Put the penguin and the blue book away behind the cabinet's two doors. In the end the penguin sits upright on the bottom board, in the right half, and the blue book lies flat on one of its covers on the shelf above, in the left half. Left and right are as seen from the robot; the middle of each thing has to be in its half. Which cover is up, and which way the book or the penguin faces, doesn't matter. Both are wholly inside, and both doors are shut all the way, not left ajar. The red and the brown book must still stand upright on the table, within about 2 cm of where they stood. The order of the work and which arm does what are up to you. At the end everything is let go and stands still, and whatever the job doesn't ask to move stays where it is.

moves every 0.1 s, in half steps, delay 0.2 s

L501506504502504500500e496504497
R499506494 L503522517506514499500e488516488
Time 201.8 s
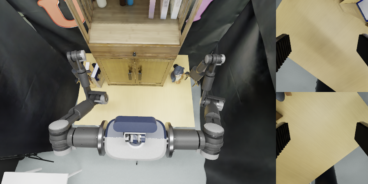C572 R608787363496600493567498426074e624762318 L397786370498600494575506566075e419763327

R499506494 L512544528509526497500e480532475
R501504496 L525564532511538496500e470546461
R500504498 L544580529513546494500e464556448
R500504498 L566594520512550490500e457560437
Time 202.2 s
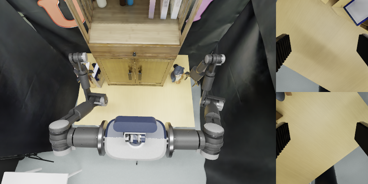C572 R608787363496600493567498426074e624762318 L401795377500600501585499553075e416768322

L587598502511552483500e456558432
L605600476507552479500e455556424
L613592453502548476500e457548426
L615580437500544474500e460542431
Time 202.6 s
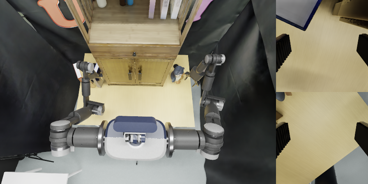C572 R608787363496600493567498426074e624762318 L421814380516598509597483517075e408779309

L598562430497534477500e467532438
L577546433497526481500e473524451
L543524456498516489500e482512471
L513510480498508498500e492504489
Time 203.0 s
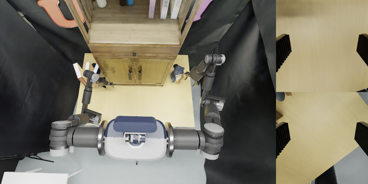C572 R608787363496600493567498426074e624762318 L443827368535594503593465493075e402786297

L501502494
hold
hold
hold
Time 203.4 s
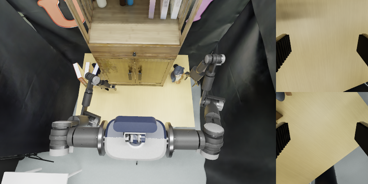C572 R608787363496600493567498426074e624762318 L445829365536593501593464490075e400787294

L500498500e496500499
L507502505505504497500e492502497
L515504510509508493500e487504490
L520508513513512492500e481504489
L528510517516514490500e474504486
L534512517518516491500e468504485
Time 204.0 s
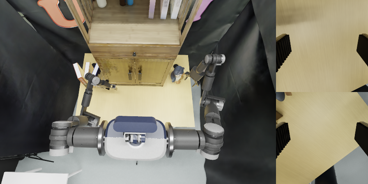C572 R608787363496600493567498426074e624762318 L448829368541591505590461482075e398788293

L538512518522518489500e465504480
L542510517525520486500e461504476
L546508513525520484500e458504473
L549506508527520484500e454502472
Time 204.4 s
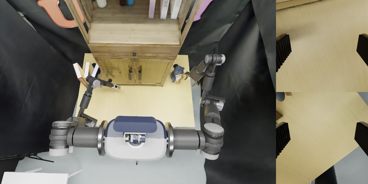C572 R608787363496600493567498426074e624762318 L458830373551585515582457463075e391789289

L550504502529520484500e452500470
L549500498529520482500e452498470
L546498493529518482500e452496470
L542496492527514482500e452494470
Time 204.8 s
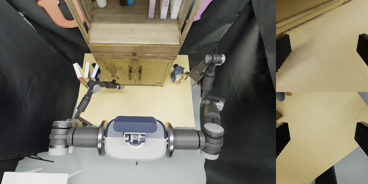C572 R608787363496600493567498426074e624762318 L470829375565572524569458441075e382789284

L539494484527514482500e450492470
L531492483527510484500e452492470
L523494479525508486500e454490470
L520492479523506485500e454488472
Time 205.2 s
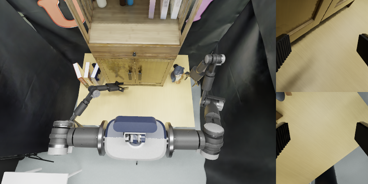C572 R608787363496600493567498426074e624762318 L479826375577555532557464426075e372787278

L511490483522502487500e457486475
L503492482520500489500e459486475
L499496482518498491500e463486478
L495498483515496492500e467486481
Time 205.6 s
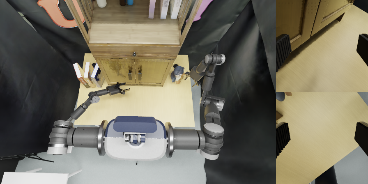C572 R608787363496600493567498426074e624762318 L482822372583540540552473419075e364785272

L492500485513496494500e472488483
L492500489511498496500e478490486
L492500489507498497500e481492489
L491500493505496497500e485492492
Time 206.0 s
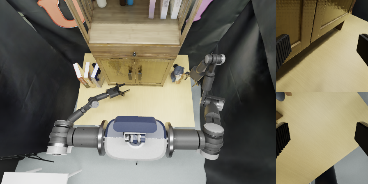C572 R608787363496600493567498426074e624762318 L481820370583531546553479418075e358783269

L495502493e490496496
L499502496e496498499
hold
hold
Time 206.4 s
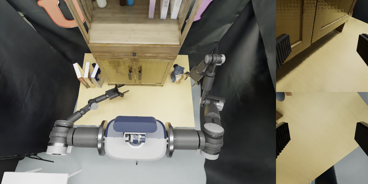C572 R608787363496600493567498426074e624762318 L480821369583529548554480418075e356782268

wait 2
L502500502502500498500e500500502
L507498509505496497500e506504499
L512496516509490495500e517510495
L521492520513488492500e526516490
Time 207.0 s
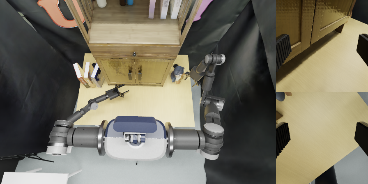C572 R608787363496600493567498426074e624762318 L480820370582527550555481419075e357782267

L525490524516484488500e536520488
L522486526520480487500e543524486
L523486522522478489500e547524483
L520484517522474489500e554526480
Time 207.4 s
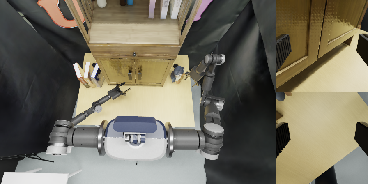C572 R608787363496600493567498426074e624762318 L484817375577513562564487424075e363786265

L514478512522472487500e558524479
L511476508524470490500e562524479
L506476499524468492500e562522479
L501474492522468491500e562518479
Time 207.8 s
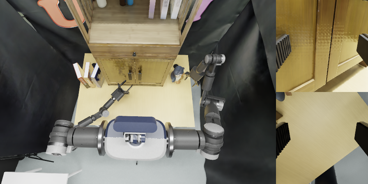C572 R608787363496600493567498426074e624762318 L486811379563494578577494437075e374791261

L496474487519470493500e560516481
L495476481517472497500e555512482
L493478479515472496500e551510484
L491482478511476496500e547508487
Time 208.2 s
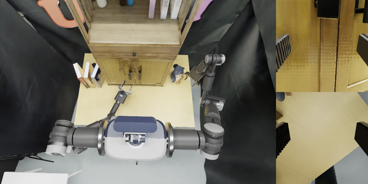C572 R608787363496600493567498426074e624762318 L485804376543477587590499455075e386794257

L493486481509480497500e536504489
L490490484506484499500e528504492
L495498491502490500500e515502494
L496504497e507500497
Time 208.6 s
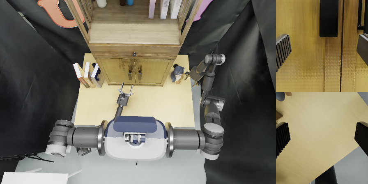C572 R608787363496600493567498426074e624762318 L483799372529468590595499469075e393795255

L498506502
L495508503
L496506501
L496506501
L498504502
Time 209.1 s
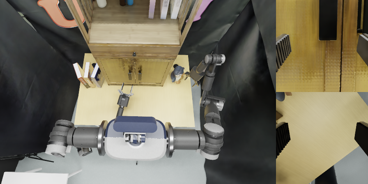C572 R608787363496600493567498426074e624762318 L483799371528468591596499471075e395795255

hold
hold
R498504500500500498500e498502500
R494516499499504492500e492506497
R490534500499508484500e485514492
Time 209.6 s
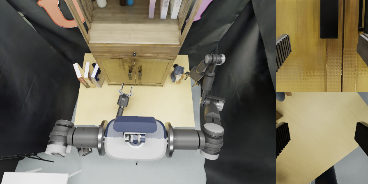C572 R608787363497600493567497426074e623762318 L483799371527468591596500471075e395795255

R484550499500508476500e476520486
R480558499503508468500e470524483
R474562498508506463500e467528479
R470560499514504462500e464530474
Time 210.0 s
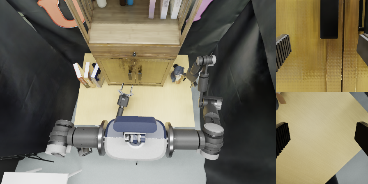C572 R606796364514599494559486420074e619766315 L483799371527468591596500471075e395795255

R465556505520502461500e462532472
R454550507526498464500e460532469
R444538511534492467500e461530467
R433524512539488472500e463528466
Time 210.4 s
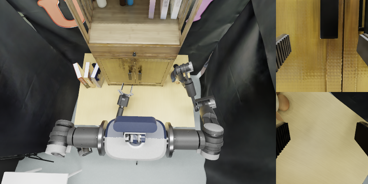C572 R600808366542590508550484415074e612772310 L483799371527469591596500471075e395795255

R419512512544486477500e465526468
R411500510545482485500e467522468
R404490507542478490500e470520471
R405482501539480496500e473516476
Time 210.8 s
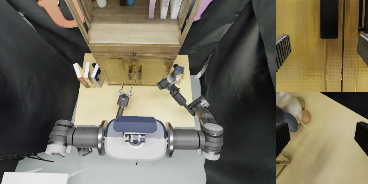C572 R585810370555573539556503417074e605777304 L483799371527469591596500471075e395795255

R409478498536480502500e477512478
R420480495530482505500e485510481
R440484493520486503500e488508488
R465490492510492502500e491504493
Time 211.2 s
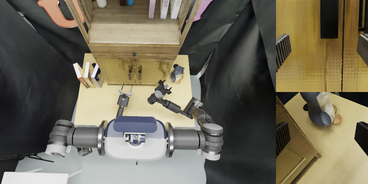C572 R567805371548558565566524429074e601780299 L483799371527469591596500471075e395795255

R485498496e496502497
R496500499
hold
hold
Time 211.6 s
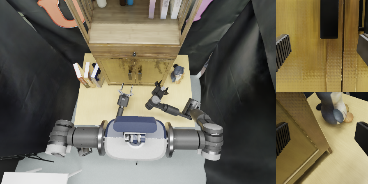C572 R562804370546556569568528433074e599780298 L483799371527469591596500471075e395795255

hold
R495496507505496497500e504500501
R479480529518484489500e510498502
R456458548534468479500e519496505
R423440551545454469500e527492508
R391432535553442462500e531490511
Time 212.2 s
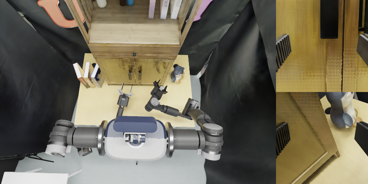C572 R556799375539542582578531446074e601780298 L483799371527469591596500471075e395795255

R366434505553436460500e534488514
R350446472551432459500e534486515
R357466445544436464500e532488513
R391488436533450471500e525490510
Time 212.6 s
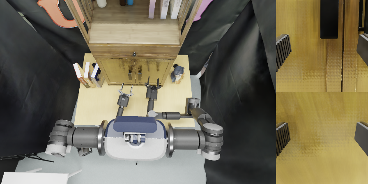C572 R528784378501498600599517499074e607778300 L483799371527469591596500471075e395795255

R435498451519468481500e515492508
R475502480507488493500e507496505
R496502497
hold
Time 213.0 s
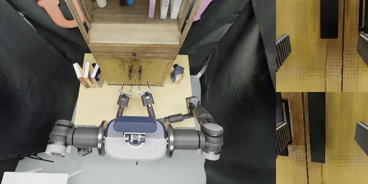C572 R512782368474483595596501526074e611777302 L483799371527469591596500471075e395795255

hold
hold
R494496509500502500495 L505498507500500500495
R489494519500504500495 L510494514500498500495
R486492522500506500490 L512492516500498500490e532502487
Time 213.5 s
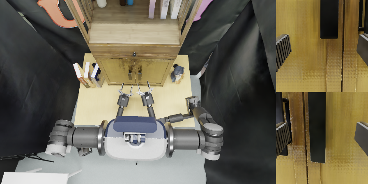C572 R512783369475483595597501526074e610777302 L483799371527469591596499471074e396795254

R484492524500506500491 L513490518500498500492e537502484
R484492524500506500494 L507494519500496500495
R484492524500506500500 L512492516500496500500
R489494517 L510494512
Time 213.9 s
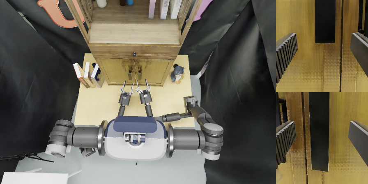C572 R509781374479483596598500521061e605777303 L486798375526469591596499473061e401796254

R493494519500502500495 L507492517500498500496
R496496526500504500495 L506490523e524500504
R496494528 L506488527500498498500e525500506
R494494527e489488519 L504492527
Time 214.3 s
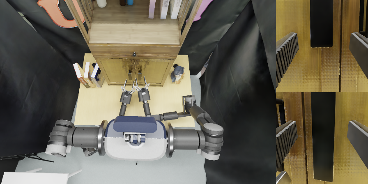C572 R508780378482483597598500519057e602776305 L488796378525469592597501474058e404796255

R498496516500502500495e492490515 L506494515500498500495
R499494506500500500495 L501496504500498500495
R498498500500500500490 L500500500500500500490
R502500500500500500490 L500500500500500500490
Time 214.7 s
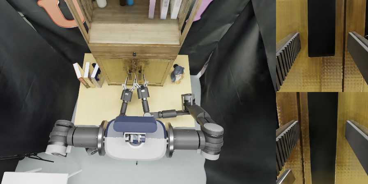C572 R507779382483483597598501518052e600775307 L489794382523468592597500475052e407796256

R500502500500500500490 L500500500500500500490
R502500500500500500490 L500500500500500500490
R498500500500500500490 L500500500500500500490
R500500500500500500490 L500500500500500500490
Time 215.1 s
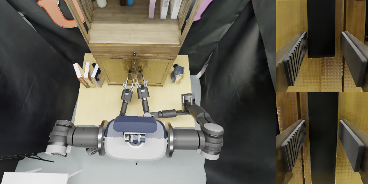C572 R507779382483483597598501518037e600774307 L489794382523468592597500475037e408796256

R500500500500500500490 L500500500500500500490
R500500500500500500490 L500500500500500500490
R500500500500500500495 L500500500500500500495
R500500500500500500495 L500500500500500500495
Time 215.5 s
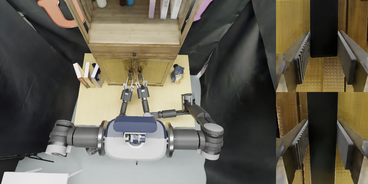C572 R507779382483483597598501517030e600774307 L488794382523468592597500476030e407796256

R502500488500496500495 L498500489500504500495
R506500477500492500505 L494500477500508500505
R506502473500490500500 L492502472500510500500
R506502473500490500500 L491502470500510500500
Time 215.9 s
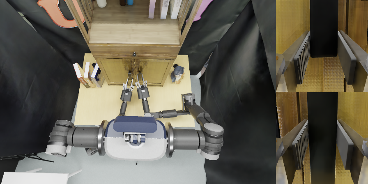C572 R507779380480483597598501520030e602774307 L488794380525469592596500473030e405796255

R506502473500490498500 L491502470500510500500
R508502473500492498500 L490504472500510500500
R508502473500492500500 L490502472500510502500e470496475
R506502473500490500500 L490502472500510502500e474496472
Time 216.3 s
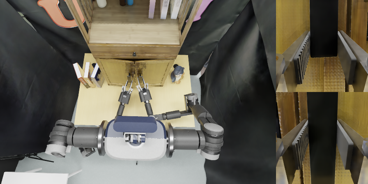C572 R508779374473483595596501528030e608774307 L487794374532468589594500466030e397795252

R505500481500494500500 L491504480
R509502483500494498500e516486513 L491504480500506500500
R510502477500490500500e524482516 L488502476500508500500
R512500476500490500500 L486504473500510502500
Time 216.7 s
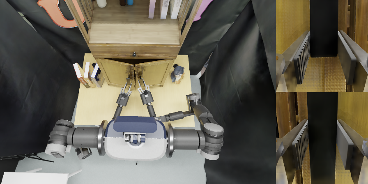C572 R509779369468483593594501533030e613773307 L485794370538468587592500460030e391794249

R514500476500492498500 L486502473500510500500
R514502474500490498500 L486502475500510500500e471492481
R514502474500490500500 L486504475500510502500e473490478
R514500476500492500500e522482514 L482504475500508500500
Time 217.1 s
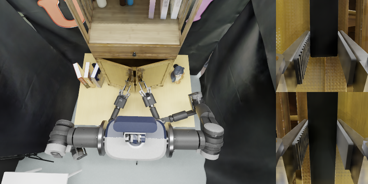C572 R511779363460483590591501540030e618770309 L483794364544468584588500453030e383793248

R514500476500492500500e518480517 L486502473500508500500
R508498485500494500500 L491502482500506502500
R510502485500494498500 L488502484500506500500
R515502480500490498500 L483502479500510500500
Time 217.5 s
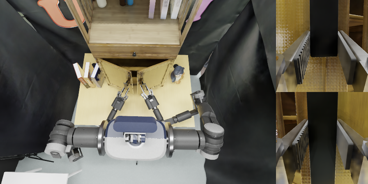C572 R513779358455483588589501546029e623767311 L481794359549468581586500448030e377791245

R520500479500490500500 L481502477500510502500e463486490
R520500479500492500500e520478515 L481502477500510502500e468486485
R520502479500492498500e518476517 L479504478500508500500
R516500478500490500500 L479502478500508500500
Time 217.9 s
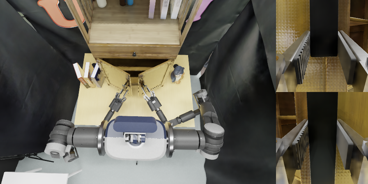C572 R516779353449483584585501552029e628763312 L477794355555468577581500442030e370788245

R518500478500490500500 L481502479500510502500
R520502479500492498500 L479502478500510502500
R514502486500494498500 L486502486500506500500e481488493
R514500486500494500500e508480515 L484502487500506500500e483490491
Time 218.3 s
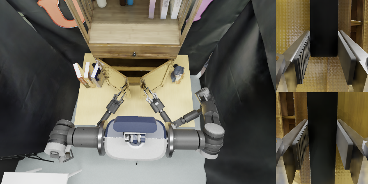C572 R519779349443483580582501558029e632759314 L474794350560468573577500437030e363785245

R519500483500492500500e511474518 L478502484500508500500
R519498483500490500500 L476502482500510502500
R523500483500490500500 L476502482500510502500
R521500481500490500500 L476502482500510500500
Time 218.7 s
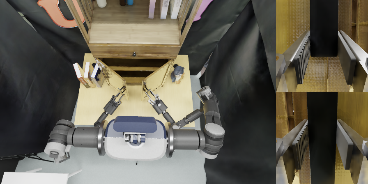C572 R523779345438483577578501563029e635754317 L470794346564468570573500432029e357782246

R519502481500490500500 L476504484500510500500e471482502
R517500480500490500500 L476504484500510502500e474482500
R523500483500492500500e476466537 L476502484500508502500
R512500488500492498500e473472532 L483502489
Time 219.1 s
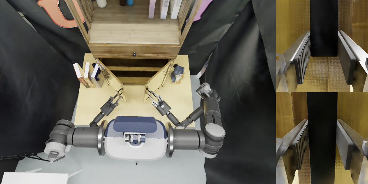C572 R527779341433483572573501568030e634748323 L466794343570468564568500427029e350778248

R512498490500492500500 L481502491500506500500
R520500487500492500500 L476500488500508500500
R526500488500490500500 L474504488500510502500
R526500488500490500500 L474504488500510502500
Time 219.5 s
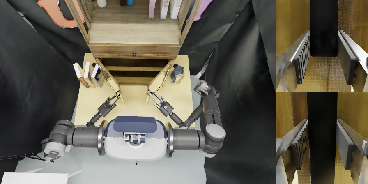C572 R531779338429483568569501572030e632743327 L461794340573468561564500423030e344775249

R526502488500492500500 L474502488500510500500e477480506
R527502486500492500500 L474502488500510500500e479482505
R526502488500490500500e509478507 L473504490500508502500
R526500488500490500500e509476509 L473504490500508502500
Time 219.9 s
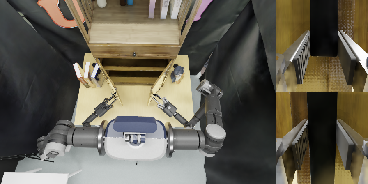C572 R536779335424483563564501577030e636739328 L456794337577468555558500419030e339770252

R518500491 L481502493500506500500
R519502493498494498500 L481502495500508500500
R523500494498492500500 L477502494500510502500
R527498494500492500500 L473502494500510502500
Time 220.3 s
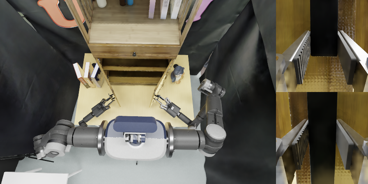C572 R540779332421483559559501581030e638735328 L451794335580468551553500416030e335766255

R528502492500490500500 L471502493500508500500e485484508
R530500493500490500500 L471504493500508502500e487484506
R530500493500492500500 L473504494500510502500
R530500493500492500500 L470502495500510500500
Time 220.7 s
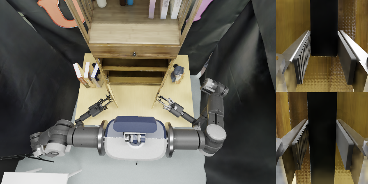C572 R546779330417483552553501585030e641731329 L446794333584468545547500412030e332763259

R528502492500490500500 L470502495500510500500
R519500497 L482502497
R518500499500494500500 L482502499500506502500
R525500496500492500500 L474502498500508502500
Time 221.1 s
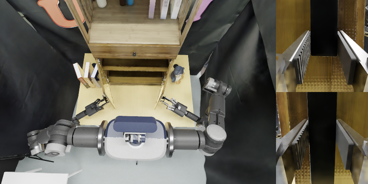C572 R551779329414483548548501588030e643727329 L441794332586468539541500409030e329759262

R529502496500492498500 L470502499500508502500
R531502499500492498500 L472502500500510500500
R531500499500490500500 L472502500500510500500e496494510
R529500498500490500500 L471500502500508500500e497494508
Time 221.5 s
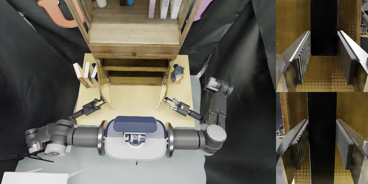C572 R556779328411483542542501591030e645724329 L435794331589468533535500406030e327757265

R527500498500492500500 L473502502500508500500
R523500497500494500500 L478502501500508502500
R521502497500494500500 L478502501500506502500
R512502500 L488502500
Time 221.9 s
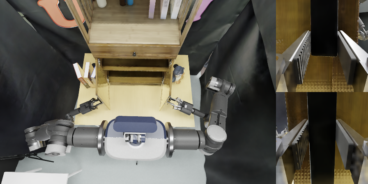C572 R562779327408482536537501593030e646721329 L430794331591468528529500404030e327756267

R504500501500498498520 L496502501500502500525
R502500500500500500520e489498506 L498500500500500500525
R500500502500500500515e489502506 L500500502500500500519
R498502498
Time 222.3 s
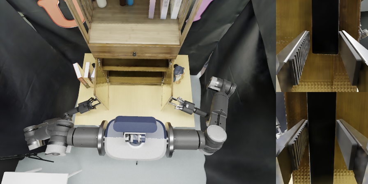C572 R564779328408482535536500593046e646720330 L428795331591469527528500404050e326755269

hold
hold
hold
R509492497 L490492496
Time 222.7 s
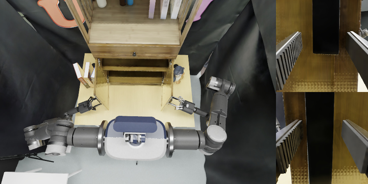C572 R564779328408483535535500594048e646720330 L428795331591469526528500404053e326754269

R517486493 L483486495
R521484493 L479484493
R521484493 L479484493
R523482494 L477482492
R523482494e497488504 L477484492
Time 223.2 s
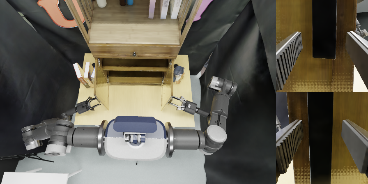C572 R567776326408483534535500594048e647718330 L424792330591469526527499404053e324751269

R515490496e491496509 L486490496
R503500496 L496498499
hold
hold
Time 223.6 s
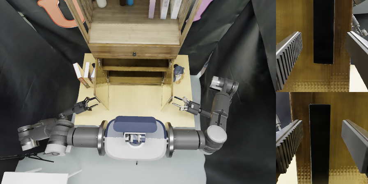C572 R571774325408483535535500594048e648716330 L421790329591469526527499404053e322748268

hold
L496502499500494498500e500500498
L484512501499480496500e501502496
L470530499495466495500e499502494
L461548492490460498500e501504494
L459558488488462502500e501504494
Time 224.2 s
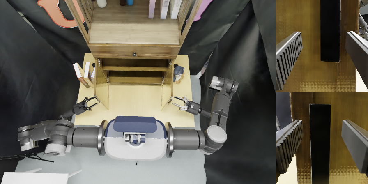C572 R571774325408483534535500594048e648716330 L417792331585467540542499409053e322748268

L471544489491476505500e501504496
L491520491495492503500e500500498
L499504496
hold
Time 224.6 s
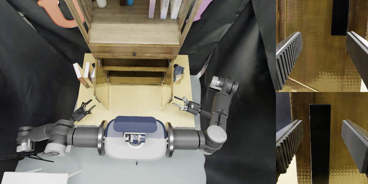C572 R571774325408483534535500594048e648716330 L411800329577471557558495419053e322749267

hold
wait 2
L501506516502494500500e505510495
L507522560505476505500e519534481
L511540607506454511500e538562462
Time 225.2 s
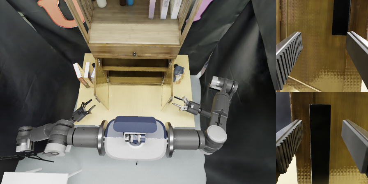C572 R571774325408483534535500594048e648716330 L411801330576471558560495420053e323751265

L505554638502438512500e560584443
L488564642492432511500e577594433
L474574629483430507500e593594426
L470580599475440502500e600584429
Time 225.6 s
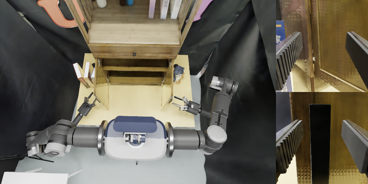C572 R571774325408483534535500594048e648716330 L410814357548479585587505452053e333763256

L473574569474452496500e597570436
L484560540479466495500e580550452
L491536519485480494500e554530468
L499512506494492497500e523510485
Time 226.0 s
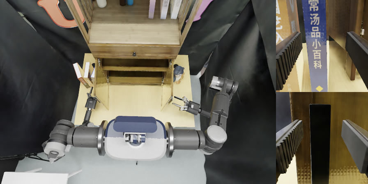C572 R571774325408483534535500594048e648716330 L404830374514497599599502486053e349777245

hold
hold
hold
hold
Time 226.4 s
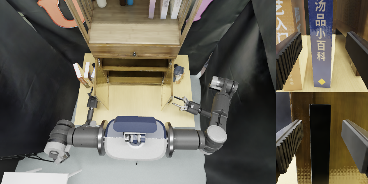C572 R571774325408483534535500594048e648716330 L404831374511500599599500489053e354780242

L500500512500502498500
L500502524500504498500
L499498530500504500500
L501498531500506500500
L501498531
L500498526500504502500
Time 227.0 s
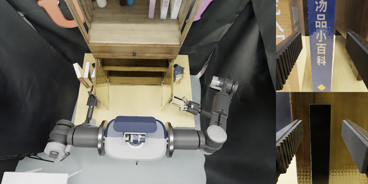C572 R571774325408483534535500594048e648716330 L404831380513499599599499487053e353780246

L502498527
L502498527
L504498529
L504498529
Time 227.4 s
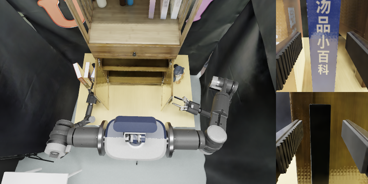C572 R571774325408483534535500594048e648716330 L404831385515500599599500485053e353780250

L505498531
L506498529
L504498529
L504500527
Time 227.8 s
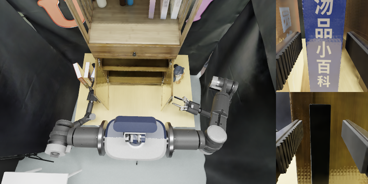C572 R571774325408483534535500594048e648716330 L405831391516500599599500484053e354781254

L503498517
L501498506500500498460
L500500500500500500460
L500500500500500500460
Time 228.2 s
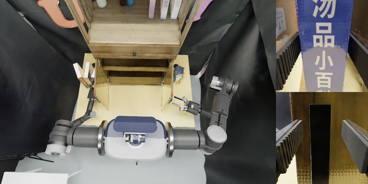C572 R571774325408483534535500594048e648716330 L406831395516500599599499484042e356782257

L500500500500500500466
L500500500500500500466
L500500500500500500466
L502494490
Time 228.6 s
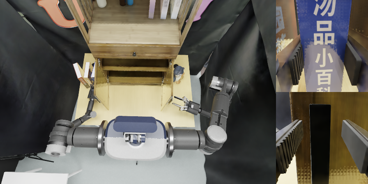C572 R571774325408483534535500594048e648716330 L406831394516500599599499484035e355782256

L503486480500502500490
L504484476
L503482478500502500490
L503480478502504500490
L502480476
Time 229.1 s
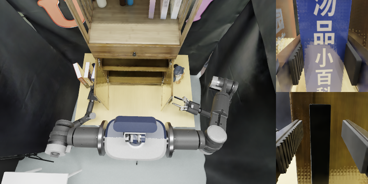C572 R571774325408483534535500594048e648716330 L407830390517501599599499483035e353781253

L502482476
L503484480500502500490
L502490490
L500496498
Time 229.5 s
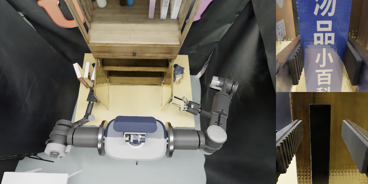C572 R571774325408483534535500594048e648716330 L408826385519501598598499481035e351779250

hold
hold
L501498496e501500496
L505498483501500496490e507502479
L510500461501498494490e521508457
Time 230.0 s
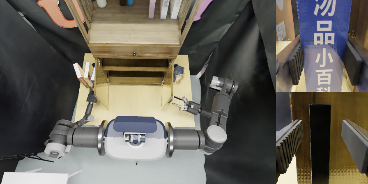C572 R571774325408483534535500594048e648716330 L408826384519501598598499481035e351779247

L512502439503496494490e535510433
L510502421503494492490e546508412
L507504404501492492490e555500393
L503506389499492492490e564490378
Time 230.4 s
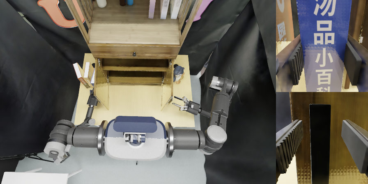C572 R571774325408483534535500594048e648716330 L410825374518497598598496482035e357779235

L500504374499490494490e574476366
L494502361498488498490e581460361
L491494353498488502490e587442358
L489494350493490505490e591424362
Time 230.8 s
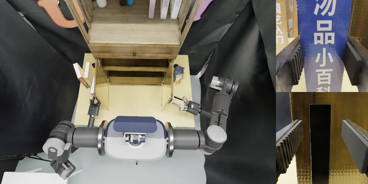C572 R571774325408483534535500594048e648716330 L411824349512495599599493488035e371774210

L490490347491492509490e596406367
L492490347486492512490e596392381
L495488349483494516490e597382396
L501488354481498515490e594378416
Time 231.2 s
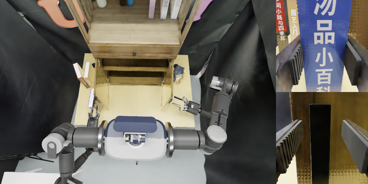C572 R571774325408483534535500594048e648716330 L410821318508500600600499492035e389757185

L503488363479500517490e590376433
L506492373477502515490e581382450
L508492388478502513490e574392467
L507494404480502513490e564406478
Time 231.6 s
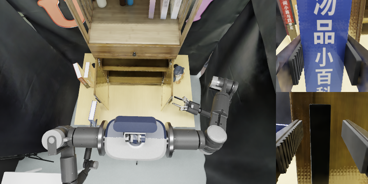C572 R571774325408483534535500594048e648716330 L412818290509515599599509490035e407733170

L508494422482504511490e553424488
L505496442487502508490e537444494
L503496466491500503490e523468497
L502498486e508486499
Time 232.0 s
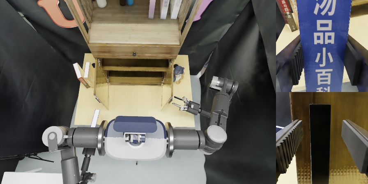C572 R571774325408483534535500594048e648716330 L414816274510528596598516486035e417718166

hold
hold
hold
hold
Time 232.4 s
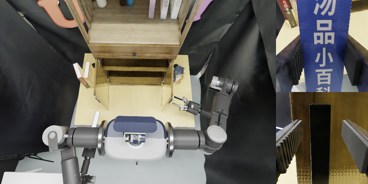C572 R571774325408483534535500594048e648716330 L415816272510529595598515485035e419715165

L507502505502502500490e496506501
L527508518502508500490e490518500
L557514535502518498490e483532503
L585514552505526497490e479548507
L607516563508532499490e470564511
L629514571510538502490e463578516
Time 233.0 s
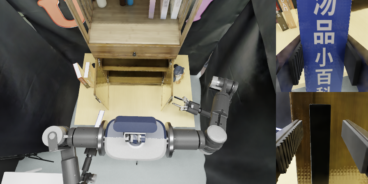C572 R571774325408483534535500594048e648716330 L425819278521528594595515474035e416721167

L643510571514544504490e458588524
L649504570517548511490e454598535
L649502568520548517490e450602545
L646496563525550522490e447608556
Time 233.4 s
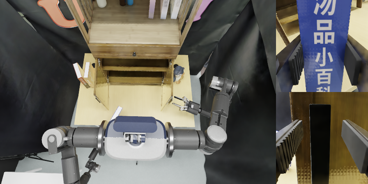C572 R571774325408483534535500594048e648716330 L455823292549524584581523447035e408738172

L638494560530550527490e445610568
L623494558535546534490e445606580
L608492560542542541490e443602592
L589486563548536542490e441596602
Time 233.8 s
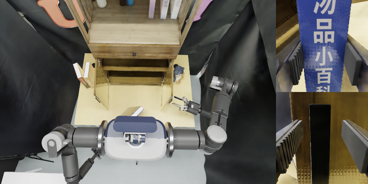C572 R571774325408483534535500594048e648716330 L485824304572522566550550429035e398760185

L570476568552532543490e442586610
L556470572556526543490e445576617
L540460579562520542490e446566621
L532448578563516538490e448554621
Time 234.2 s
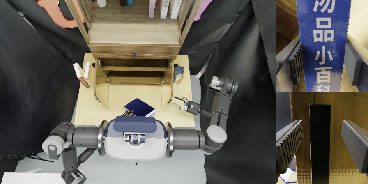C572 R571774325408483534535500594048e648716330 L500821318578525558512584448035e386777206

L524436577563510534490e453542620
L518426568560508528490e454530614
L514422555557506521490e454520612
L506420550556504519490e455512608
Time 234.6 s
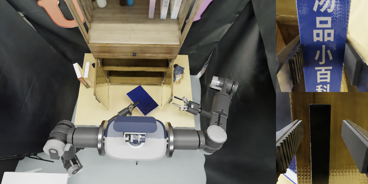C572 R571774325408483534535500594048e648716330 L506809333578518560485598490035e377787229

L507426533550506516490e474504577
L506432525541502510490e480502564
L505442517535502508490e481498558
L505456509524502504490e485498544
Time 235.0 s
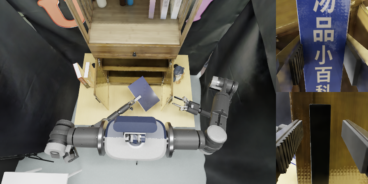C572 R571774325408483534535500594048e648716330 L507793341578504563473592527035e370789247

L501478504514502504490e490498525
L500490500e496498510
hold
hold
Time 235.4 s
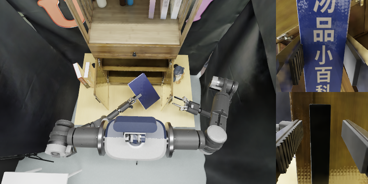C572 R571774325408483534535500594048e648716330 L507788342579499562471588538035e368788254

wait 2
L497482518501494494490e514506498
L488442563499476482490e551518486
L468404612497456467490e599530473
L435388644491438456490e639534463
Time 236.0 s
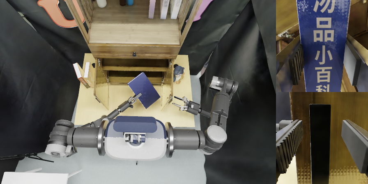C572 R571774325408483534535500594048e648716330 L506782347574495568473589536035e374790252

L399408652483428455490e664526463
L382446633474430457490e671512466
L385488599469438463490e656496472
L407512564472452471490e626488481
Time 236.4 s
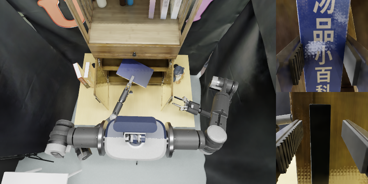C572 R571774325408483534535500594048e648716330 L486765378529489595488598515035e400794246

L448512532480472483490e580488490
L482506511491488493490e535494497
hold
hold
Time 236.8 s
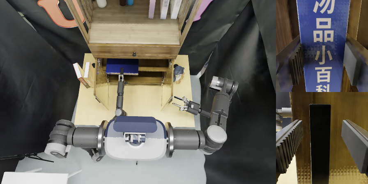C572 R571774325408483534535500594048e648716330 L472767387503501600500600499035e419793243

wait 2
L500512500
L500522500502502498490
L500516500502502500529e464508525
L500506500500500502529e474506522
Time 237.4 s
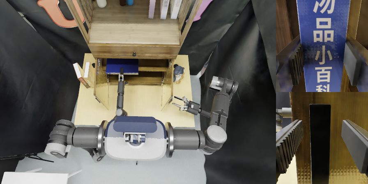C572 R571774325408483534535500594048e648716330 L472769387504500600501600500035e419793244

L504496501502500502527
L500500500500500500509
hold
hold
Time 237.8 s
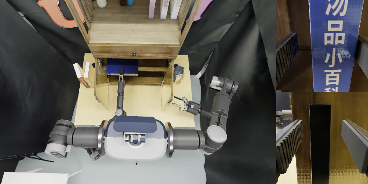C572 R571774325408483534535500594048e648716330 L472769387504499600500600501062e415794246

hold
L500502488502500500500
L499502478504500501500
L498504471504500501500e465504501
L498504471504500501500e463504502
L503502470506502501500
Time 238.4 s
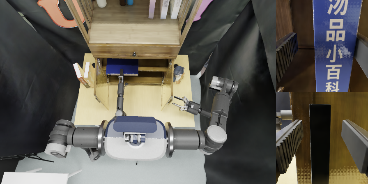C572 R571774325408483534535500594048e648716330 L472769384503497600501600502062e413794245

L498502471
L498504471504502501500
L499504478
L499504478506500501500
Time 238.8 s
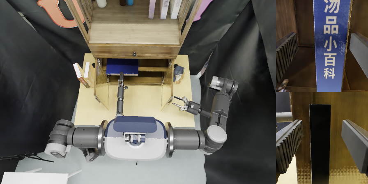C572 R571774325408483534535500594048e648716330 L472769378504493600501600507062e407795244

L498502473508500499500
L501506484
L501504496
L500500500500500500460
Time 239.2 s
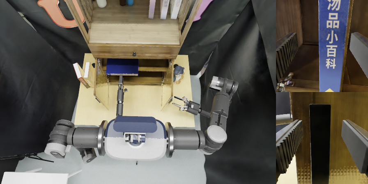C572 R571774325408483535535500594048e648716330 L471769374504489599501599511062e404795243

L500500500500500500460
L500500500500500500460
L500500500500500500470
L500500500500500500489
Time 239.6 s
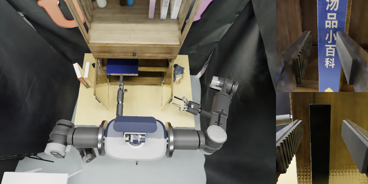C572 R571774325408483535535500594048e648716330 L471769374504489599501599511012e403795243

hold
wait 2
L500500512
L502500525498500500500
L500500528496500501500e524500504
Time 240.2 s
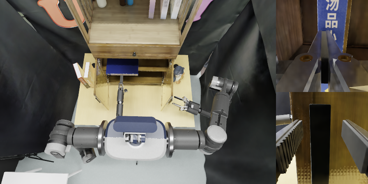C572 R571774325408483535535500594048e648716330 L472769374504489599501599511000e404795243

L500498528e522500503
L498500528496498499500
L500500528
L499496530496500497500
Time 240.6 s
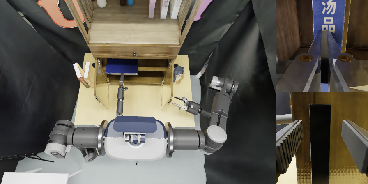C572 R571774325408483535535500594048e648716330 L472770380505492600500600508000e407795245

L500498526
L500498526498498500500e501502533
L500496528496498501500e500504536
L504494529
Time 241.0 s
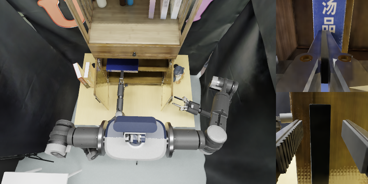C572 R571774325408483535535500594048e648716330 L472770385504495600501600505000e409795249

L502496529498500500500
L501498531496500499500
L500498528
L500496526498500500500e494500540
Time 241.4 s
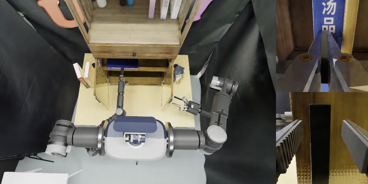C572 R571774325408483535535500594048e648716330 L473770391504498600500600502000e410795255

L500498526e489500543
L501488506
L498482486504500501500
L499482478506500499500
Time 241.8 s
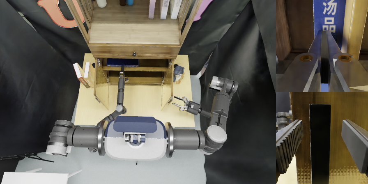C572 R571774325408483535535500594048e648716330 L473769396504499600500600501000e410795260

L500486476506500499500e482502497
L500486476506500501500e483502495
L499484478506502501500
L497484477506500499500
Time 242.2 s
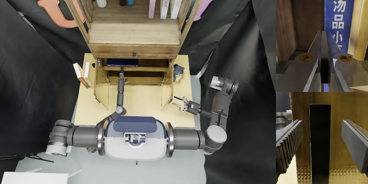C572 R571774325408483535535500594048e648716330 L472765391504493600500600507000e408796259

L499488480
L502496490
hold
hold
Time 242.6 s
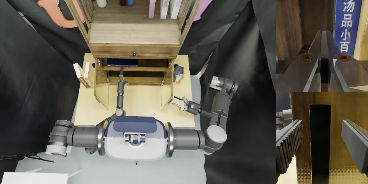C572 R571774325408483535535500594048e648716330 L472763387504491600501600509000e407796257

hold
L502502500502502502500e494500499
L509510497501506506500e485500494
L515524492500512512500e476500484
L522536487499518516500e466498474
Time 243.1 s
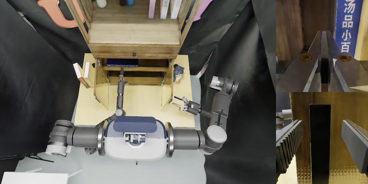C572 R571774325408483535535500594048e648716330 L474763387506491599499600510000e405796256

L528550478499524520500e457496467
L533564469500528526500e447494461
L537578455499532530500e442490456
L540590441497538532500e438488454
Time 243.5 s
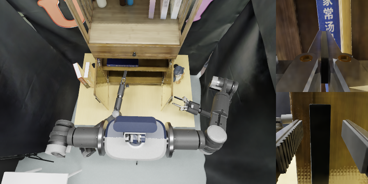C572 R571774325408483535535500594048e648716330 L481773382526493596486598511000e397795250

L534602428495540532500e434482453
L528610415493540531500e432478455
L520614402491542533500e434476457
L511614390491542533500e436472457
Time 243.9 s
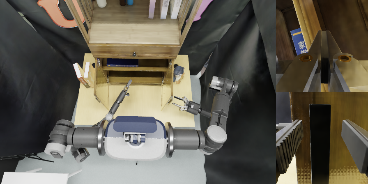C572 R571774325408483535535500594048e648716330 L490793367554505584467593516000e384792241

L502612383489542529500e439470462
L492606383490538527500e444470467
L484598386490536527500e453470466
L480584394487532520500e458474473
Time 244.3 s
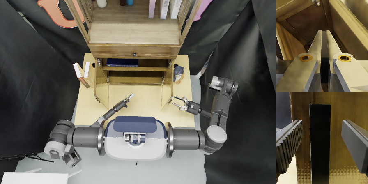C572 R571774325408483535535500594048e648716330 L492817343574524562453585524000e371786233

L475566415491526517500e457476487
L480546436494518513500e469482491
L486526461497510508500e485490492
L494508487e494496497
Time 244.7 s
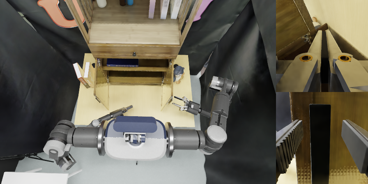C572 R571774325408483535535500594048e648716330 L488831324581538544447581527000e364782229

L498502498
hold
hold
hold
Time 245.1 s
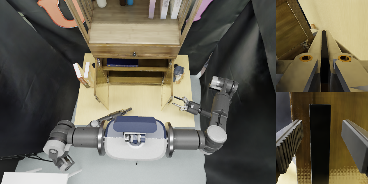C572 R571774325408483535535500594048e648716330 L488832322582539543447580528000e361780228

L483516493493502503500e490496500
L436550480483506507500e463480504
L373580468470508511500e428460509
L324584462459510516500e406440516
L298558468457508516500e397428522
L300518487464506511500e401420527
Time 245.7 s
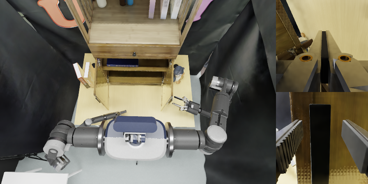C572 R571774325408483535535500594048e648716330 L465845315581552527443581513000e350773230

L322486496470506507500e414422531
L364466503479504505500e435434528
L418472507489502502500e461456516
L465490503e485482508
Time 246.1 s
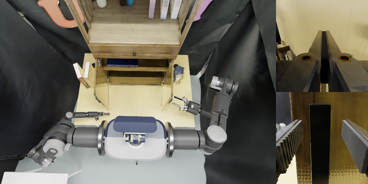C572 R571774325408483535535500594048e648716330 L429843313579560511440580496000e334760235

L491500503
hold
hold
hold
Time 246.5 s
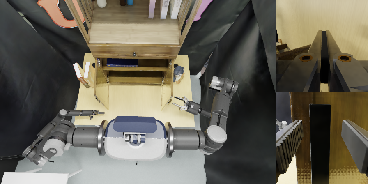C572 R571774325408483535535500594048e648716330 L425842314579561510440580495000e331757237

L499502506492494497500e504504501
L500506524478478486500e513518506
L500508553461460476500e526536514
L500508577447448463500e537550522
L498502601441442452500e547560534
L494496616440442446500e552562543
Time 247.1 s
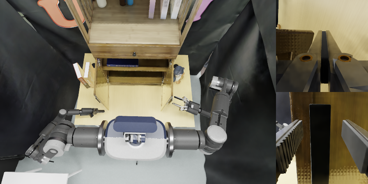C572 R571774325408483535535500594048e648716330 L424843323585549516461582458000e335762240

L491492620444446447500e551556547
L488490612453454450500e548548544
L488488591464464458500e540538539
L491494555480480475500e525522524
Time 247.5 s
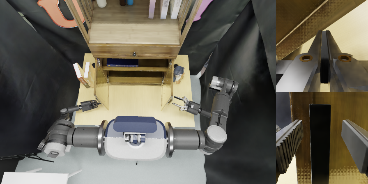C572 R571774325408483535535500594048e648716330 L422841346590524536516559421000e344773247

L499498522493494491500e510510512
L501500504
hold
hold
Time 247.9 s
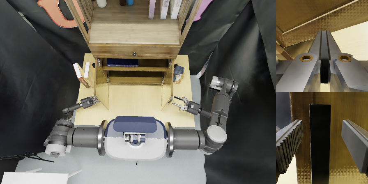C572 R571774325408483535535500594048e648717330 L421840353589518542530548418000e348777251

hold
R504506501502506500500e503512494
R518524503508518499500e511540481
R535544499513530494500e522566465
R548556493514536490500e526578453
R550556490512536490500e524574453
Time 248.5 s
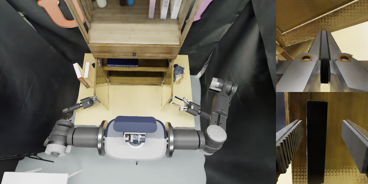C572 R574778326412482545546492588048e649723327 L421840353589518542530548418000e349777251

R534540487507524491500e516550464
R514518490501508496500e506520485
R505504497
R500502500
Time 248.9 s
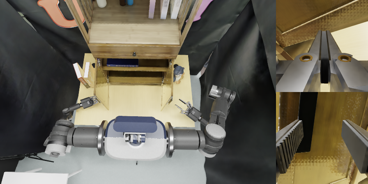C572 R581786324420484558560484578048e653734320 L421840353589518542530548417000e349777251

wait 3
R499504506502502498500e498502500
R497520520509506491500e492512501
R492542537521512483500e482524501
R485558554528518474500e471538502
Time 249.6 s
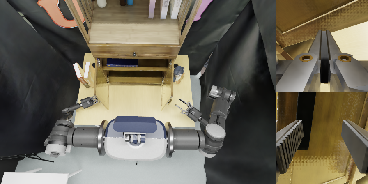C572 R582788327421484560562480576048e651736320 L421840353589518542530548417000e349777251

R483570568533524469500e462546500
R481576580538530465500e454556497
R482580590539536460500e446562494
R487580595539542458500e441564491
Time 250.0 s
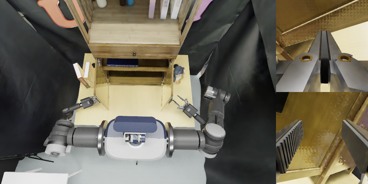C572 R580802342430486570565446554048e645744320 L421840353589518542530548417000e349777251

R493578594535546455500e437566486
R499578585530548454500e436564482
R508576576524550453500e433562477
R517572559515552454500e435556476
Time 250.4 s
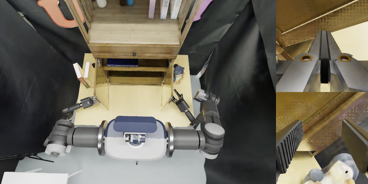C572 R580820362453487587550415514048e633757317 L421840353589518542530548417000e349777251

R523566546509552457500e437550474
R524562528502546462500e442544473
R526556512497540467500e449538474
R526548502496534475500e457530477
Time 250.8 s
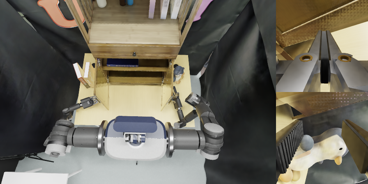C572 R587834373485491598518402493048e620767312 L421840353589518542530548417000e349777251

R516536499495524483500e467522481
R507520497496514489500e481512489
R502508498499506496500e493506495
hold
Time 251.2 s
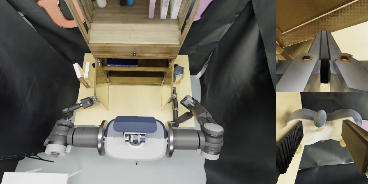C572 R591842374503495600502400495048e614772309 L421840353589518542530548417000e349777251

hold
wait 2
R500500510
R501498522
R502496529
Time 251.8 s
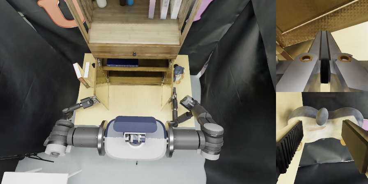C572 R591843374503496600501400495048e613772309 L421840353589518542530548417000e349777251

R501496531
R501498531502500502500
R502496529
R502496529
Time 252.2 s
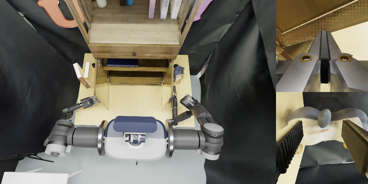C572 R591843379503496600502400496048e613771310 L421840353589518542530548417000e349777251

R501496531
R501496531
R500496528
R502496529
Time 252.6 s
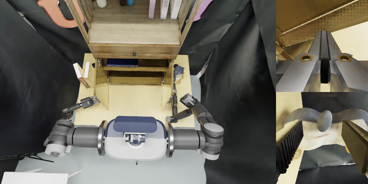C572 R591843385503496600502400496048e612770311 L421840353589518542530548417000e349777251

R501498531
R501496531
R500496526
R499496516
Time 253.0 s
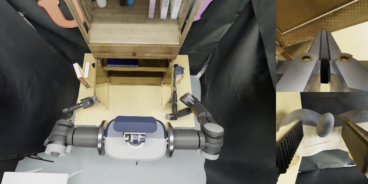C572 R591843391503496600502400495048e612769313 L421840353589518542530548417000e349777251

R499498506500500500460
R500500502500500500460
R500500500500500500463
R500500500500500500481
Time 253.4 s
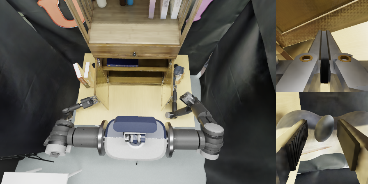C572 R591842393503495600502400495019e611769313 L421840353589518542530548417000e349777251

R502500500500500500485
R500500500500500500486
R500500500500500500486
hold
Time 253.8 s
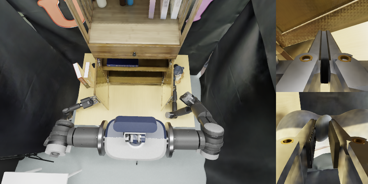C572 R591842393503495600503400495014e612768314 L421840353589518542530548417000e349777251

R501492492
R501482484
R497482479
R501480482
R501480482
R501480482
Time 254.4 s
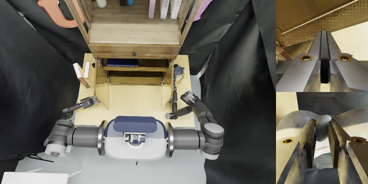C572 R591838390503495600503400495014e613766315 L421840353589518542530548417000e349777251

R501482482
R501482482
R500488490
R500496498
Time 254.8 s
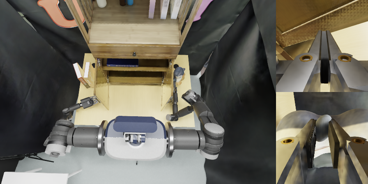C572 R591834386503495600503400495014e615764317 L421840353589518542530548417000e349777251

hold
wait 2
R501500494500498498490e503502496
R499502480503492496490e508510489
R494506459507484493490e516520476
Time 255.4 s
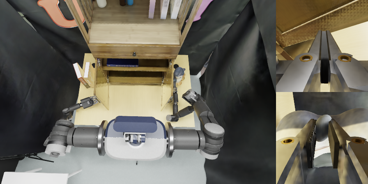C572 R591833385503495600502400495014e616765316 L421840353589518542530548417000e349777251

R492512432508474489490e524528461
R491516405508468487490e531532454
R485518378508460487490e537536443
R479522351506454491490e541536436
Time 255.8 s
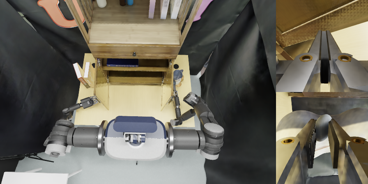C572 R588834373484488598498401488014e621768311 L421840353589518542530548417000e349777251

R476520330503450494490e541534432
R478516308500448498490e540532427
R483508299497448504490e540528427
R488500296493448507490e537522431
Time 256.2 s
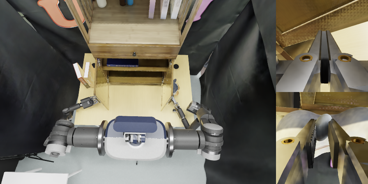C572 R582836339449485585500402482014e629775298 L421840353589518542530548417000e349777251

R499492301491452509490e535516435
R506484321488460510490e529512442
R510478348488466510490e526508451
R512482388491474509490e518506464
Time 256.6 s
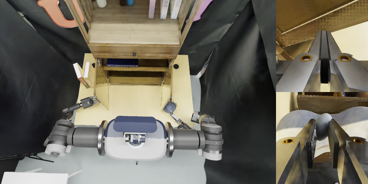C572 R580833298424483562512401489013e636778286 L421840353589518542530548417000e349777251

R510490437493486505490e510504477
R504496472496496501490e504502490
R501500494
hold
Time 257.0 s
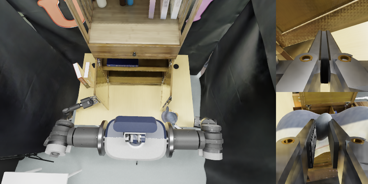C572 R582831283417483553517402495013e639779280 L421840353589518542530548417000e349777251

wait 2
R491504493498500500490e503500496
R468512473491502494490e514496490
R440512454483506491490e525490484
R416496452481508495490e532486479
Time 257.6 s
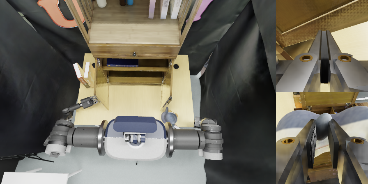C572 R578832279417486554515401498013e640779279 L421840353589518542530548417000e349777251

R402472466484506499490e534484477
R409458486491504503490e529486480
R443468501497504504490e516492486
R481484505e505498493
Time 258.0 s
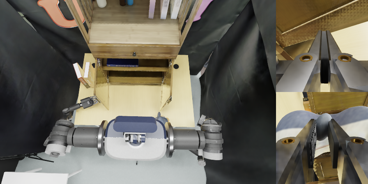C572 R558828270418494557514401509013e645777276 L421840353589518542530548417000e349777251

R498496502
hold
hold
hold
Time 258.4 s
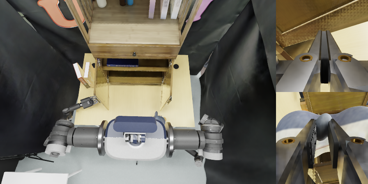C572 R556826271419493558515401508013e646776274 L421840353589518542530548417000e349777251

R495502505e498502500
R483504520504502501490e492506501
R464506539510506502490e482512499
R444508560514508500490e472516500
R431508578516510501490e465518503
R419506601518514501490e455522503
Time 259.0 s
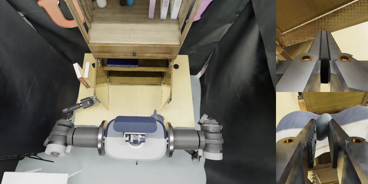C572 R549827278421490560515401503013e643778274 L421840353589518542530548417000e349777251

R413502618518518501490e447524504
R408494637518522501490e441526505
R409486654518524501490e434524506
R413480666516526501490e428524509
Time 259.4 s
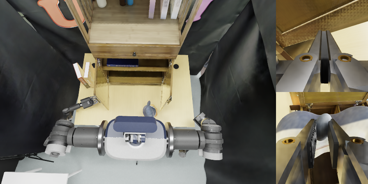C572 R531829301428482568514402489013e633782275 L421840353589518542530548417000e349777251

R422474672514528500490e423520510
R434468678510530500490e420518510
R449464682508532501490e419514512
R463462681504532503490e417510513
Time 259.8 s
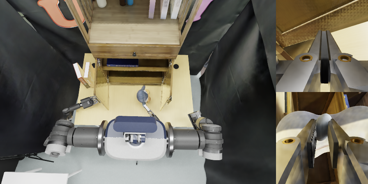C572 R514825337443476578509403477013e618786277 L421840353589518542530548417000e349777251

R475464670500532502490e419506514
R488464664497532504490e421502514
R499470648493528505490e425498514
R507474633491526507490e433496514
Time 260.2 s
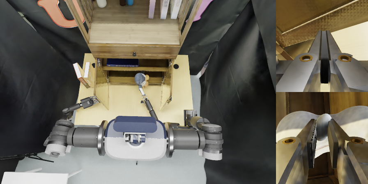C572 R509818374462475589504403475013e602788279 L421840353589518542530548417000e349777251

R514482614491524507490e437494512
R515488596489520506490e444492511
R514494575489516506490e456492509
R515496559493514505490e462492508
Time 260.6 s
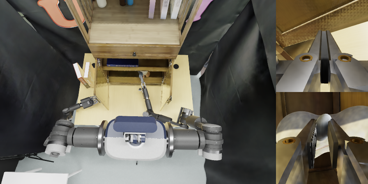C572 R512815398479481596503402482013e589787282 L421840353589518542530548417000e349777251

R510498542495510503490e470494507
R504498523495504503490e485496504
R501498508e498500500
hold
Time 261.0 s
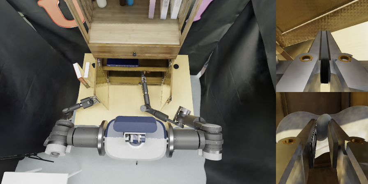C572 R514815407486486598505401486012e582786283 L421840353589518542530548417000e349777251

hold
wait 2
R500512500
R500524500
R498522500
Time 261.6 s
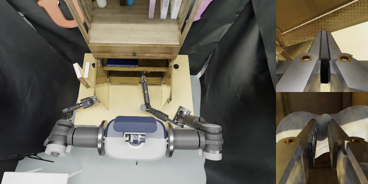C572 R514816408486485598506401486012e581786283 L421840353589518542530548417000e349777251

R496508501500500498536
R498502500500500500536
R500498500500500500530
R500500500500500500510
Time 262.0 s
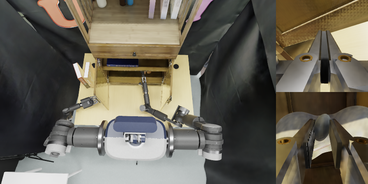C572 R514819408487486598505401486037e579785284 L421840353589518542530548417000e349777251

hold
hold
hold
R502498488
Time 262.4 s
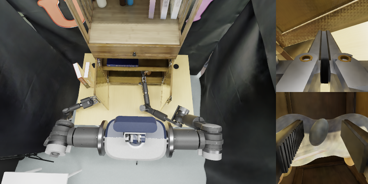C572 R514819408486486598505401486046e580785284 L421840353589518542530548417000e349777251

R504498476
R504498472
R504500472
R506500475
R506500475
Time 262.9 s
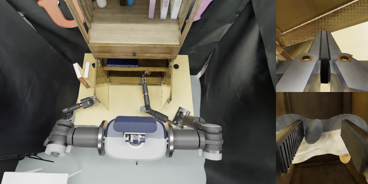C572 R515817403486485598505401485046e582787281 L421840353589518542530548417000e349777251

R504500476
R503500480
R503500482
R502500484
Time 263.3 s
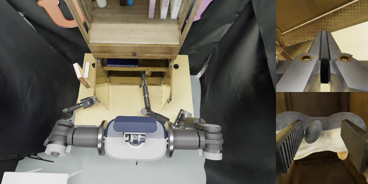C572 R515817399486485598505401486046e585788277 L421840353589518542530548417000e349777251

R502502490
R502496486
R505488481
R506486477
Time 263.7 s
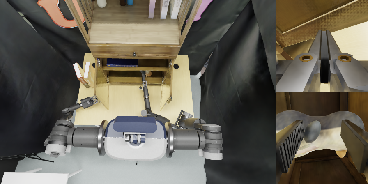C572 R516816396486485598505401485046e587789275 L421840353589518542530548417000e349777251

R504486474
R503488480
R504496490
hold
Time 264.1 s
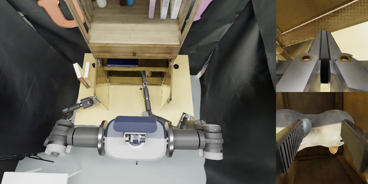C572 R516812392487485598505401485046e590790271 L421840353589518542530548417000e349777251

hold
hold
R499498496e502500500
R492492489504496501500e511500506
R482484475508488501500e527498510
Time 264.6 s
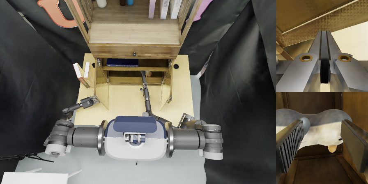C572 R516813391486485598505401486046e592791271 L421840353589518542530548417000e349777251

R478480462508482501500e542498515
R478480448508478501500e556494519
R476482431510474502500e565490526
R481490418510470502500e572486532
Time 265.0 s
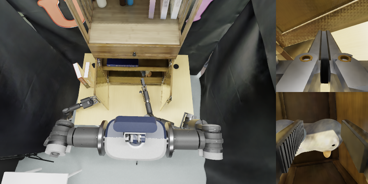C572 R512809382475480595509402481046e600790273 L421840353589518542530548417000e349777251

R489498405506468501500e580480533
R505510391502466498500e590474534
R520522384498464498500e592468535
R539532379494466497500e594460535
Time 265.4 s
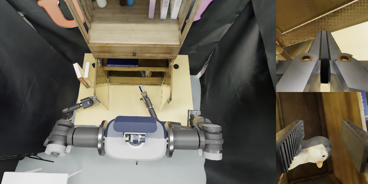C572 R509808362455475586515403480046e615786279 L421840353589518542530548417000e349777251

R555538379490468496500e590456534
R574542380485468494500e592448535
R589544384481472491500e588444530
R600540392481478491500e579444527
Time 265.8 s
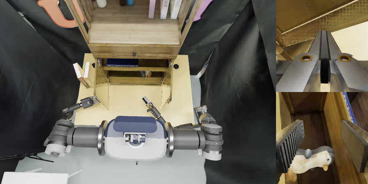C572 R520816336435482574517402491046e634778286 L421840353589518542530548417000e349777251

R605538399479480491500e569444523
R605530413477484490500e564444520
R603524425479488491500e556446515
R591516437481492491500e545454511
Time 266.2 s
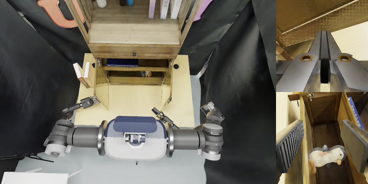C572 R541823315424497565512401509046e649766291 L421840353589518542530548417000e349777251

R579512450483494491500e537462508
R557508462489496494500e525472506
R533504481494498497500e514484502
R511502494e506494501
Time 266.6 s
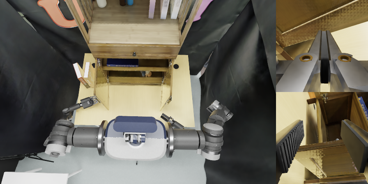C572 R557826304421509561506402521046e657759293 L421840353589518542530548417000e349777251

hold
hold
hold
hold
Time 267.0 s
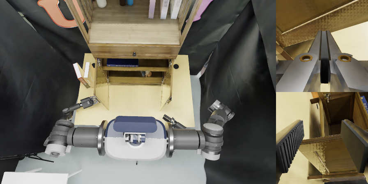C572 R559826303421510561505403523046e658757294 L421840353589518542530548417000e349777251

R502502502e500498502
R504510511496498501500e496496510
R506520523491496503500e493494519
R511528536491496505500e488492526
R513532549489494506500e485490534
R515536561487492506500e481484542
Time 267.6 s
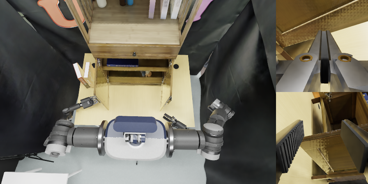C572 R561830307420511559508405529046e657755297 L421840353589518542530548417000e349777251

R520534576485494506500e481480546
R521530584485494504500e479478545
R522524593487494504500e478476547
R522516595487496504500e477476543
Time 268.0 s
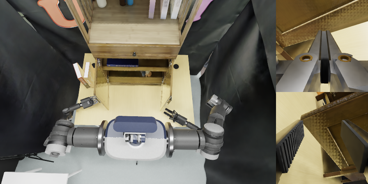C572 R565837322417514554511410542046e653752305 L421840353589518542530548417000e349777251

R520510592489498502500e479476541
R519502588491498503500e480478535
R514498577493498503500e483480530
R509496558496498501500e489486520
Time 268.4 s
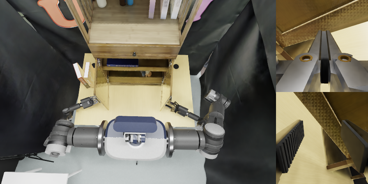C572 R570840341415517551514415551046e649748313 L421840353589518542530548417000e349777251

R505498535e492490513
R502498514e497496506
hold
hold
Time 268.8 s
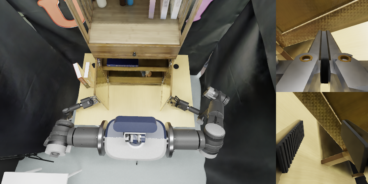C572 R571840349415517550514416553046e647745317 L421840353589518542530548417000e349777251

hold
hold
R488500502498504500460 L512500502502496500500
R477500504498508500460 L524500504502492500500
R471496504500508502466 L531500499500490498500
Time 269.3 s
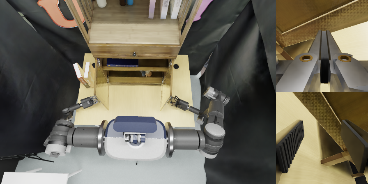C572 R571841350416518551513416553034e647745317 L422840354588518543530548418000e350777250

R471498504500508502485 L529500498498490498500
R469500503500510502500 L529500498498492498500
R469498503500510502500 L530500501500492500500
R473498502500508500500 L528500502500492500500
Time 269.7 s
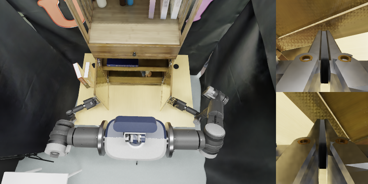C572 R565840352419517556517416551000e646746317 L428840354585517549536548420000e354779245

R473500504500506500500 L528498500500492498500
R472500508500506502500 L528498502500492498500
R470498507500508502500 L530498503500492500500
R471498506500508500500 L530498503500492500500
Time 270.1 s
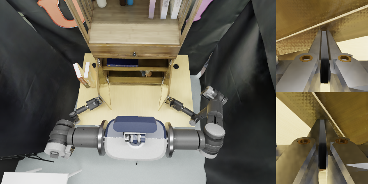C572 R560840353422517561520416550000e644748317 L434840355582517554541548423000e358781240

R471500506498508500500 L530498503500492498500
R471500506498508500500 L530498503500492498500
R471498506500508502500 L528500504500492500500
R472498508500508502500 L527498506500492500500
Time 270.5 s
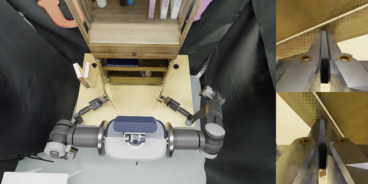C572 R555840354427518566523416549000e641750317 L439840356578517560546548426000e364783236

R474500510500508500500 L529498511500492500500
R473498514500508500500 L528498513500492498500
R473500514500508502500 L526498512500492498500
R474500512500508502500 L526498512500492500500
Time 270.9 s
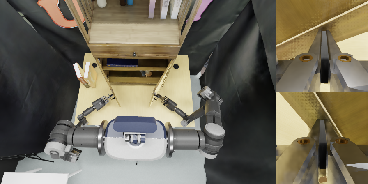C572 R549840357431518570526416547000e638752317 L444840358575517564550548429000e370785233

R474500512500508500500 L529498511500492500500
R473498514500508500500 L529498511500492498500
R475498514500508500500 L526498514500492498500
R477500517500508502500 L524498518500492500500
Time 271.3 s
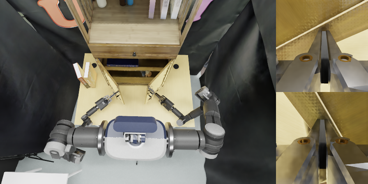C572 R544840360435517574529415545000e635755317 L450840361571517569555548432000e377787231

R477500519500508502500 L522496518500492500500
R477498519500508500500 L524496518500492498500
R479498519500508500500 L524498518500490498500
R479498519500508502500 L524498518500490500500
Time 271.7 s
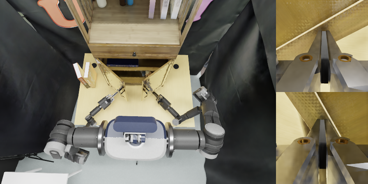C572 R540839363440518578532416544000e631757317 L454840364566517573559548435000e384788230

R479500519500508502500 L522498518500492500500
R481500519500506500500 L519498519500494498500
R482500522500508500500 L517498523500492498500
R486498524500508500500 L516498525500492500500
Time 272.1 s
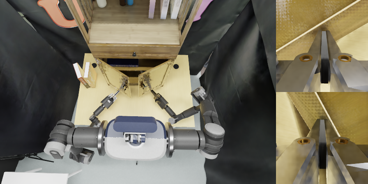C572 R536840367444518581535416542000e627759317 L458840368562517577563548439000e392790230

R485498520500506500500 L515498523500492500500
R487498518500506500500 L515498521500492498500
R487500516500506500500 L513498520500494498500
R489500517500506500500 L511498518500494500500
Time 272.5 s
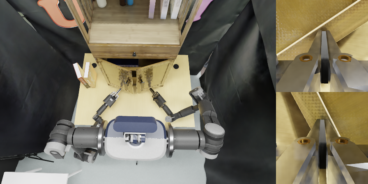C572 R533839372449518584537416540000e624760318 L462840373557517580566548442000e399791231

R490498515500506502500 L510498516500494500500
R492498511 L508498511
R493500509500504500500 L506498511500496500500
R494500511500506500500 L506500513500494500500
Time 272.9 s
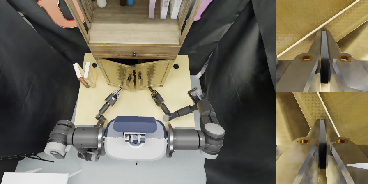C572 R532839375452517586539416539000e621761318 L464840376555517582568548445000e405791232

R494500511 L506498511500494500500
R494500509500504500500 L506498511e506502503
R497500508 L505500509500496498500e501502504
R495500507500504500500 L505500507
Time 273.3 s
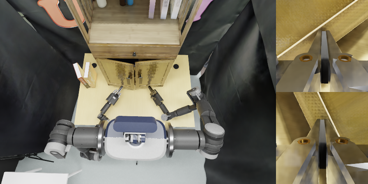C572 R531839377455518587540416537000e619762318 L465840378551517584570548448000e409791233

R497500508 L505500507500496500500
R495500505500502500500 L503498507
R497500506500504500500 L503498507
R497500504 L503500505500498500500
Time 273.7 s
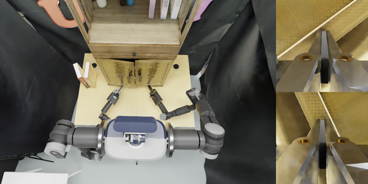C572 R530839379457518588541416536000e617763317 L466840380549517585572548449000e411791234

R497500504 L503500505
R497500504500502500500 L503500505500496500500
R497500504 L501500504
R497500504 L501500504e489502504
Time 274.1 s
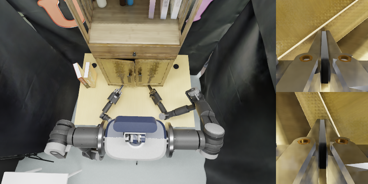C572 R530839380459518589541416536000e616763317 L466839381548517586572548451000e413791234

R497500504500502500500 L501500504500498500500e487504504
R497500506 L503500505
R497500504500502500500 L503498505
R499500504 L503500505500498500500
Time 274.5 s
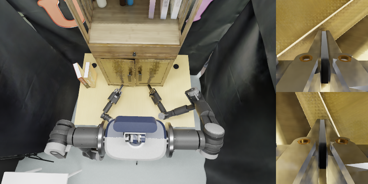C572 R529839381460518590542416535000e616763317 L466840382546517587573548452000e413791234

R497500504500502500500 L503500505
R497500504500504500500 L501498504500496500500
L502500502
Le491502503
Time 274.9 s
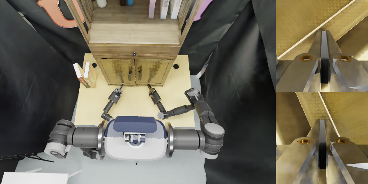C572 R529839382461518591542416534000e615764317 L467839383545517588574549453000e414791235

Le485502504
hold
hold
hold
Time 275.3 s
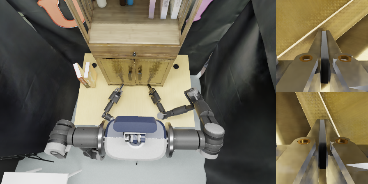C572 R529839382462518591542416534000e614764317 L467840383544517588574548453000e415791235

hold
R500500502 L500500502
R499500504
R499500506 L500500502
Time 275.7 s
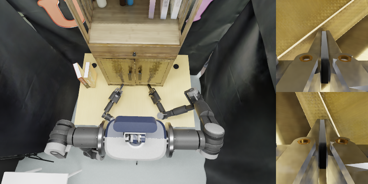C572 R529839382462518591542416534000e614764317 L467840383544517588574548454000e415791235

R499500506 L499500504
R501500506 L499500504
hold
R501500504 L500500502e485504506
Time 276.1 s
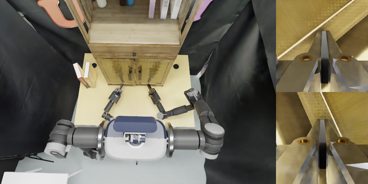C572 R529840382462518591542416534000e614764317 L467840384544517588574549454000e414791235

R501500506 L499500504e485504506
R501500506
R501502506
R499502504
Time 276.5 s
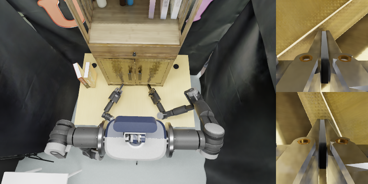C572 R529840382462518591542416535000e614764317 L467840384544517588574548453000e413792236

R499500504
R499500506
R501502504
R501502504
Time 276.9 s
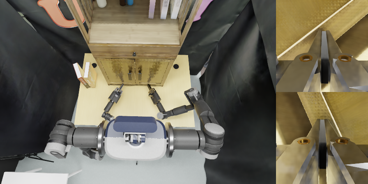C572 R529840382462518591542416535000e614764317 L467840384544517588574548454000e413792236

R499500506
R499500506
R499502504
R501502504
R501500506
R499500506
R499502504
R503494494 L497492491
R504486486 L495486481
R505484481 L494484477
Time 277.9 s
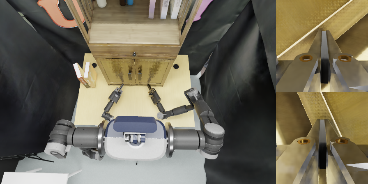C572 R529840382462518591542416535000e615764317 L466839384544517588574549454000e412792235

R505486479 L494486477
R505486479 L494486477
R508484477 L494486475
R505488483 L495490481
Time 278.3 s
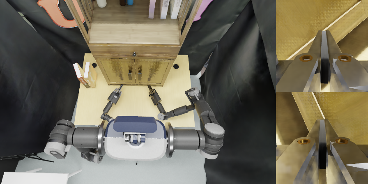C572 R530836378462518591543416534000e616763317 L465835380544517588574549454000e410791230

R504486488500500500540 L496486487500500500540
R504478490500500500540 L498478489500500498540
R504474490500500500540 L498474489500500498540
R506474491500500500524 L496474489500500500525
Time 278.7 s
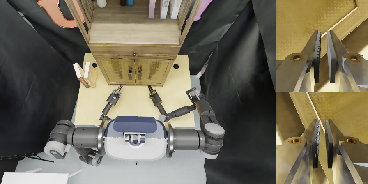C572 R530832375462518591543416534027e618762318 L464832377544516588575548454028e408789226

R506474491498500500511 L496474487500500500511e480496485
R503478492500500500505 L498478489500502500505
R500488498 L499488494
hold
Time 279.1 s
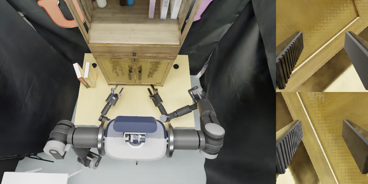C572 R531827373462518591543416534050e620760319 L463826375544516588574549454051e406789224

Le509498497
Le511498498
hold
hold
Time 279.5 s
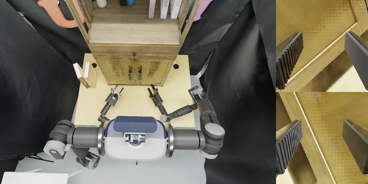C572 R531827373462518591543416534050e621759319 L464825374545516588574549453051e404789223

hold
hold
hold
hold
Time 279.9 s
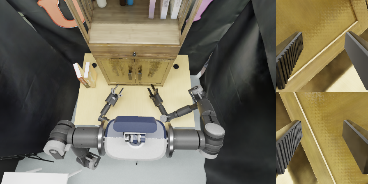C572 R531827373462518591543416534050e621759319 L463826374545516588574549453051e405788223

hold
hold
hold
hold
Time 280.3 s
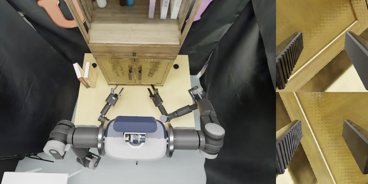C572 R531827373462518591543416534050e621759319 L463826374545516588574549453051e405788223

hold
hold
hold
hold
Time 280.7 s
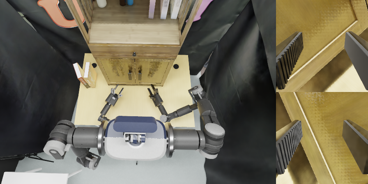C572 R531827373462518591543416534050e621759319 L463826374545516588574549453051e405788223

hold
hold
hold
hold
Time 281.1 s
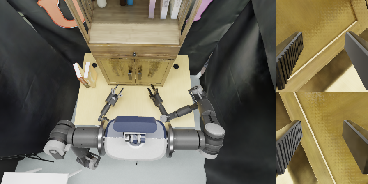C572 R531827373462518591543416534050e621759319 L463826374545516588574549453051e405788223

done
